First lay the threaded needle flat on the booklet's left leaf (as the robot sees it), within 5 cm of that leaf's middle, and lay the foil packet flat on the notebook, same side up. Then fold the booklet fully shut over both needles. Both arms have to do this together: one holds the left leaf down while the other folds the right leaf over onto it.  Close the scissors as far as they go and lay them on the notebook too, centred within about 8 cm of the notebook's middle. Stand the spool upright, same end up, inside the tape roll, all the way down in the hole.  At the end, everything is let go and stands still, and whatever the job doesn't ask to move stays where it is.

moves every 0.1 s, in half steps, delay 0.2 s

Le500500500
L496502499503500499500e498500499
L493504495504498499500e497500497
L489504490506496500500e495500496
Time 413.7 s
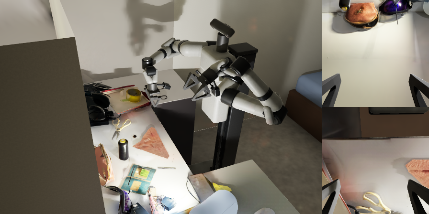C534 R489741613500600501532501405089e526682689 L530664512426562474534501406089e626683504

L486502486506496500500e492500493
L482504485508496501500e490500492
L479502482510494502500e488500491
L476504479513492500500e486500491
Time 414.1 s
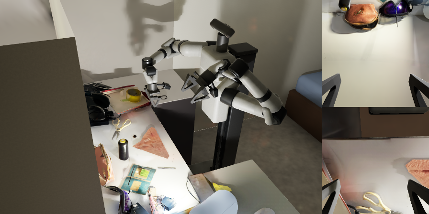C534 R489741613500600501532501405089e526682689 L527665509427564475536505407089e625683503

L474506478515492501500e485500488
L473506475515490501500e485502488
L468508476516490502500e483500488
L466510475517490500500e481498487
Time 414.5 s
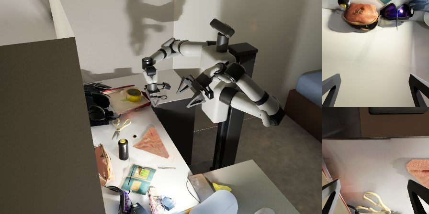C534 R489741613500600501532501405089e526682689 L522667505429566477542514410089e622683501

L465512474517490500500e479498486
L463512474517490500500e478498486
L459514477519490500500e476498485
L457516478520490499500e476496485
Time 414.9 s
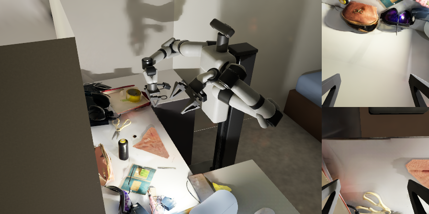C534 R489741613500600501532501405089e526682689 L516671499431570481548524416089e618683499

L457516478518488498500e474496484
L456518480518488498500e473494486
L455520484518488498500e473494486
L453524487518490498500e473494486
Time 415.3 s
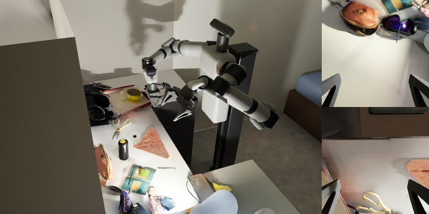C534 R489741613500600501532501405089e526682689 L507676494435574486556534424089e613683496

L454526492516490497500e472492488
L455528494515488495500e471490487
L456530499515490495500e471490487
L456530503515490495500e470488489
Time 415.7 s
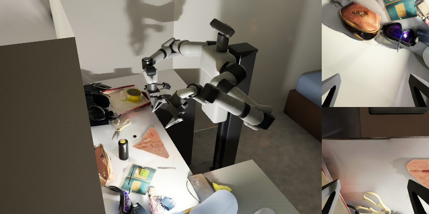C534 R489741613500600501532501405089e526682689 L497685492440580491564541436089e607681493

L457530508513490494500e472486490
L460532511511490493500e471486492
L462532516509492493500e473486492
L465536519507492492500e472484494
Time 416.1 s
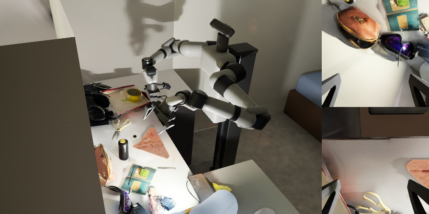C534 R489741613500600501532501405089e526682689 L489694493446584495571543444089e602679491

L468534523506492494500e474482495
L474534525505492493500e476480496
L479538529503492492500e475480498
L482538532501494492500e477480498
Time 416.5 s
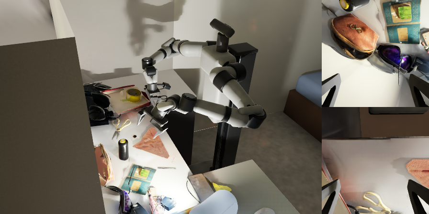C534 R489741613500600501532501405089e526682689 L484704498453588498577540451089e597676490

L488536534499496491500e477478500
L492532533498496493500e478476501
L495532530496494492500e480476501
L501536532495496492500e482476502
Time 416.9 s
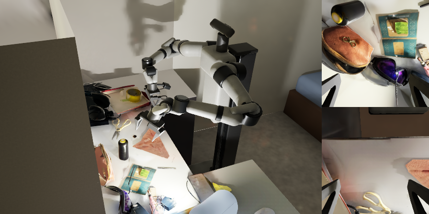C534 R489741613500600501532501405089e526682689 L482715504461592497583534455089e592672490

L507534532494498494500e484476503
L511530529493498495500e488476504
L516530527491498495500e488476504
L518532526491498495500e488476504
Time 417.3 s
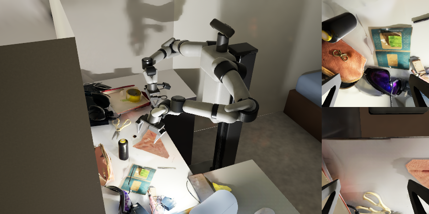C534 R489741613500600501532501405089e526682689 L484725511468595493586526456089e589668490

L521528525491498495500e489476507
L524524521489500496500e492476505
L526522516489500496500e494476506
L529522515489500496500e495476507
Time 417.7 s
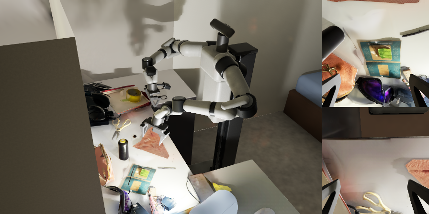C534 R489741613500600501532501405089e526682689 L490734517475596487588517456089e587663491

L528518512488500498500e495478507
L529518508490500498500e498478506
L530516506490502498500e500478506
L530514505490502498500e500480506
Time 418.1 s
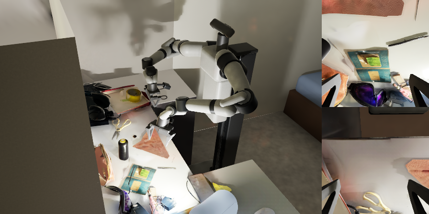C534 R489741613500600501532501405089e526682689 L498740520479596480589510455089e586659492

L527512501489500500500e500482506
L525510501489500500500e500484506
L525508501492502499500e501484504
L522506499492502499500e502484505
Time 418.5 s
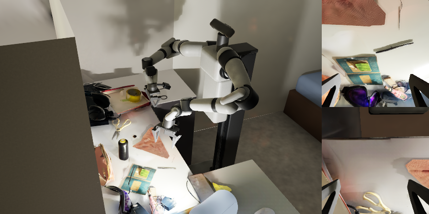C534 R489741613500600501532501405089e526682689 L506745521482595473589504454089e587656494

L520504497493500502500e502486505
L518504498493500502500e503488503
L513502498e503490503
L509500499496502501500e501492503
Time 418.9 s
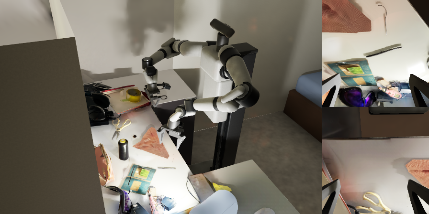C534 R489741613500600501532501405089e526682689 L512747521483593469589500454089e587653495

L506498500e501494503
Le502496501
Le500498500
hold
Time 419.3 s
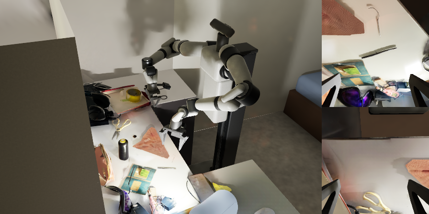C534 R489741613500600501532501405089e526682689 L514748520483593467588499453089e587652495

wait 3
L501522503500494500500e487514500
L510570508502480501500e459544502
L520606516503472499500e438570507
L527598525501480496500e445564510
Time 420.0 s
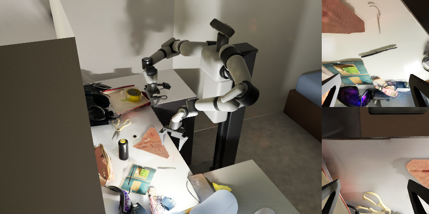C534 R489741613500600501532501405089e526682689 L513750519483592465590500457089e585654495

L513546524503492497500e472534507
L500510513
L494498504
hold
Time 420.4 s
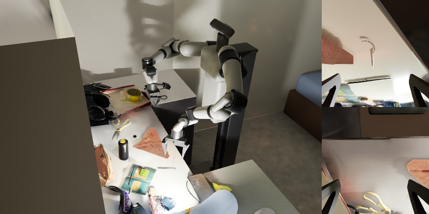C534 R489741613500600501532501405089e526682689 L517765522489592463595499468089e577663496

hold
L503502503
hold
hold
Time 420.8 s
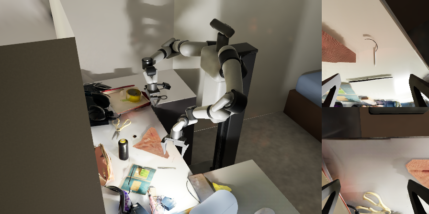C534 R489741613500600501532501405089e526682689 L517764522488592464595499468089e577663496

L500504500500500500483
L500506500500500500483
L502510501500500500473
L503512503500502500482
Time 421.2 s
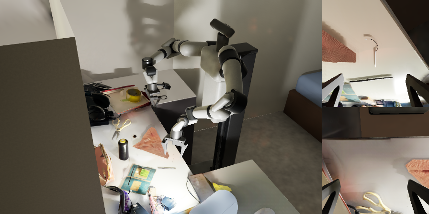C534 R489741613500600501532501405089e526682689 L517764522488593464595499468076e577663496

L504512501500502500473
L504512499498500499483
L502512501498500499475
L504512501498500499484
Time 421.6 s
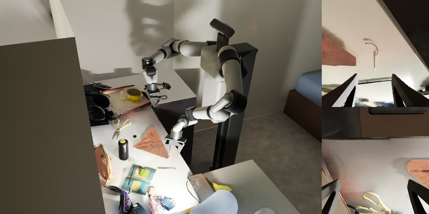C534 R489741613500600501532501405089e526682689 L517766522488593464595500468034e577664497

L504514499500502500492
L504518499
L503518499
L502516501
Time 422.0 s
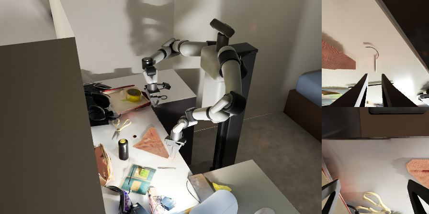C534 R489741613500600501532501405089e526682689 L517767522488593464595500469017e576665497

L501514503
L502514501
L499514502
L500514500
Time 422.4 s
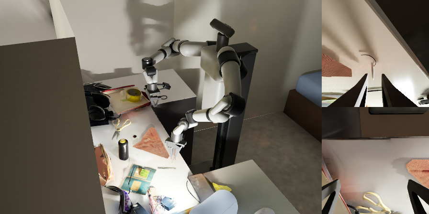C534 R489741613500600501532501405089e526682689 L518770522488593464595500468017e576667497

L497512501
L500500500
hold
L502500501
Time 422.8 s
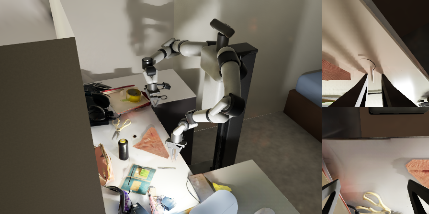C534 R489741613500600501532501405089e526682689 L518771522489593464595500468017e576667497

hold
L499500497500500500483
L499500497500500500483
L500500500500500500494
hold
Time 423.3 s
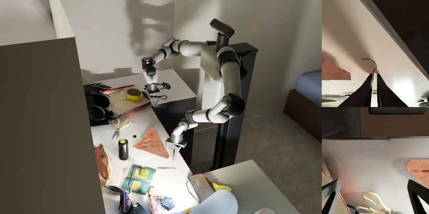C534 R489741613500600501532501405089e526682689 L518771522488593464595500468004e576667497

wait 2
L500480500
L500460500
L499432496
L503418491
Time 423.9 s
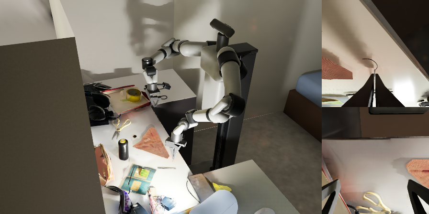C534 R489741613500600501532501405089e526682689 L518769523488593465595500468002e576666497

L505412491
L505412493
L505448491
L503482492
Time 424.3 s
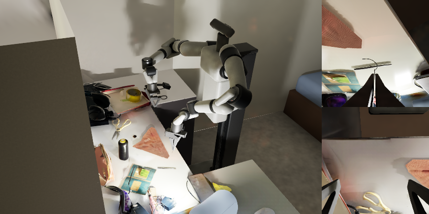C534 R489741613500600501532501405089e526682689 L517751523488593465595500467002e581655496

L506500496
L506502496
L506502496
L506502496
L503500497
hold
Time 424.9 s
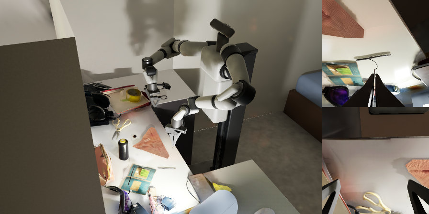C534 R489741613500600501532501405089e526682689 L517748523487593465595501467002e583652496

hold
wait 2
L494500498499502502499e498500499
L474500491496508505498e494502500
L442496483493516512498e487506500
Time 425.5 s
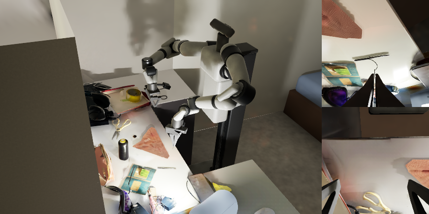C534 R489741613500600501532501405089e526682689 L518748523488593465595500468002e583652496

L408490478490524522498e481508500
L388486481491534526499e474512501
L378486479489538524498e470516502
L369480474485540524498e465518502
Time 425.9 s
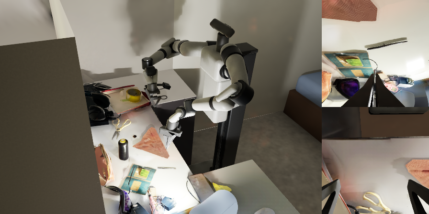C534 R489741613500600501532501405089e526682689 L506747517476589461590506457002e581653496

L364474476483544524498e460520505
L370476477482546519498e459522507
L374476472484544515498e459522508
L388480468484542509498e456522510
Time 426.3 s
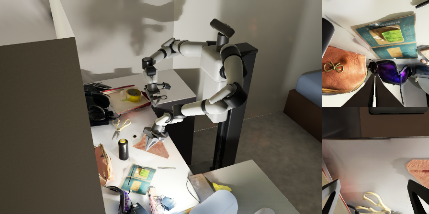C534 R489741613500600501532501405089e526682689 L480743510452579462572511432002e574655497

L404484465484540503498e458522510
L421492461489536496498e457524512
L439500457491530490498e459524513
L461510454495524485498e460522515
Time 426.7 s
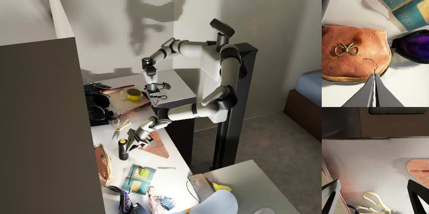C534 R489741613500600501532501405089e526682689 L458738500439573468550504414002e566659499

L481520459500520481499e462520516
L498524459503514480498e467520516
L511528464506508477498e469518514
L522532474511506476499e471518515
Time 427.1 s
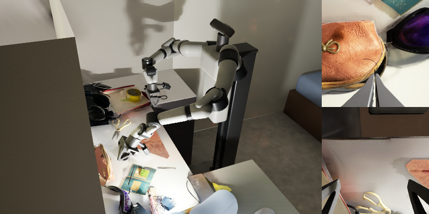C534 R489741613500600501532501405089e526682689 L452739488444579474537496407002e559663501

L527532484512504479498e474516514
L529530491513502481498e478514513
L527524497512500483499e481512512
L520518503511500487498e486510510
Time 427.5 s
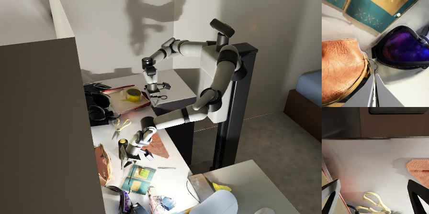C534 R489741613500600501532501405089e526682689 L458745480457588480534496406002e554665504

L508512507506502494498e489508507
L498508510e494504504
L496504511
L495502509
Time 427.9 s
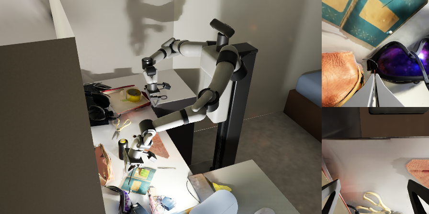C534 R489741613500600501532501405089e526682689 L462748479465592485535498406002e552667505

L495502509
L497502509
L497502508
hold
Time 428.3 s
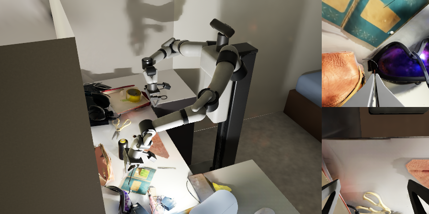C534 R489741613500600501532501405089e526682689 L462748479465592485535499406002e552667505

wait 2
L500512506
L503524510
L504548512
L504562512
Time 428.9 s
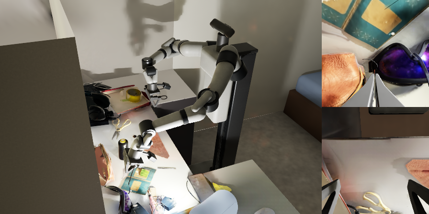C534 R489741613500600501532501405089e526682689 L462749480465592486535499406002e552668505

L502570507
L501570503
L499552502
L495536507
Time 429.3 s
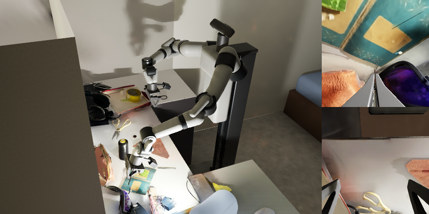C534 R489741613500600501532501405089e526682689 L463763481465593485534498406002e550674508

L495522502
L496518499
L498512499502498501514
L498504499502498501511
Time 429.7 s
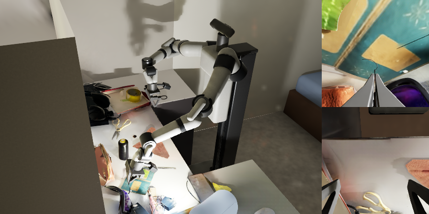C534 R489741613500600501532501405089e526682689 L463769482465593486534498406002e547678511

L496498501500500500509
hold
L499498497
L499496497
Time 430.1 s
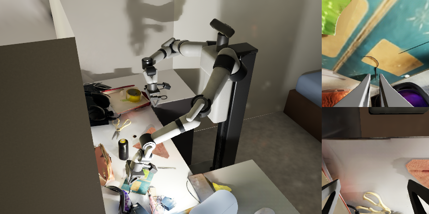C534 R489741613500600501532501405089e526682689 L463770482465593486534499406012e546679512

L499484496
L501476496
L517474483506498502500
L534476464511494506500
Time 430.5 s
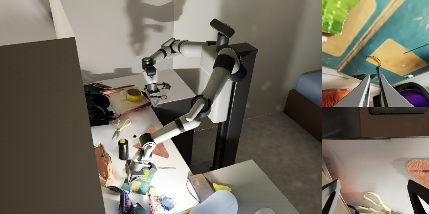C534 R489741613500600501532501405089e526682689 L463769483465593488534500406012e547678511

L547486453513492505500
L546494455513494505500
L534498472513496505500
L527502478511494504500
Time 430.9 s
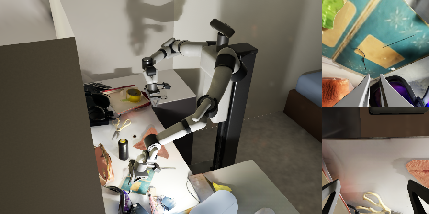C534 R489741613500600501532501405089e526682689 L468765478462592494536509407012e552676506

L513500488506496502500
L513498488506498502500
L512498490506498502500
L519500483504496501500
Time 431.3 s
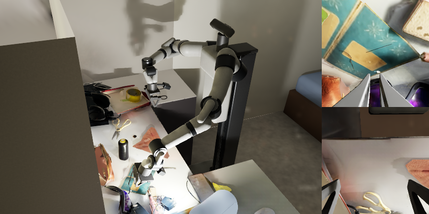C534 R489741613500600501532501405089e526682689 L472764475460592499538516409012e556675503

L519502481504496499500
L517502487506498502500
L513500488504498501500e516510491
L511502493
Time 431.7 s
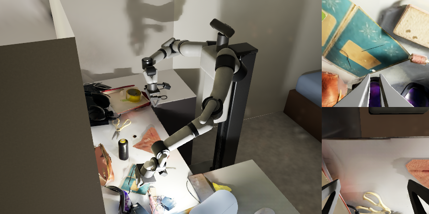C534 R489741613500600501532501405089e526682689 L474764472458591502539520410012e557675502

L513506492
L512506496
L507506498
L504504499
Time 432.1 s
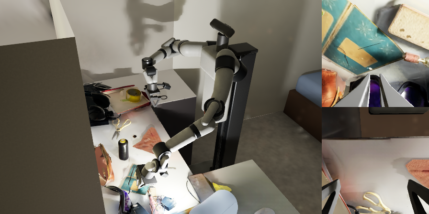C534 R489741613500600501532501405089e526682689 L475763471457590503540522411012e559677502

L504504499
L504504499
L504504499
L504504499
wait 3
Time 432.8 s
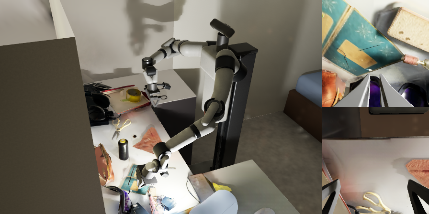C534 R489741613500600501532501405089e526682689 L475764472457590503539522411012e559677501

hold
L501506496502500501488
L501510496502500501488
L501512496
L492512505
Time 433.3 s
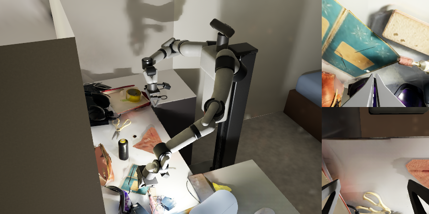C534 R489741613500600501532501405089e526682689 L477764470458591503539521410001e558677502

L490510503
L492506504e501514503
L492506504e502516501
L494510504
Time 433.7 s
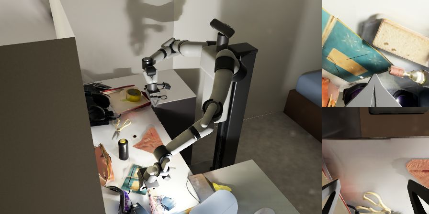C534 R489741613500600501532501405089e526682689 L478767469459591503540521411000e557679503

L496512505
L495512509
L492508505
L490506503
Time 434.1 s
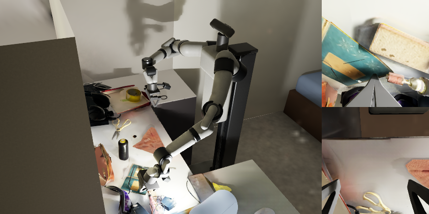C534 R489741613500600501532501405089e526682689 L478769469459591503540521411000e557681503

L490506503
L500500500500500500500
L500500500
hold
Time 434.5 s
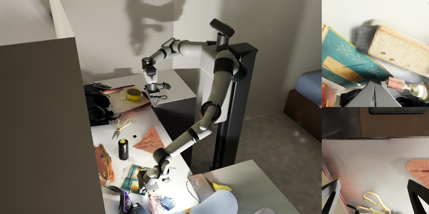C534 R489741613500600501532501405089e526682689 L477770469459591503540521411000e555682505

hold
L501504503
L502508505
L505514508
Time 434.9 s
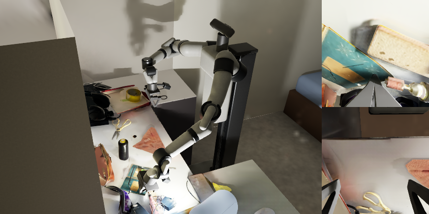C534 R489741613500600501532501405089e526682689 L477770469459591503539521410000e555682505

L509520510
L513524511
L515526512
L517530512
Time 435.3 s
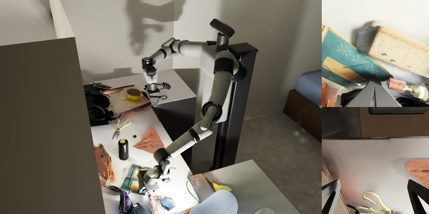C534 R489741613500600501532501405089e526682689 L477770469457590503539521410000e557682504

L519534513
L522538516
L522540516
L522538516
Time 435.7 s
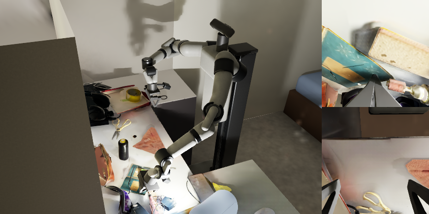C534 R489741613500600501532501405089e526682689 L477770469456590502539521410000e558682503

L522538516502500494500
L522538516502500494500
L522538516502500494500
L522538516503500492500
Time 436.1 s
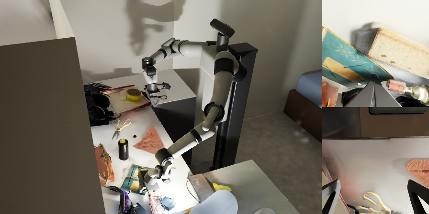C534 R489741613500600501532501405089e526682689 L477770469455589502539522410000e559682503

L522538516503500492500
L522538516503500492500
L522538516503500492500
R497502497498502499500e499502497 L522538516503500492500
R485504484494504500500e496510492 L522538516503500492500
R472510466487508502500e489522483 L522538516503500492500
R454514445480512501500e484532473 L522538516503500492500
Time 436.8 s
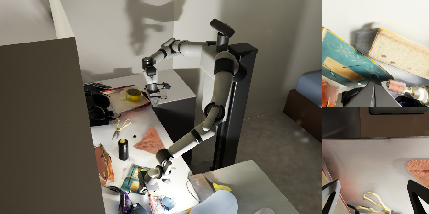C534 R489741613500600500531500405089e526683688 L477770469455589502539522410000e559682502

R446518425476514502500e476538460 L522538516503500492500
R441518404471514502500e468540446 L522538516503500492500
R442518383470510502500e461538433 L522538516503500492500
R447520364471504504500e453534417 L522538516503500492500
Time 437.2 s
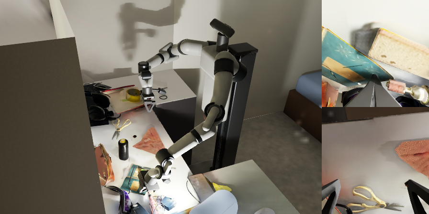C534 R479746599499599485523485404089e521690680 L477770469455589502539522410000e559682502

R459516343474498508500e448526403 L522538516503500492500
R473510327475490510500e446516389 L522538516503500492500
R489504318480482514500e448502379 L522538516503500492500
R505500315485476518500e451488370 L522538516503500492500
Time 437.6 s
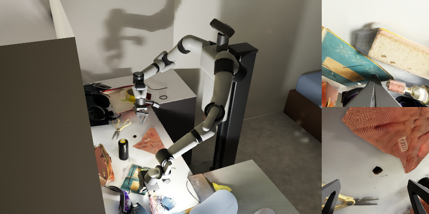C534 R472752575496595470522471407089e514695666 L477770469455589502539522410000e559682502

R520494316487468523500e459474366 L522538516503500492500
R529488325489464530500e469462368 L522538516503500492500
R534484342494460534500e480452374 L522538516503500492500
R536482360497458537500e490446380 L522538516503500492500
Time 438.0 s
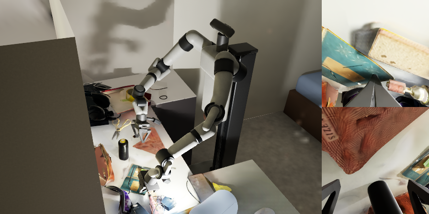C534 R474755541491591461543468416089e505693641 L477770469455589502539522410000e559682502

R531478379498458540500e500444389 L522538516503500492500
R528476398499460538500e509446403 L522538516503500492500
R522476416500466534500e513450417 L522538516503500492500
R515478435502470530500e515458435 L522538516503500492500
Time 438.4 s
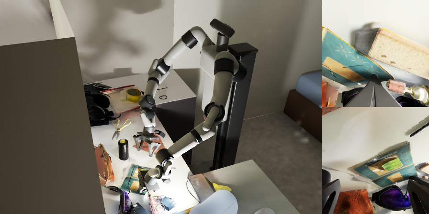C534 R481754515480588456572483433089e504683618 L477770469455589502539522410000e559682502

R511480453500478523500e513468452 L522538516503500492500
R504488472500486513500e508480473 L522538516503500492500
R500494487500494506500e504492489 L522538516503500492500
R497498497 L522538516503500492500
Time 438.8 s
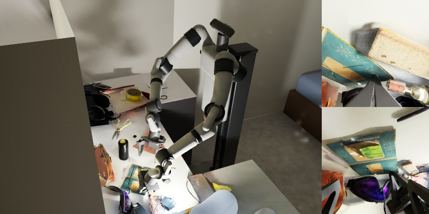C534 R485751504473584452585498447089e506676606 L477770469455589502539522410000e559682502

L522538516503500492500
L522538516503500492500
R497500503 L522538516503500492500
L522538516503500492500
L522538516503500492500
L522538516503500492500
L522538516503500492500
R497508497e502502494 L522538516503500492500
R490526492501504498500e512506479 L522538516503500492500
R485548488501508496500e522512463 L522538516503500492500
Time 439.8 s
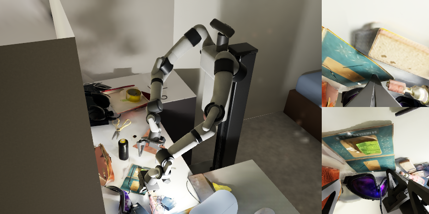C534 R485750502472583452586499449089e507675604 L477770469455589502539522410000e559682502

R493556478497506497500e530514451 L522538516503500492500
R497554478497504497500e535514449 L522538516503500492500
R496540482499504497500e533510457 L522538516503500492500
R502522484e522506470 L522538516503500492500
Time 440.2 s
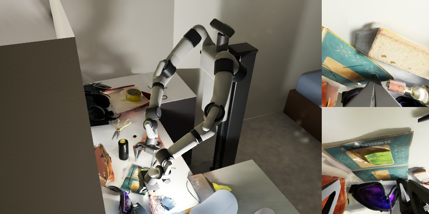C534 R479760502469583454583501445089e511677598 L477770469455589502539522410000e559682502

R511506487e511502487 L522538516503500492500
R510498491 L522538516503500492500
R504500495 L522538516503500492500
R504500495 L522538516503500492500
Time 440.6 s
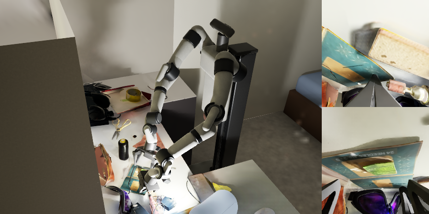C534 R479764500468584455583501444089e514678592 L477770469455589502539522410000e559682502

R504500495 L522538516503500492500
R503498497 L522538516503500492500
L522538516503500492500
L522538516503500492500
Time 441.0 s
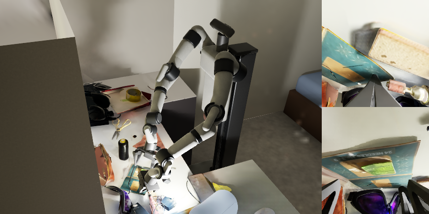C534 R479764500469584455583500444089e515678592 L477770469455589502539522410000e559682502

L522538516503500492500
R503504499498502499495 L522538516503500492500
R505508498498502499495 L522538516503500492500
R509510499500500500492 L522538516503500492500
R506510502502500501492 L522538516503500492500
R504508501502500501492 L522538516503500492500
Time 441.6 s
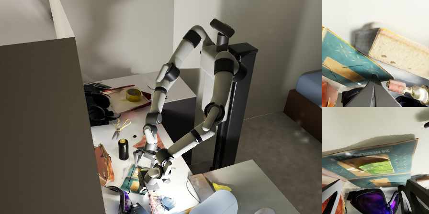C534 R479764499469583454582499443083e515678592 L477770469455589502539522410000e559682502

R504508499501500503492 L522538516503500492500
R504512499501500503492 L522538516503500492500
R503510503501500503492 L522538516503500492500
R501510503502500501492 L522538516503500492500
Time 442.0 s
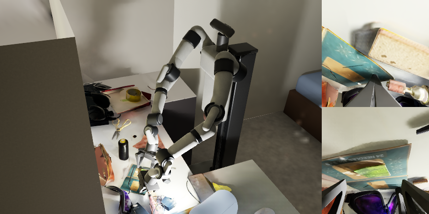C534 R481766499469583454582499443069e515679592 L477770469455589502539522410000e559682502

R497512503502500501495 L522538516503500492500
R499514502 L522538516503500492500
R504510499 L522538516503500492500
R503506497 L522538516503500492500
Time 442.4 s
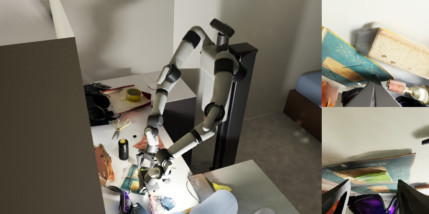C534 R480768499469583454582500443062e516680591 L477770469455589502539522410000e559682502

R501508498 L522538516503500492500
R500512500 L522538516503500492500
R502512501e502512501 L522538516503500492500
R500500500 L522538516503500492500
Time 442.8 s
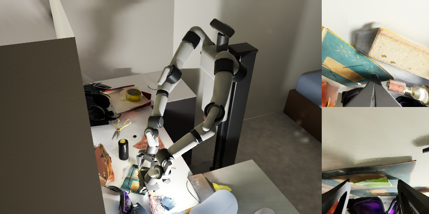C534 R481769499469583454582500443062e517680590 L477770469455589502539522410000e559682502

R500500500 L522538516503500492500
L522538516503500492500
R497502503 L522538516503500492500
R502502501500498500495 L522538516503500492500
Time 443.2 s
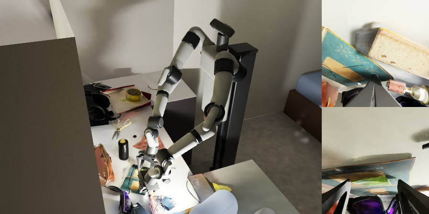C534 R480769498469583454582499443062e517681590 L477770469455589502539522410000e559682502

R503502503500500500495 L522538516503500492500
R501504503502500501492 L522538516503500492500
R499504504502500501492 L522538516503500492500
R498504506502500501492 L522538516503500492500
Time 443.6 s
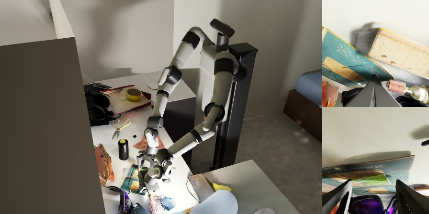C534 R481768498469583453582499443056e517681590 L477770469455589502539522410000e559682502

R504500501500500500492 L522538516503500492500
R503498497500500500492 L522538516503500492500
R497502501502500501492 L522538516503500492500
R499502504500500500492 L522538516503500492500
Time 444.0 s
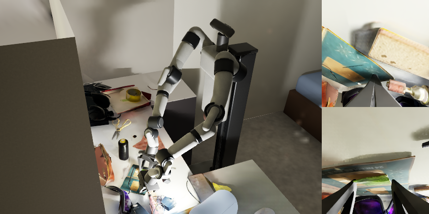C534 R481769498469583453582499443044e517681590 L477770469455589502539522410000e559682502

R501502504500500500492 L522538516503500492500
R497502503500500500495 L522538516503500492500
R495502502501500503506 L522538516503500492500
R498480499 L522538516503500492500
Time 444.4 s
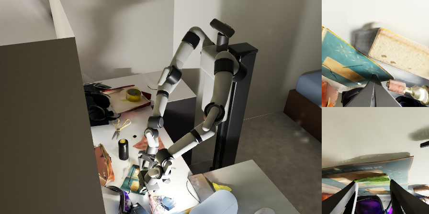C534 R481769498469583453583499444042e517681590 L477770469455589502539522410000e559682502

R501460498 L522538516503500492500
R507426517 L522538516503500492500
R516404533 L522538516503500492500
R514400550 L522538516503500492500
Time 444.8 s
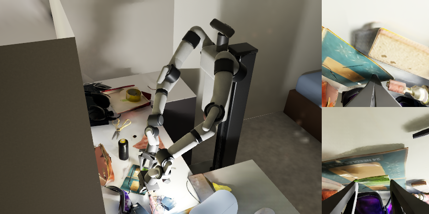C534 R482764498469583453582498443042e514679594 L477770469455589502539522410000e559682502

R506402555 L522538516503500492500
R510404555 L522538516503500492500
R517400547 L522538516503500492500
R518400545 L522538516503500492500
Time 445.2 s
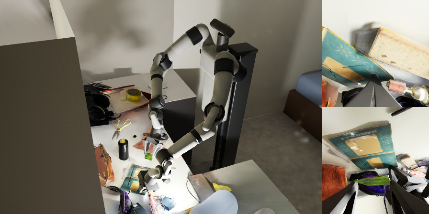C534 R487744506469583453582499443042e504669609 L477770469455589502539522410000e559682502

R514396543 L522538516503500492500
R506436525 L522538516503500492500
R497476509 L522538516503500492500
L522538516503500492500
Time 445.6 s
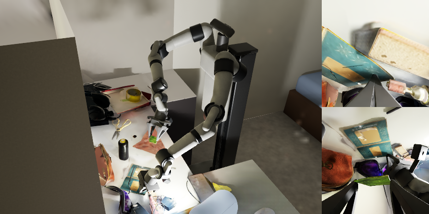C534 R492724515469583453583499444042e501658620 L477770469455589502539522410000e559682502

L522538516503500492500
L522538516503500492500
L522538516503500492500
L522538516503500492500
L522538516503500492500
R497502503499504497500e499500502 L522538516503500492500
R483508513499514496500e499498508 L522538516503500492500
R458516527499528491500e498494516 L522538516503500492500
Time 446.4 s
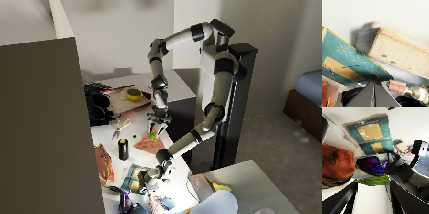C534 R492724515469583453582499443042e501656622 L477770469455589502539522410000e559682502

R429526549500542489500e499490525 L522538516503500492500
R401530568500556489500e499486533 L522538516503500492500
R385534590500566489500e501484539 L522538516503500492500
R373534616500576489500e501480543 L522538516503500492500
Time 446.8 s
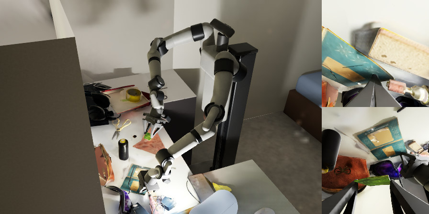C534 R483728522466585460568493427042e501655625 L477770469455589502539522410000e559682502

R363534644501586492500e505478546 L522538516503500492500
R361530669504592495500e506478549 L522538516503500492500
R369524691508594496500e508478548 L522538516503500492500
R384518709507596498500e510478548 L522538516503500492500
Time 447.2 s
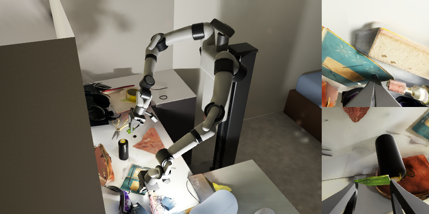C534 R459736546457589482518489402042e501652633 L477770469455589502539522410000e559682502

R405510721508596501500e513478547 L522538516503500492500
R429504721510592502500e513478545 L522538516503500492500
R453496706511584504500e514480539 L522538516503500492500
R474492684509574503500e513482534 L522538516503500492500
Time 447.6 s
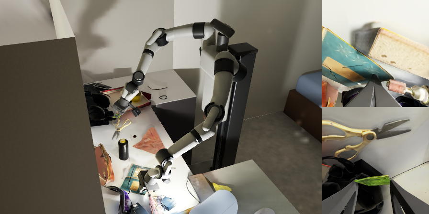C534 R439741588460590517452495413042e503648642 L477770469455589502539522410000e559682502

R490490652508560503500e511484527 L522538516503500492500
R497488614508546503500e510488520 L522538516503500492500
R499488568505528504500e506492513 L522538516503500492500
R496492528501512503500e502496505 L522538516503500492500
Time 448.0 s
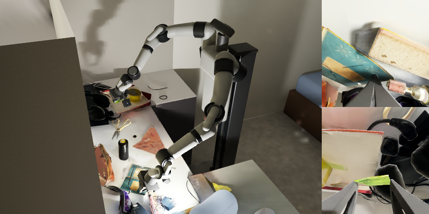C534 R435741623474588540416499445042e505645648 L477770469455589502539522411000e559682502

R496496505 L522538516503500492500
R497496503 L522538516503500492500
R496496501 L522538516503500492500
R496496501 L522538516503500492500
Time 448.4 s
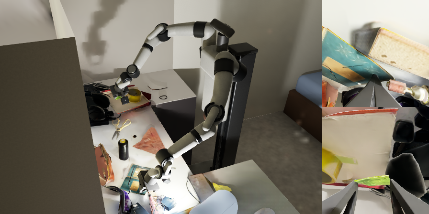C534 R435740629477587543412500453042e506645650 L477770469455589502539522411000e559682502

R497496501 L522538516503500492500
R497496501 L522538516503500492500
L522538516503500492500
L522538516503500492500
L522538516503500492500
R497532503e492522497 L522538516503500492500
R497592514e482566496 L522538516503500492500
R504618518e482582498 L522538516503500492500
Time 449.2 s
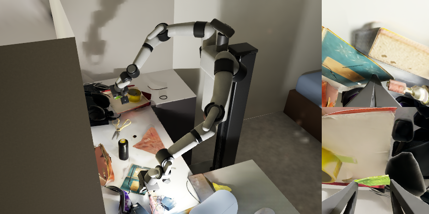C534 R435740630476587543412499453042e506646650 L477770469455589502539522411000e559682502

R518582509e490552498 L522538516503500492500
R508526501 L522538516503500492500
R488490491 L522538516503500492500
R489492494 L522538516503500492500
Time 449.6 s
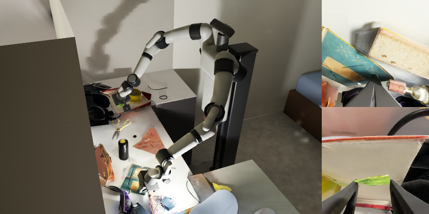C534 R437756633479587544411502454042e503656650 L477770469455589502539522411000e559682502

R493496495 L522538516503500492500
R495498496 L522538516503500492500
R495498496 L522538516503500492500
L522538516503500492500
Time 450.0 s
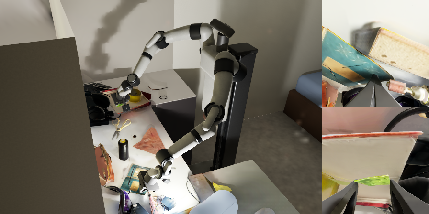C534 R436755633478587544411500454042e503655650 L477770469455589502539522411000e559682502

L522538516503500492500
L522538516503500492500
R500506500 L522538516503500492500
R500510500 L522538516501500492500
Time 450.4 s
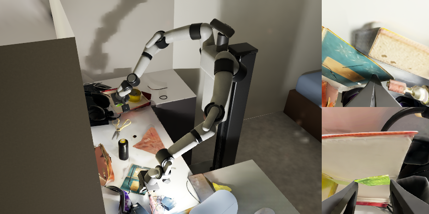C534 R435755632477587543412500453042e503655649 L477770469455589502539522411000e559682502

R502512501 L522538516503500492500
R504514501 L522538516503500492500
R504514501 L522538516503500492500
R503514499 L524538517503500492500
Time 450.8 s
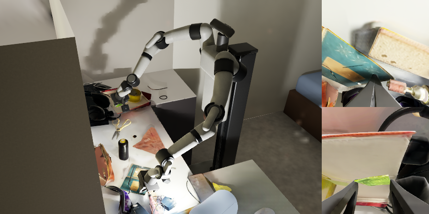C534 R435756632476587543412499453042e503656649 L477770469455589502539522410000e559682502

R503514499 L522538516503500492500
R504516499 L524538515503500492500
R504514501 L522538516503500492500
R504514501 L522538516503500492500
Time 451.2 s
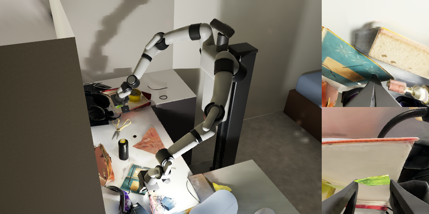C534 R434758632476587543412499453042e503658649 L477770469455589502539522410000e559682502

R503514499 L522538516503500492500
R503514499 L524538517503500492500
R500500500 L522538516503500492500
R500500500500500500500 L522538516503500492500
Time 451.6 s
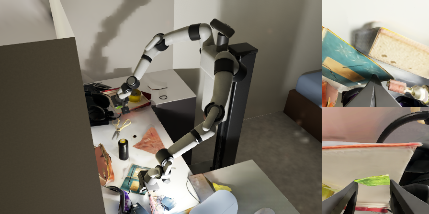C534 R434759632476587543412499453042e503659648 L477770469455589502539522410000e559682502

L524538517503500492500
L524538517503500492500
R502502501500500500514 L522538514503500492500
R502502501500500500514 L522538514503500492500
R502500501500500500510 L524538517503500492500
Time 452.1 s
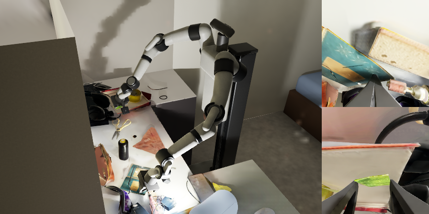C534 R434759632476587543412499453043e503659648 L477770469455589502539522410000e559682502

L524538517501500492500
L524538515501500492500
L524538515503500492500
L524538515503500492500
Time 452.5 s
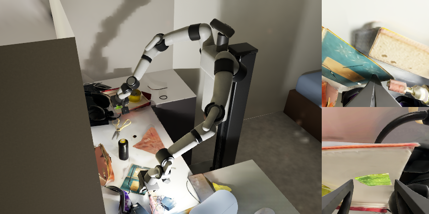C534 R434759632476587543412498453054e503659648 L477770469455589502539521410000e559682502

R500480500 L522538516503500492500
R500460500 L522538516503500492500
R517424500500500500516 L524538517505500493500
R540404506501502498516 L524538517503500492500
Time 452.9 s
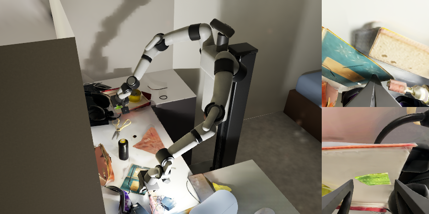C534 R434758631475587543412498453054e503657649 L477770469455589502539521410000e559682502

R550396509500502500509 L524538517503500492500
R547394511 L522538514503500492500
R550394509 L522538516503500492500
R550396508 L522538516503500492500
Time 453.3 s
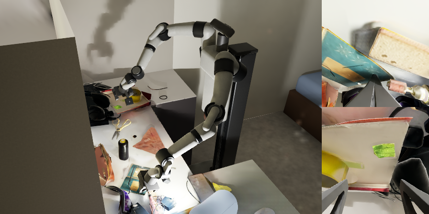C534 R442740631475587542412498452068e508643655 L477770469455589502539521410000e559682502

R530436506 L522538516503500492500
R510476508 L522538516503500492500
R505504508 L524538517503500492500
R509506505 L524538517503500492500
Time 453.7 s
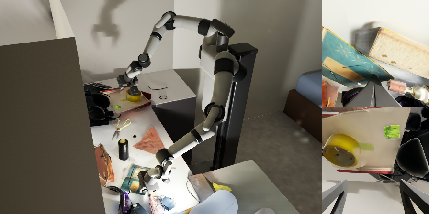C534 R449723631473587542412496452068e516631660 L477770469455589502539522410000e559682502

R509506505 L522538516503500492500
R507506505 L524538515503500492500
R505504504 L524538517503500492500
R503504503 L522538516503500492500
L524538515503500492500
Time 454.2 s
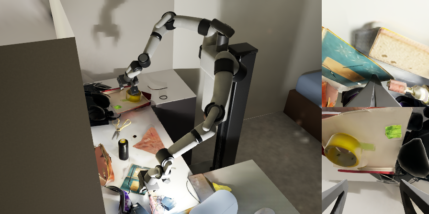C534 R449724631474587542412497452068e516631660 L477770469455589502539521410000e559682502

L524538517503500492500
L524538517503500492500
L524538515503500492500
R498506487501496498500e492506493 L522538514503500492500
R494524445501486496500e475522474 L524538515503500492500
R493550383499468491500e454544450 L524538517503500492500
R506574311494452487500e440570425 L522538516503500492500
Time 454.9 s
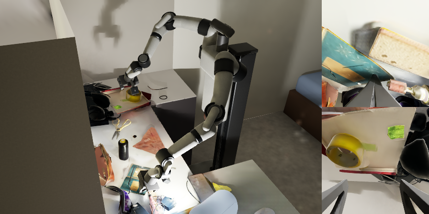C534 R449726631476587544412499452068e513635657 L477770469455589502539521410000e559682502

R530590269489444483500e438592407 L522538514503500492500
R566600241486442480500e446612396 L524538515503500492500
R596594228480444478500e462624386 L524538517503500492500
R622576225475448476500e482626385 L522538516503500492500
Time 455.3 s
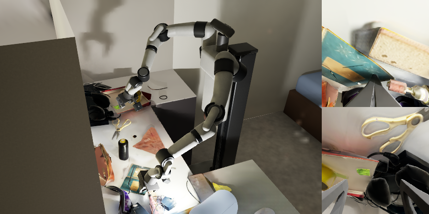C534 R451739595471591531431503428068e505647645 L477770469454589502539522410000e559682502

R635550245472454477500e501618390 L522538514503500492500
R634526276471464479500e517602400 L522538516503500492500
R619506318474474482500e526580416 L522538516503500492500
R591492365479482486500e525558437 L524538517503500492500
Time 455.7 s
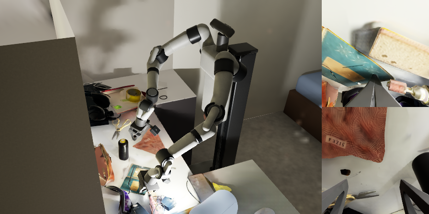C534 R473753544479598507459497409068e501670624 L477770469454589502539522411000e559682502

R555488418486488491500e518532462 L524538517503500492500
R519492466494496498500e508512484 L522538516503502492500
R499496491 L524538515503500492500
R497494497 L524538517503500492500
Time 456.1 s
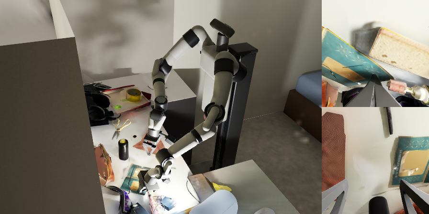C534 R489753521488599493469490405068e505681612 L477770469454589502539522410000e559682502

R497496497 L524538515501500492500
R498494495 L524538515503500492500
R498494495 L524538515503500492500
R497496497 L524538515503500492500
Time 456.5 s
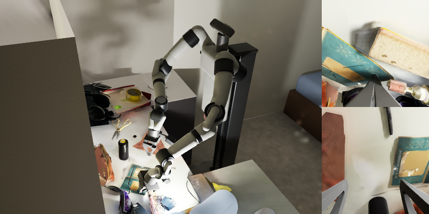C534 R489753521488599493469490405068e505681612 L477770469454589502539521410000e559682502

L522538516503500492500
L522538516503500492500
L524538517503500492500
R494498494e501502496 L524538515503500492500
R478494477496502505500e505506485 L524538515503500492500
R461492456491502507500e513512471 L524538515503500492500
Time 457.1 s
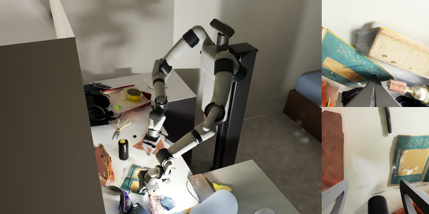C534 R488752520487599493469489406068e505681611 L477770469454589502539521410000e559682502

R453496443491500507500e520516456 L522538514503500492500
R450502439491500507500e526518446 L524538517503500491500
R462514446494500504500e529516443 L524538517503500491500
R480528456e534514442 L524538515503500492500
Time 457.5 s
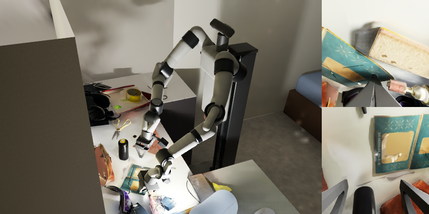C534 R478751513481598490467484407068e508683605 L477770469454589502539522410000e559682502

R498542470502498494500e533510444 L524538517503500492500
R518552479505494491500e534506448 L524538517503500492500
R536552483506492489500e528502457 L524538515503500492500
R541542487504492489500e522500468 L524538515503500492500
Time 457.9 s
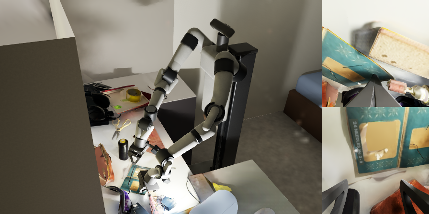C534 R471757507481598491466484407068e513686595 L477770469455589502539522410000e559682502

R531524490501494492500e514500479 L524538515503500492500
R516508491e505500491 L524538517503500492500
R506502494 L524538515503500492500
R504500495 L524538515503500492500
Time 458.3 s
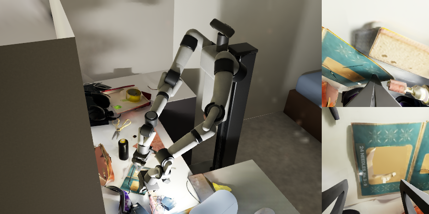C534 R477765506487599494468490406068e517686589 L477770469455589502539521410000e559682502

R504500495 L522538516503500492500
R504500495 L524538517503500492500
R504500495 L524538515503500492500
R503500497 L524538515503500492500
L524538515503500492500
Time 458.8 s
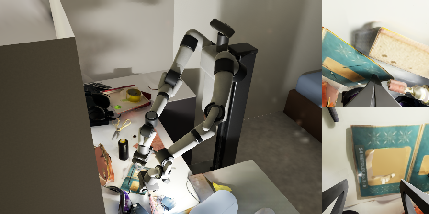C534 R477764505487599493468489406068e517686589 L477770469455589502539521410000e559682502

L524538517503500492500
R503504499500500500494 L522538516503500492500
R504508499500500500494 L524538515503500492500
R506510500 L524538517505500493500
R504510501 L522538516505500493500
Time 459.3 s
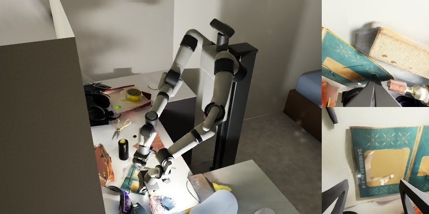C534 R477765505487599493468489406063e518686589 L477770469455589502539521410000e559682502

R504510499 L524538517503500492500
R504508501 L524538515503500491500
R502506501 L524538515503500491500
R500508500 L524538517503500492500
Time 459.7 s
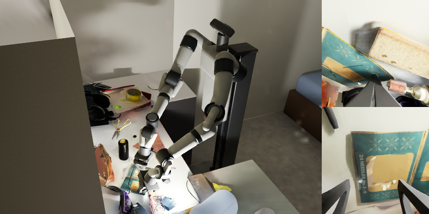C534 R478767505487599493468489406063e518686588 L477770469454589502539522410000e559682502

R500510500 L524538517501500492500
R503510499e504514499 L524538515501500492500
R501508498e504516499 L524538515503500492500
R504510499 L524538515503500492500
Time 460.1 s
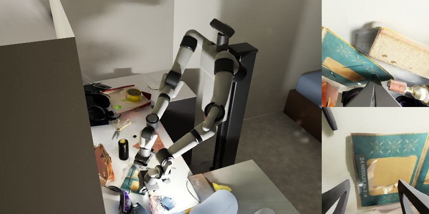C534 R478769505486599493468489406063e519687587 L477770469455589502539521410000e559682502

R502510501 L524538515503500492500
R500500500 L524538517503500492500
R500500500 L524538515503500492500
L524538515503500492500
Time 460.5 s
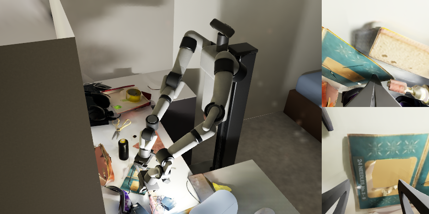C534 R478770505486599493469489406063e520688587 L477770469455589502539521410000e559682502

L524538517503500492500
L524538517505500493500
R497500501502500501492 L524538515503500492500
R497500501500500500492 L524538517503500492500
R502502501500500500487e501514509 L524538517503500492500
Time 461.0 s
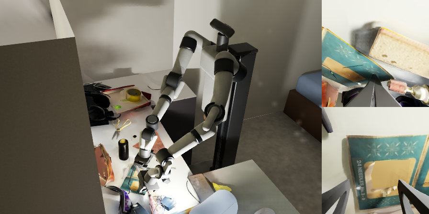C534 R478770505487599493468489406061e520688586 L477770469455589502539521410000e559682502

R503500499499500502491e501516509 L524538515503500492500
R502500501500500500487 L524538517505500491500
R501498496498502499491 L524538517505500491500
R500492494498502499494 L524538517503500492500
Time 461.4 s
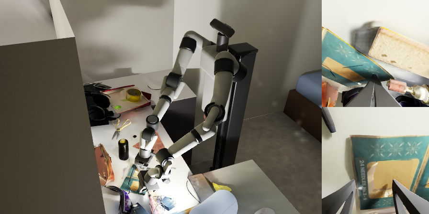C534 R478770505487599494469490405046e520689587 L477770469454589502539521410000e559682502

R500486494 L524538517503500492500
R498484493e497518514 L524538517503500491500
R498482495e500518513 L524538517503500491500
R500482494 L523538519503502492500
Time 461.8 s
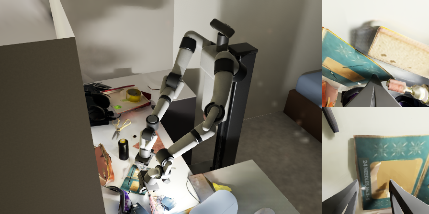C534 R478770506487599495468491406040e520690588 L477770469454589502539522410000e559682502

R500484494 L525538520503502492500
R500488494495498502519 L523538519503502492500
R500492494492496504519 L524538517503500491500
R498508499496498501512 L524538517503500491500
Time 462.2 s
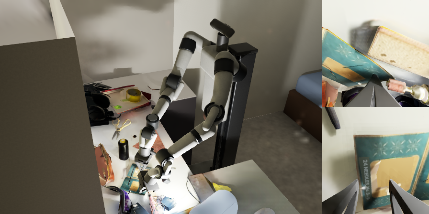C534 R478767506487599494469490406043e519692590 L477770469454589502539521410000e559682502

R496524505 L523538519503500491500
R500524506 L526538518503500492500
R500516500 L524538517503500492500
R502506494 L524538517503502492500
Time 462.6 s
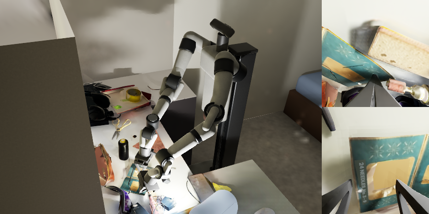C534 R478769505486599491470487406057e519693590 L477770469454589502539522410000e559682503

R503504499 L524538517505500491500
R501502503502500501489 L526538518505500491500
R501504504502502501489 L526538518503500491500
R499500502500500500482 L523538519501502492500
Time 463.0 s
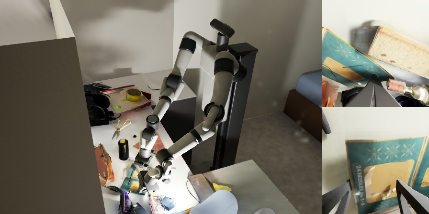C534 R478769504486598490470486406056e520692589 L477770469454589502539522411000e559682503

R501498498500500500487 L524538517501502492500
R499496497497500501491 L526538518503500491500
R498490495495500502493 L525538520505500491500
R499486496496500501494 L525538520505500491500
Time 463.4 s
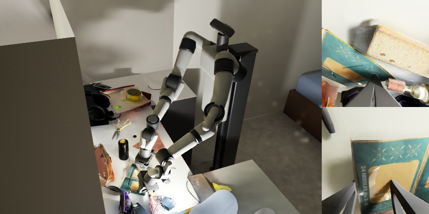C534 R478770505486599491470488405043e520692590 L477770469454589501539521410000e559682502

R499484497496502501500 L525538520505500491500
R498474495 L525538520505500491500
R497468490493502502500 L525538520505500491500
R498464487488500504500 L525538520505500491500
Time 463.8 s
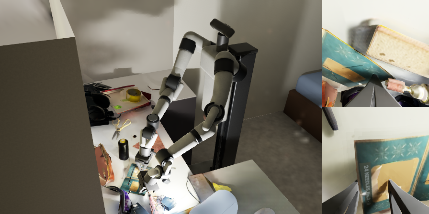C534 R478768505486598490470486406037e519695593 L477770469454589501539521410000e559682503

R497464486485500505500 L525538520505500491500
R497466484483500505500 L524538521503502491500
R496464482481500506500 L524538521503502491500
R496466482481502506500 L524538521503502491500
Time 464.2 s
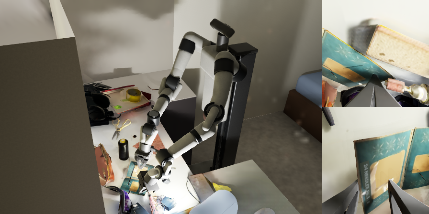C534 R477762504483597483471478407037e518698597 L477770469454589501539521410000e559682503

R495472483483502507500 L524538521503502491500
R491476484481502506500 L524538521503502491500
R491474478478500507500 L524538521503502491500
R488474474476502506500 L524538521503502491500
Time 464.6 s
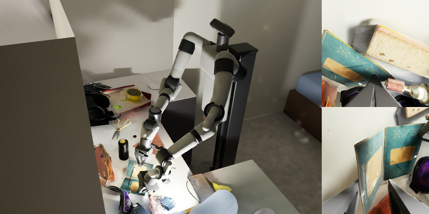C534 R477755499479593469472464411037e518701600 L477770469454589501539521410000e559682503

R487476472476502506500 L524538521503502491500
R487482472478502507500 L524538521503502491500
R485484476481502506500 L524538521503502491500
R488486481485502505500 L524538521503502491500
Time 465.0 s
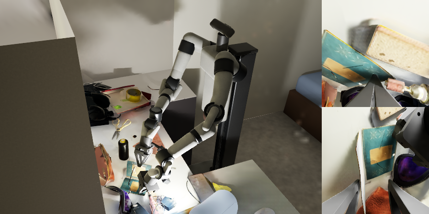C534 R476750493476586454475449418037e518702602 L477770469454589501539521410000e559682503

R491490484488502504500 L524538521503502491500
R492492487490502503500 L524538521503502491500
R491496490492502504500 L524538521503502491500
R493496491494500504500 L524538521503502491500
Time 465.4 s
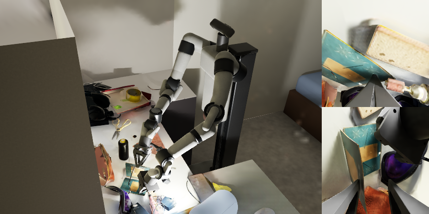C534 R475748489473579446476440424037e519703601 L477770469454589501539521410000e559682503

R495498496 L524538521503502491500
R493496495497502501500 L525538520503502491500
R492496493 L524538521503502491500
R493496491496500501500 L524538521503500491500
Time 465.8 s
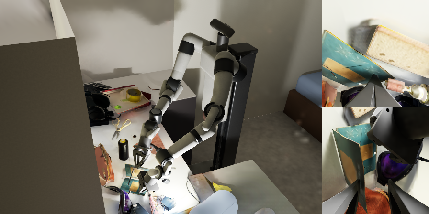C534 R474747488471577443477437426037e519703600 L477770469454589501539521410000e559682503

R494496494 L524538521505500491500
R494496498 L525538520505502491500
R496496499 L525538520505502491500
R496496499 L524538521503500491500
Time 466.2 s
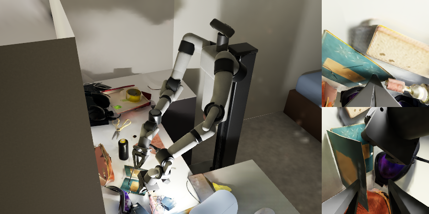C534 R473747486471576441477435427037e519703599 L477770469454589501539521410000e559682502

R496496499 L524538521503500491500
R496498501 L525538520503500491500
L525538520503502491500
L525538520503502491500
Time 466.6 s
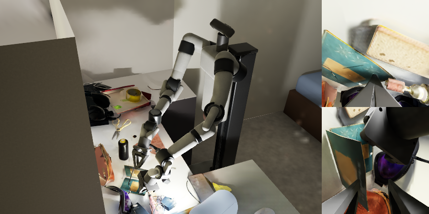C534 R473747486471576441477435428037e520703599 L477770469454589501539521410000e559682503

L525538520505502491500
L524538521505500491500
L524538521503500491500
L525538520503500491500
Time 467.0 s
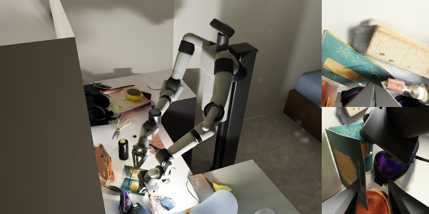C534 R473747486471576441477435428037e520703599 L477770469454589502539521410000e559682503

L525538520503502492500
L525538520505502493500
L518526515505500491500
R500500500497500501500 L511516510505500491500
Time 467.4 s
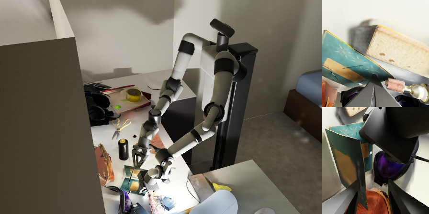C534 R473747486471576441477435428037e520703599 L477770469455589501539521410000e559682503

R500502500 L506506506503500492500
R501506503496500501500 L500496500
R500504500495500502500 L501490498
R499506502495500502500 L504486495
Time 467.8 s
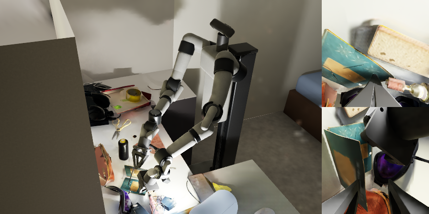C534 R473747486471575440477434428037e520703599 L477770469457590502539521411000e557682503

R500506500495500502500 L508476490
R498506499495502502500 L516468480
R496506492 L523456466
R496506488500500500500 L527450461
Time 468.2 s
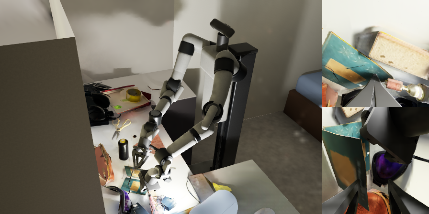C534 R473748486470572438478431431037e520704600 L479769469459591504539522411000e558681503

R494504481497500501500 L533452461499500502514
R492496474492500504500 L536456464499500502512
R492496474490500503500 L531460473499500502528e544486478
R494498476490498503500 L525464477499500502519e541490481
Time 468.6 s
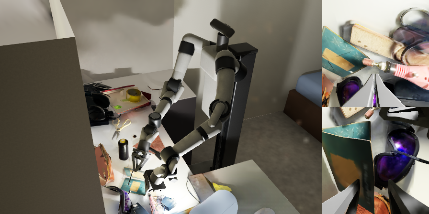C534 R472750484469571437477430432037e521702597 L486762462459591503540521411006e565676498

R493502478490498505500 L519478483499498502526
R493502478492500505500 L522492491503498499518
R500488494495500502504 L511496498501500498510
R505468504 L497494501
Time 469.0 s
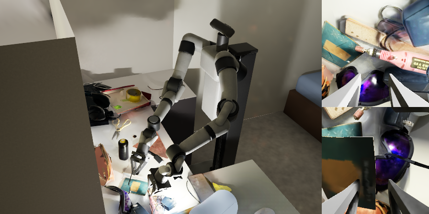C534 R471752480468567433479426436037e521699593 L491756458458591503539521410040e571673495

R505460521500500500514 L494496504
R500474536503502499512 L495496502e508510496
R501486532503502499507 L495496502e510510497
R501488526503502499516
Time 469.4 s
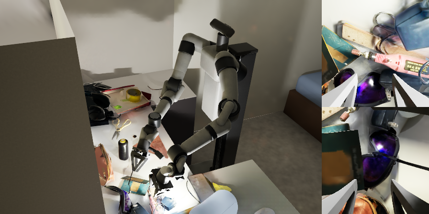C534 R472744480468564430481424438047e521701596 L492756458459591503540521411045e572673494

R506484519503502499516 L503500497
R505482515500502500509 L499496497
R504488512
R504496512
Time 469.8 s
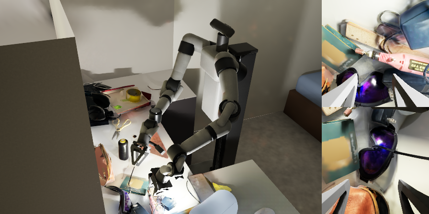C534 R472739484467565431481424438064e520705602 L491756459459591504539521410045e573674494

R505498510
R505496508
R505496508 Le507512498
R504496508 Le509514499
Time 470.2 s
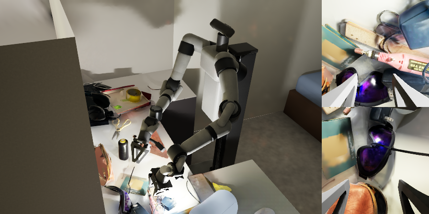C534 R472737486467564431481424438064e519706604 L491755459459591504539521411045e573674494

R504496508 L504506501
R504500506 L506508502
R505502504 L498500499
R503504503 L498496499
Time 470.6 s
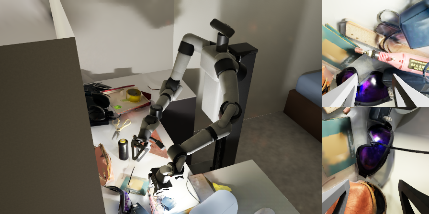C534 R473735487467564431481424438064e519706605 L491755459459591504539521411045e574675494

R503504503 L498498499
R504504501
R504504501
hold
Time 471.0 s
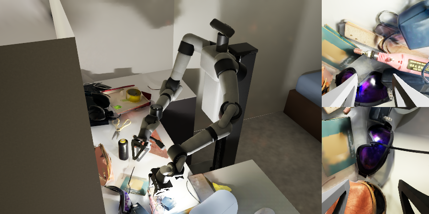C534 R473735487467564431481424438064e519706606 L492756458459591503539521410045e574676494

hold
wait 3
R497498508506498500500
R495498515511498500500
R486492527518496502505
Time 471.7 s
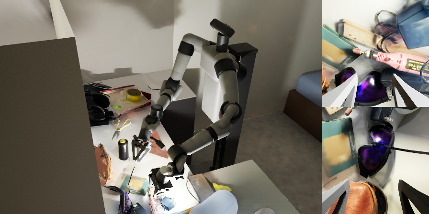C534 R473736487468566432480425437064e519706606 L492755458459591503539521410045e574676494

R482486532525492502505
R477482541530490505507
R472482547532490505505
R467482550535492504507
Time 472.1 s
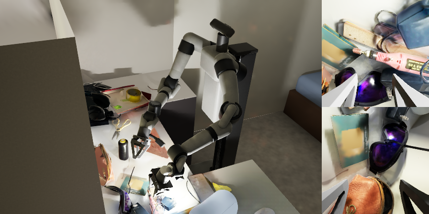C534 R472736493471576442482436426068e516704608 L492755458459591503539521410045e574676494

R469484550535492504505
R468484548535490504507
R466492552537492505505
R459494560535494504506
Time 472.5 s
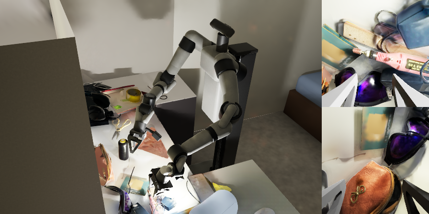C534 R468734502473587460488455411075e510697609 L492755458459591503539521410045e574676494

R458494564533492503505
R463494548522496504500
R464498547520496503505
R468502548523492500500e482450502
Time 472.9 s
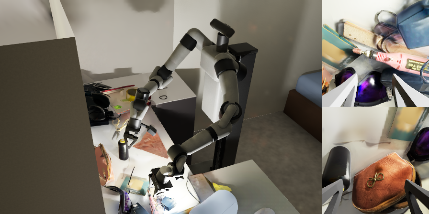C534 R461733515472594481493479402081e506688610 L492755458459591503539521410045e574676494

R462500548523496502500e483442500
R463498538517496506500
R479504524512496502500
R484508520510496502500
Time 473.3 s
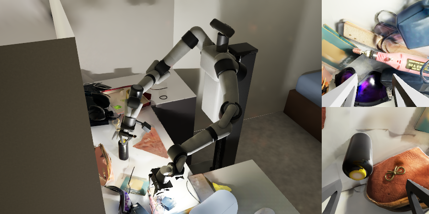C534 R456734523473596493496492400084e504682611 L492755458459591503539521410045e574676494

R487504519508498501500
R488498510506498502500e495468496
R488502509e495468496
R490500503
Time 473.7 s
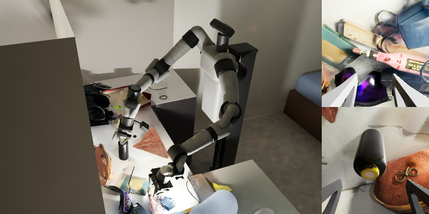C534 R454737527473596499498499400084e503679610 L492755458459591503539521410045e574676494

R491500501
R492506504
R492508504
R492508504
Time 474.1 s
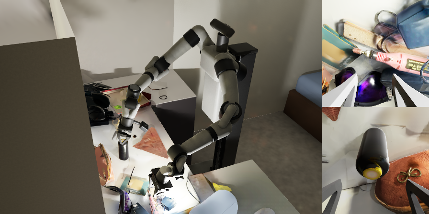C534 R453737528473596500499500400084e503676610 L492755458459591503539521410045e574676494

R494506504e499486497
R495504502e499486497
R491496501
R491490497
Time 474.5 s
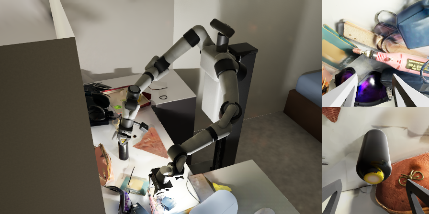C534 R453740528473596501499500400084e503676610 L492755458459591503539521410045e574676494

R492492497
R492492497
R494494498
R496498499
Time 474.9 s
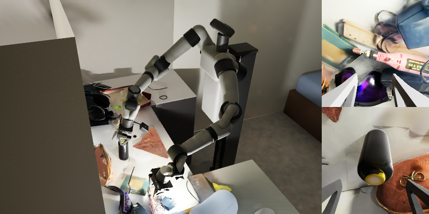C534 R453739529473596501499500400084e503675610 L492755458459591503539521410045e574676494

hold
hold
hold
hold
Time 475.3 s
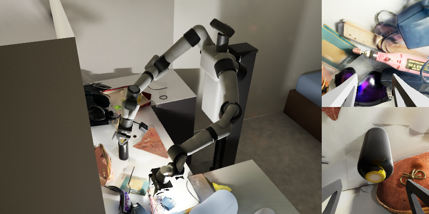C534 R452739529473596500499500400084e503675610 L492755458459591503539521410045e574676494

R500510500
R500522500
R499538502
R505548498
R507552498501498498496
R507550498
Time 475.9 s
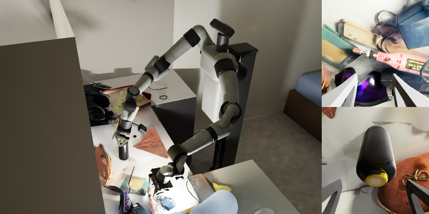C534 R450743529472596500498499400084e503676609 L492755458459591503539521410045e574676494

R505540498
R508530496
R508516495500498500495
R508508496500498500495
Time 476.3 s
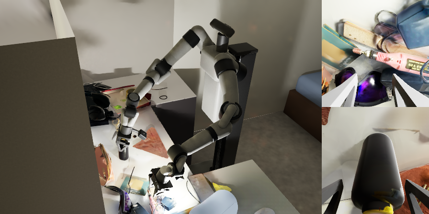C534 R450751529472596500498500400081e505678606 L492755458459591503539521410045e574676494

R504504499501498498490
R504504499501498498490
R504504499500500500490
R503504497500500500490
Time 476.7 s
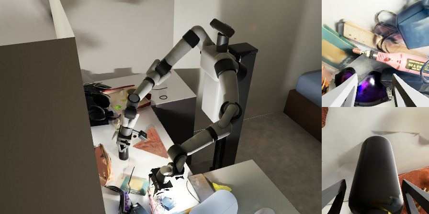C534 R451752529472596500498499400071e505678605 L492755458459591503539521410045e574676494

R503504499500500500490
R503502499500498500490
R502502501500500500490
R501502503500500500490
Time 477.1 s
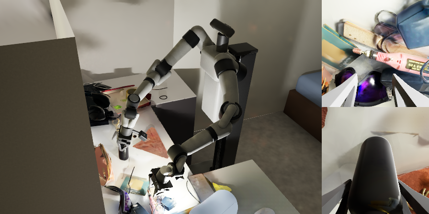C534 R451752529472596500498499400056e505679605 L492755458459591503539521410045e574676494

R502502501503500499490
R502500501502500501495
R499502502500500500495
R499486502500500500495
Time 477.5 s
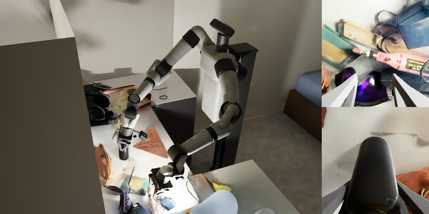C534 R451752528472596500499499400052e505679605 L492755458459591503539521410045e574676494

R501470504500500500505
R510442512
R514420520
R514420526
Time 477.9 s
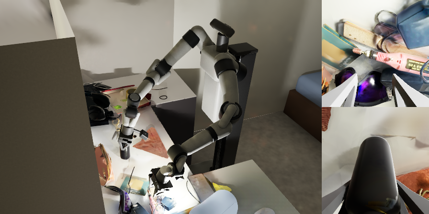C534 R453750529474596499499499400052e504678608 L492755458459591503539521410045e574676494

R514432533
R508464524e489470530
R496486511e495474507
R490492503
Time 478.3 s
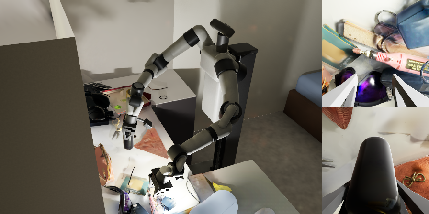C534 R458737533473596499500499400052e501676618 L492755458459591503539521410045e574676494

R494492498
R495492496
R498492495
R497494497
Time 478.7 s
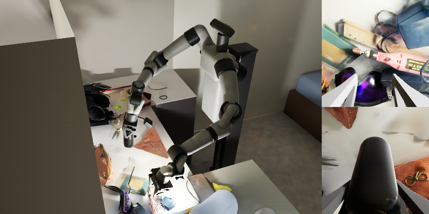C534 R458736534473596500500500400052e500673619 L492755458459591503539521410045e574676494

hold
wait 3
R495502509e499496504
R483504530504500501500e496490516
R466508564509502505500e493480536
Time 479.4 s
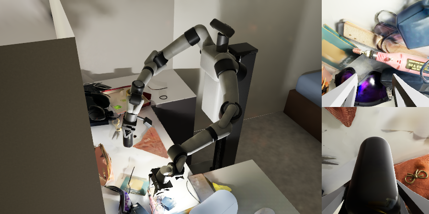C534 R457735534472596499499499400052e500672620 L492755458459591503539521410045e574676494

R448512602512502509500e492468559
R439508633512504509500e494456576
R433498661514506507500e498442589
R435488687514508507500e507432598
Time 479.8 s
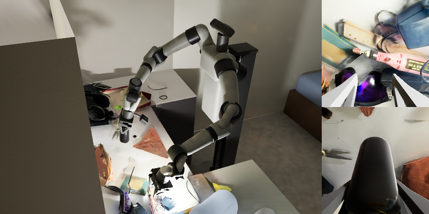C534 R450737548469595505497504400052e499667628 L492755458459591503539521410045e574676494

R442480709513512505500e521424607
R455470724510518502500e535420610
R470460730508524503500e551416612
R493452727502526501500e566418607
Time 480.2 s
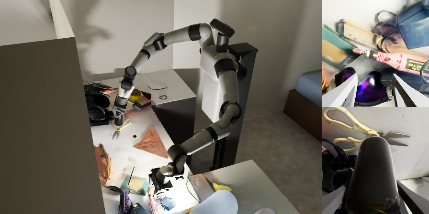C534 R439736585467593515490512401052e502654647 L492755458459591503539521410045e574676494

R516450716496528499500e580424601
R534450701492530497500e590432592
R550456675490530498500e594444581
R556462646485528499500e593456567
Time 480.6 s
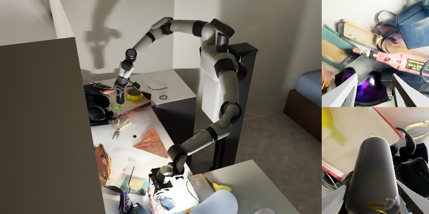C534 R440727635472594521469512406052e517638669 L492755458459591503539521410045e574676494

R559470615483524500500e587466555
R554476587485520501500e576476542
R544482556489516500500e557486529
R528490529492508499500e534492517
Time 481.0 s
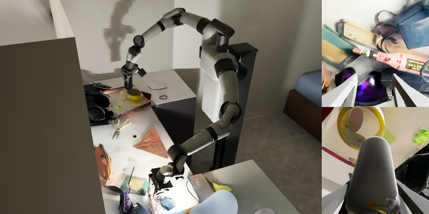C534 R450722659475595517453503412052e532631680 L492755458459591503539521410045e574676494

R513498505e512498507
R507502498
R506504496
R508506496
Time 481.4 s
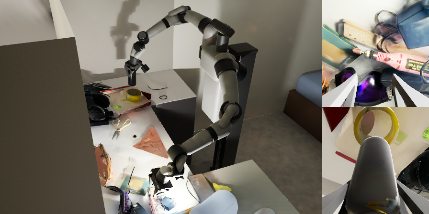C534 R454720665476596514448499415052e539629683 L492755458459591503539521410045e574676494

R508506496
R506504496
R505502498
R503502499
hold
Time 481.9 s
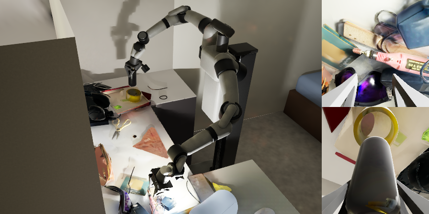C534 R455720664476596513449499414052e539629683 L492755458459591503539521410045e574676494

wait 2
R502516501
R503532499
R499554496
R501570496
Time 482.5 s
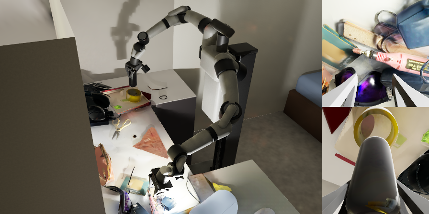C534 R455721664477596513449499414052e538630683 L492755458459591503539521410045e574676494

R501558496
R499558502
R492562504
R497556503
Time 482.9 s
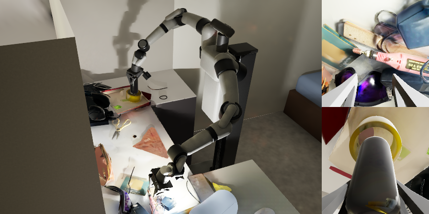C534 R456733663477597512449499414052e534633682 L492755458459591503539521410045e574676494

R500548500
R494540504
R492532504
R497528501
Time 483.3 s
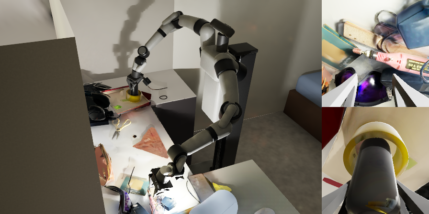C534 R456744663477597512449499414052e529637681 L492755458459591503539521410045e574676494

R495514502501500503528
R494506504501502503528
R497504501502500501519
R497502503
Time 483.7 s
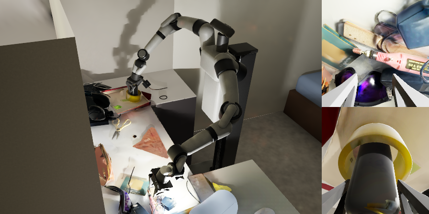C534 R456747663477596512449499414068e527639680 L492755458459591503539521410045e574676494

R497502503
R497502503
R499502504
R499486502
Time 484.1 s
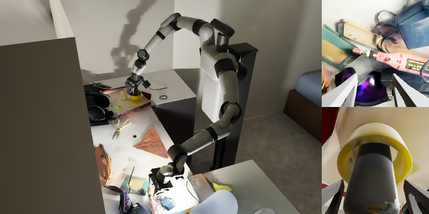C534 R455748663477596513449499414078e527639680 L492755458459591503539521410045e574676494

R499470504
R500436500
R501408498
R525398490497502501495
R550402484499502502495
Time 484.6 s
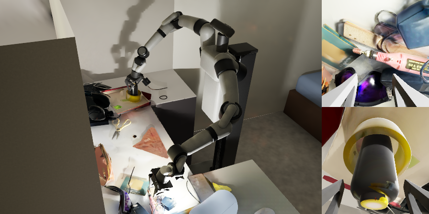C534 R456741664477596514449500414078e531636681 L492755458459591503539521410045e574676494

R560420481499500502490
R552436487497500501491
R528462493498500499495
R510484497
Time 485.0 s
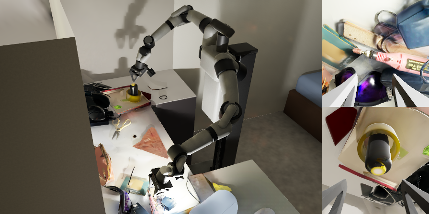C534 R464724661476596514449500414069e544629685 L492755458459591503539521410045e574676494

R505496498
R505498498
R503500497
hold
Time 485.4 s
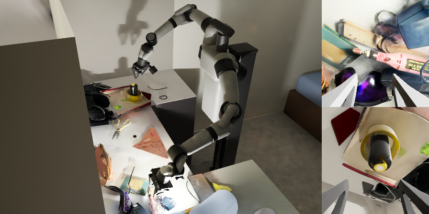C534 R467721661476596513449499414066e548628687 L492755458459591503539521410045e574676494

hold
hold
R496500499500502500500e498500499
R482502496499506502500e485500495
R462508493499514504500e465502485
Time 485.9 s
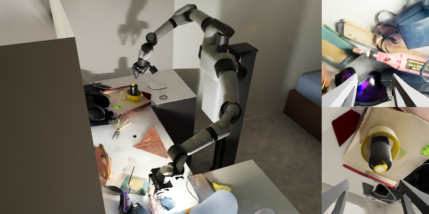C534 R467721661476596513449499414066e548628686 L492755458459591503539521410045e574676494

R439512487500520506500e445504476
R425518477498526506500e429508466
R419524466498530506500e416514455
R409526457500534506500e410518444
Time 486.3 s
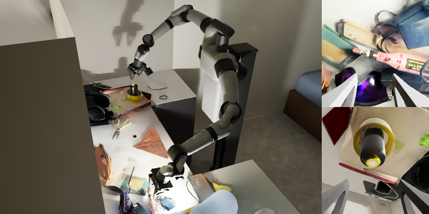C534 R459722659476596515439497421066e541629683 L492755458459591503539521410045e574676494

R410530444500536506500e407526433
R416536433498540506500e409532423
R426544422498542506500e414538414
R438546412498542506500e422544404
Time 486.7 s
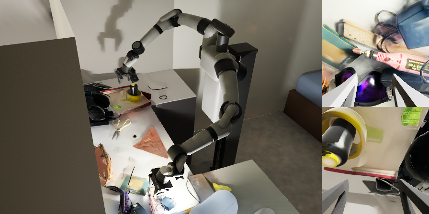C534 R442727652477595521420494440066e524632672 L492755458459591503539521410045e574676494

R457550402497542501500e430546398
R476552396496544499500e442550394
R496552392496544499500e455550395
R516552391498540495500e468548399
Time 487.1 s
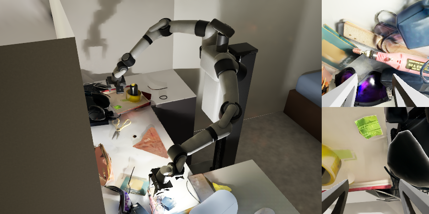C534 R430736637482595526405490470066e509640653 L492755458459591503539521410045e574676494

R528548393496536492500e480546403
R540542402496534492500e489540413
R544534414498530493500e496534424
R541528428498524493500e499528438
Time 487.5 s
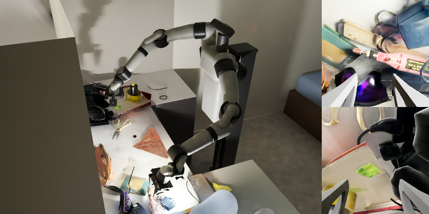C534 R434745617494596528400494499066e503649634 L492755458459591503539521410045e574676494

R532520446498518493500e502520454
R520512469499512496500e501514473
R509504488e500506489
hold
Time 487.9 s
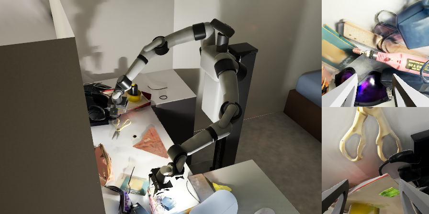C534 R441750604503596526401499514066e502654623 L492755458459591503539521410045e574676494

hold
hold
hold
hold
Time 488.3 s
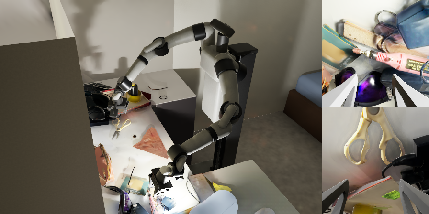C534 R442750603504596526401500515066e502654622 L492755458459591503539521410045e574676494

hold
hold
R499516496e498514499
R501550492500498500500e495542496
R506582496e494566494
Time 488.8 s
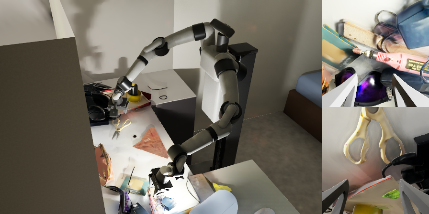C534 R441751603504596526401499516066e502656622 L492755458459591503539521410045e574676494

R514580497e496560492
R512544496e499530496
R501508498
R491492497
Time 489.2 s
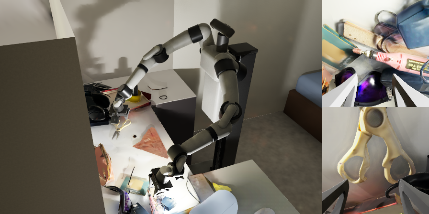C534 R443764603506596526401501517066e501665621 L492755458459591503539521410045e574676494

R492492497
R492492497
R492492497
R492494499
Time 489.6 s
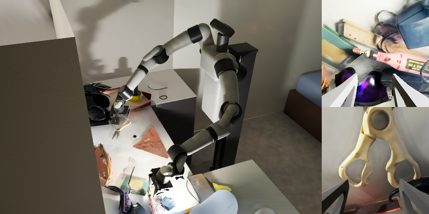C534 R443764603506596526401502517066e501666621 L492755458459591503539521410045e574676494

R496498501
hold
hold
R500504500500498500500
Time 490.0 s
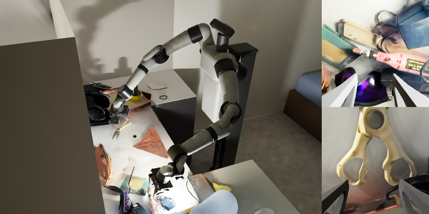C534 R442763603505596527401500516066e501666621 L492755458459591503539521410045e574676494

R500508500
R500512500
R503514497
R505518498
R505518498500498500500
R505514498
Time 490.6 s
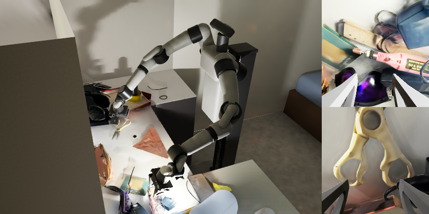C534 R442764603504596527401499516066e501666620 L492755458459591503539521410045e574676494

R505514498
R505516498
R505518498
R505518498
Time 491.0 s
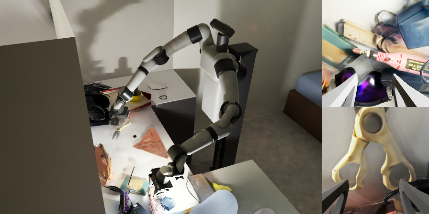C534 R442766603503596527401498515066e502667620 L492755458459591503539521410045e574676494

R503516497
R503512497
R505514498
R503514499
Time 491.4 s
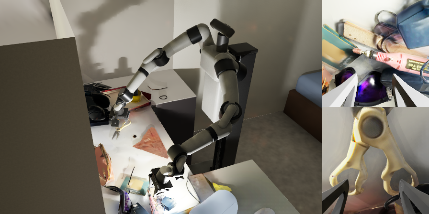C534 R442768603503596527401499515066e502669619 L492755458459591503539521410045e574676494

R503516499
R505516498
R506518496
R505518498
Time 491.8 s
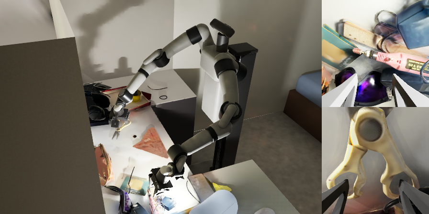C534 R442770603503596528401498515066e502670618 L492755458459591503539521410045e574676494

R500500500500500500500
hold
hold
R501504498
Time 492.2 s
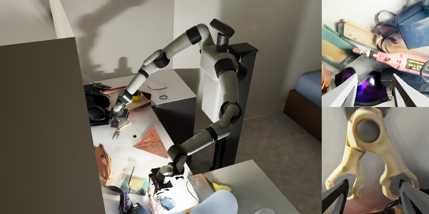C534 R441770603503596528401498516067e502671617 L492755458459591503539521410045e574676494

R503504497500500500492
R503502499500500500492
R500500500500500500485
R503502499499500497485
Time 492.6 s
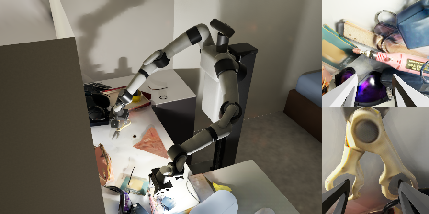C534 R441770603502596528401498516061e502671617 L492755458459591503539521410045e574676494

R502502501501500498485
R502502501500500500485
R502500501500500500485
R499500502500502500485
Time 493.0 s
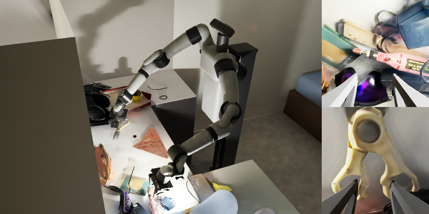C534 R441770603502596528401498516040e502671617 L492755458459591503539521410045e574676494

R501500498500500500492
R502502501500500500492
R505498493500500500492
R508496484
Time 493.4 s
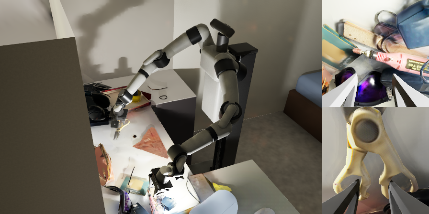C534 R441770603502596527401498516037e502670617 L492755458459591503539521410045e574676494

R514496473
R517498466
R517496464
R515492471
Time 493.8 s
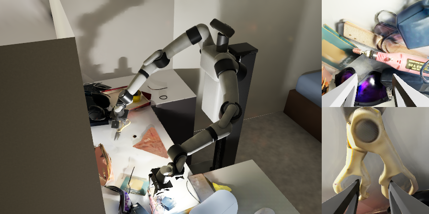C534 R443770600503596528401498517037e502670617 L492755458459591503539521410045e574676494

R505468487
R498444495
R509418505
R525406524
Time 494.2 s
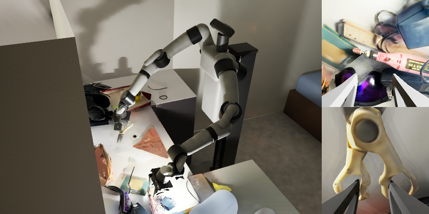C534 R447767594504596527401500515037e502668617 L492755458459591503539521410045e574676494

R531404526
R528402527
R531404526
R534406525
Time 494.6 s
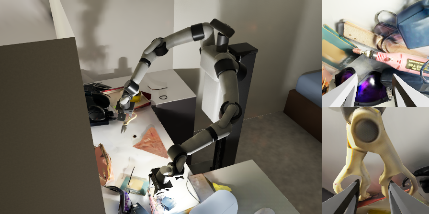C534 R454750596504596526401500515037e501655627 L492755458459591503539521410045e574676494

R515442518
R498476512
R495498507
R498500506
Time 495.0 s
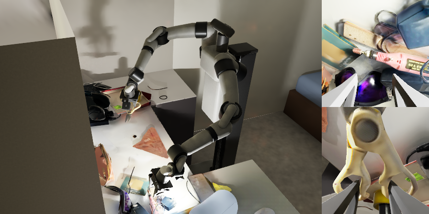C534 R460736598503596526401499515037e503644635 L492755458459591503539521410045e574676494

R499500504
R498500506
R499500504
hold
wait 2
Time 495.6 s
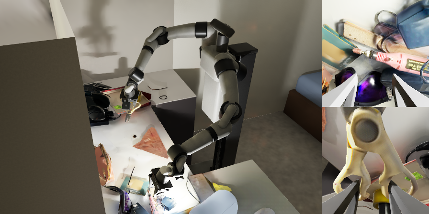C534 R459736599502596527401498515037e503644635 L492755458459591503539521410045e574676494

R495502502e500500500
R482504508497498501490e500500506
R462506516494494504490e502500513
R447508528491490507490e501500522
R436510541493488508490e502500529
R428510553493484508490e504500531
R427508561493480508490e504500536
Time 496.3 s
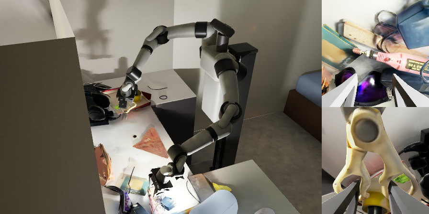C534 R449737604495597523401493508037e504643638 L492755458459591503539521410045e574676494

R430506575495478507490e507498539
R435504585500476506490e509498539
R447504594503474503490e510498542
R460504598504472499490e510498542
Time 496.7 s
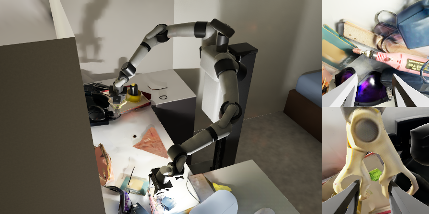C534 R436738615486597518401487494037e505643644 L492755458459591503539521410045e574676494

R473504605506472496490e513498541
R485502607508474495490e514498539
R495502602510476491490e513498534
R506504596510478489490e513498530
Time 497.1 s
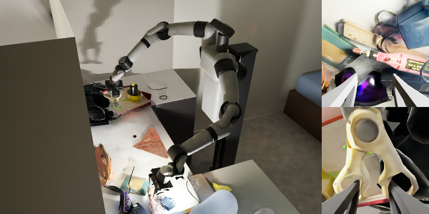C534 R428739634482597517405487473037e507643652 L492755458459591503539521410045e574676494

R513504588510482489490e512498526
R518504574509486488490e511498523
R514502556507488492490e507498515
R509500533505492493490e505498508
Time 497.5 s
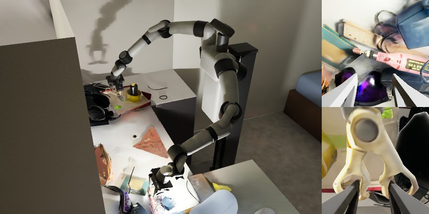C534 R428739652484597521409495458037e510642658 L492755458459591503539521410045e574676494

R504500512e501500503
R501496503
hold
hold
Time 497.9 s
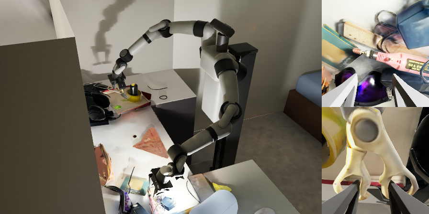C534 R430740658487596524411499454037e510643660 L492755458459591503539521410045e574676494

hold
hold
hold
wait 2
R496510505499498502490
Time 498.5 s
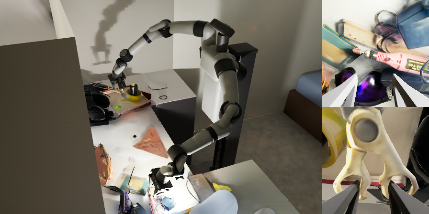C534 R430740658488596524411500454037e510643660 L492755458459591503539521410045e574676494

R492520510497494503490
R487538519494490506490
R487548523492488505490
R493542519495490502490
R496536511
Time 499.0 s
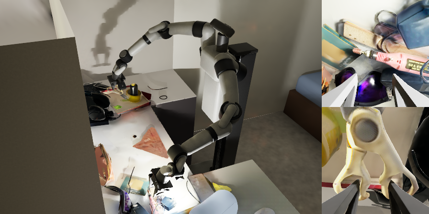C534 R428744660484597520414496449037e510645660 L492755458459591503539521410045e574676494

R493530502
R492526497
R496522494
R499520497
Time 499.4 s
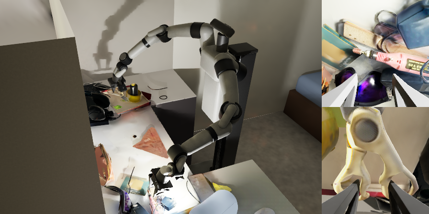C534 R427751664483597519415495447037e508650660 L492755458459591503539521410045e574676494

R496512499
R495510496
R495510496
R496512494
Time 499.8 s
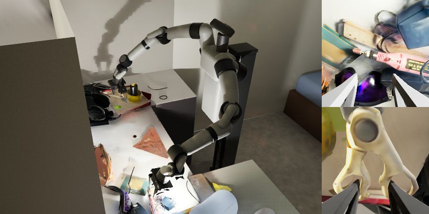C534 R427754664483597519415496447037e507653659 L492755458459591503539521410045e574676494

R498514495
R497512497
R497506497
R495502496
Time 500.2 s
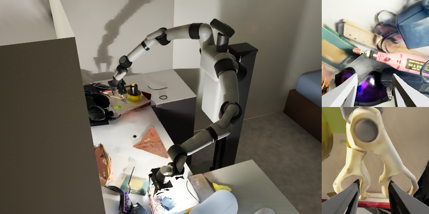C534 R427756664483597519415496447037e507654659 L492755458459591503539521410045e574676494

R496500494
R496500494
R496502494
R497502497
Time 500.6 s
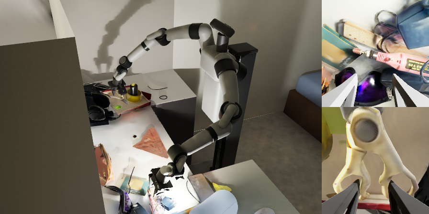C534 R427756664483597519415495447037e506655658 L492755458459591503539521410045e574676494

hold
hold
R500504500
R500508500
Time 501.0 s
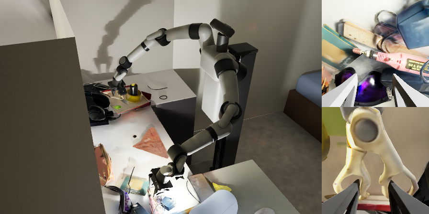C534 R427756664483597518416495447037e506655658 L492755458459591503539521410045e574676494

R500508500
R500508500
R500510500
R501510498
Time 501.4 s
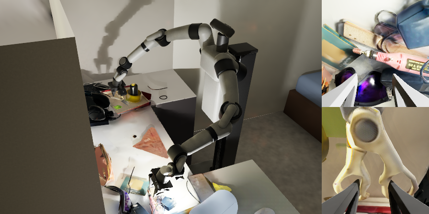C534 R427758664483597518416495447037e506656658 L492755458459591503539521410045e574676494

R501512498
R499510497
R503514499
R500500500
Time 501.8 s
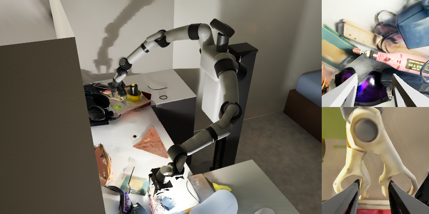C534 R426759664482597518415494447037e506657657 L492755458459591503539521410045e574676494

R500500500500500500490
hold
hold
R502502501500500500514
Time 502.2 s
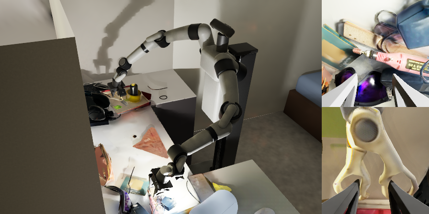C534 R426759664482597518416494447037e505657657 L492755458459591503539521410045e574676494

R502502501500500500513
R500500500500500500510
hold
hold
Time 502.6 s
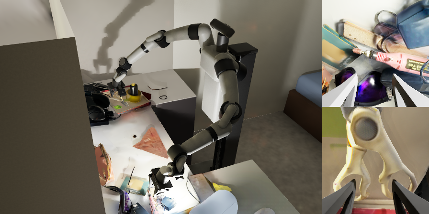C534 R426759664482597518416494447048e506657657 L492755458459591503539521410045e574676494

hold
R502480501
R501460503
R499430496
R499408497
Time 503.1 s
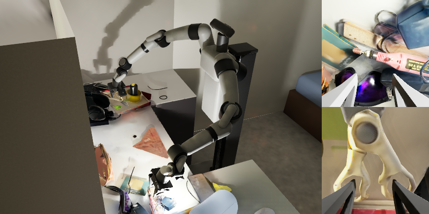C534 R426758663482597517416494446048e506655658 L492755458459591503539521410045e574676494

R511400476
R521398459
R524418451
R520438456
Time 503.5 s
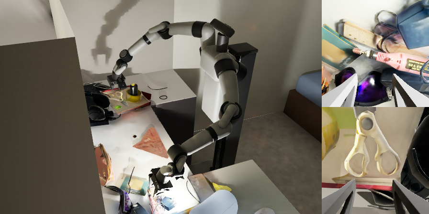C534 R429739657482597518416494446048e511643661 L492755458459591503539521410045e574676494

R514470479
R510492497
R505500508
R504500508
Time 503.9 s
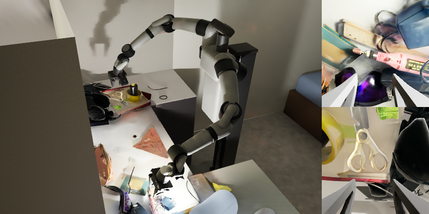C534 R431731651480597517417492445048e515636662 L492755458459591503539521410045e574676494

R504500506
R503500503
R503500503
hold
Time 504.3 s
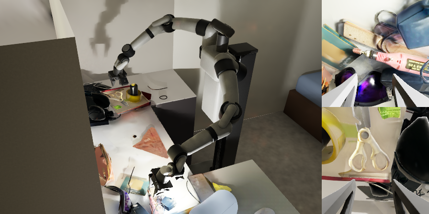C534 R431731652481597517416493446048e515636663 L492755458459591503539521410045e574676494

hold
hold
hold
hold
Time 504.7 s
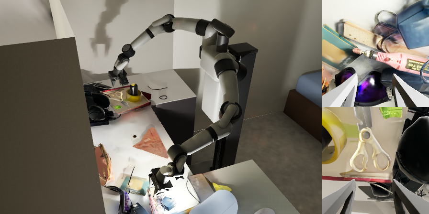C534 R432732652481597517416494446048e515636663 L492755458459591503539521410045e574676494

hold
hold
hold
hold
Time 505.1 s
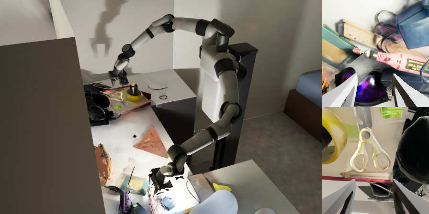C534 R432732652481597518416494446048e515636663 L492755458459591503539521410045e574676494

hold
hold
hold
hold
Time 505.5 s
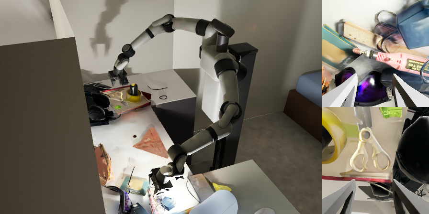C534 R432731652481597518416494446048e515636663 L492755458459591503539521410045e574676494

hold
hold
hold
hold
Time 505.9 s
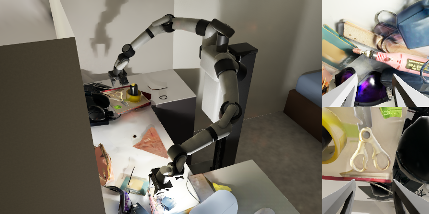C534 R432731652481597518416494446048e515636663 L492755458459591503539521410045e574676494

done
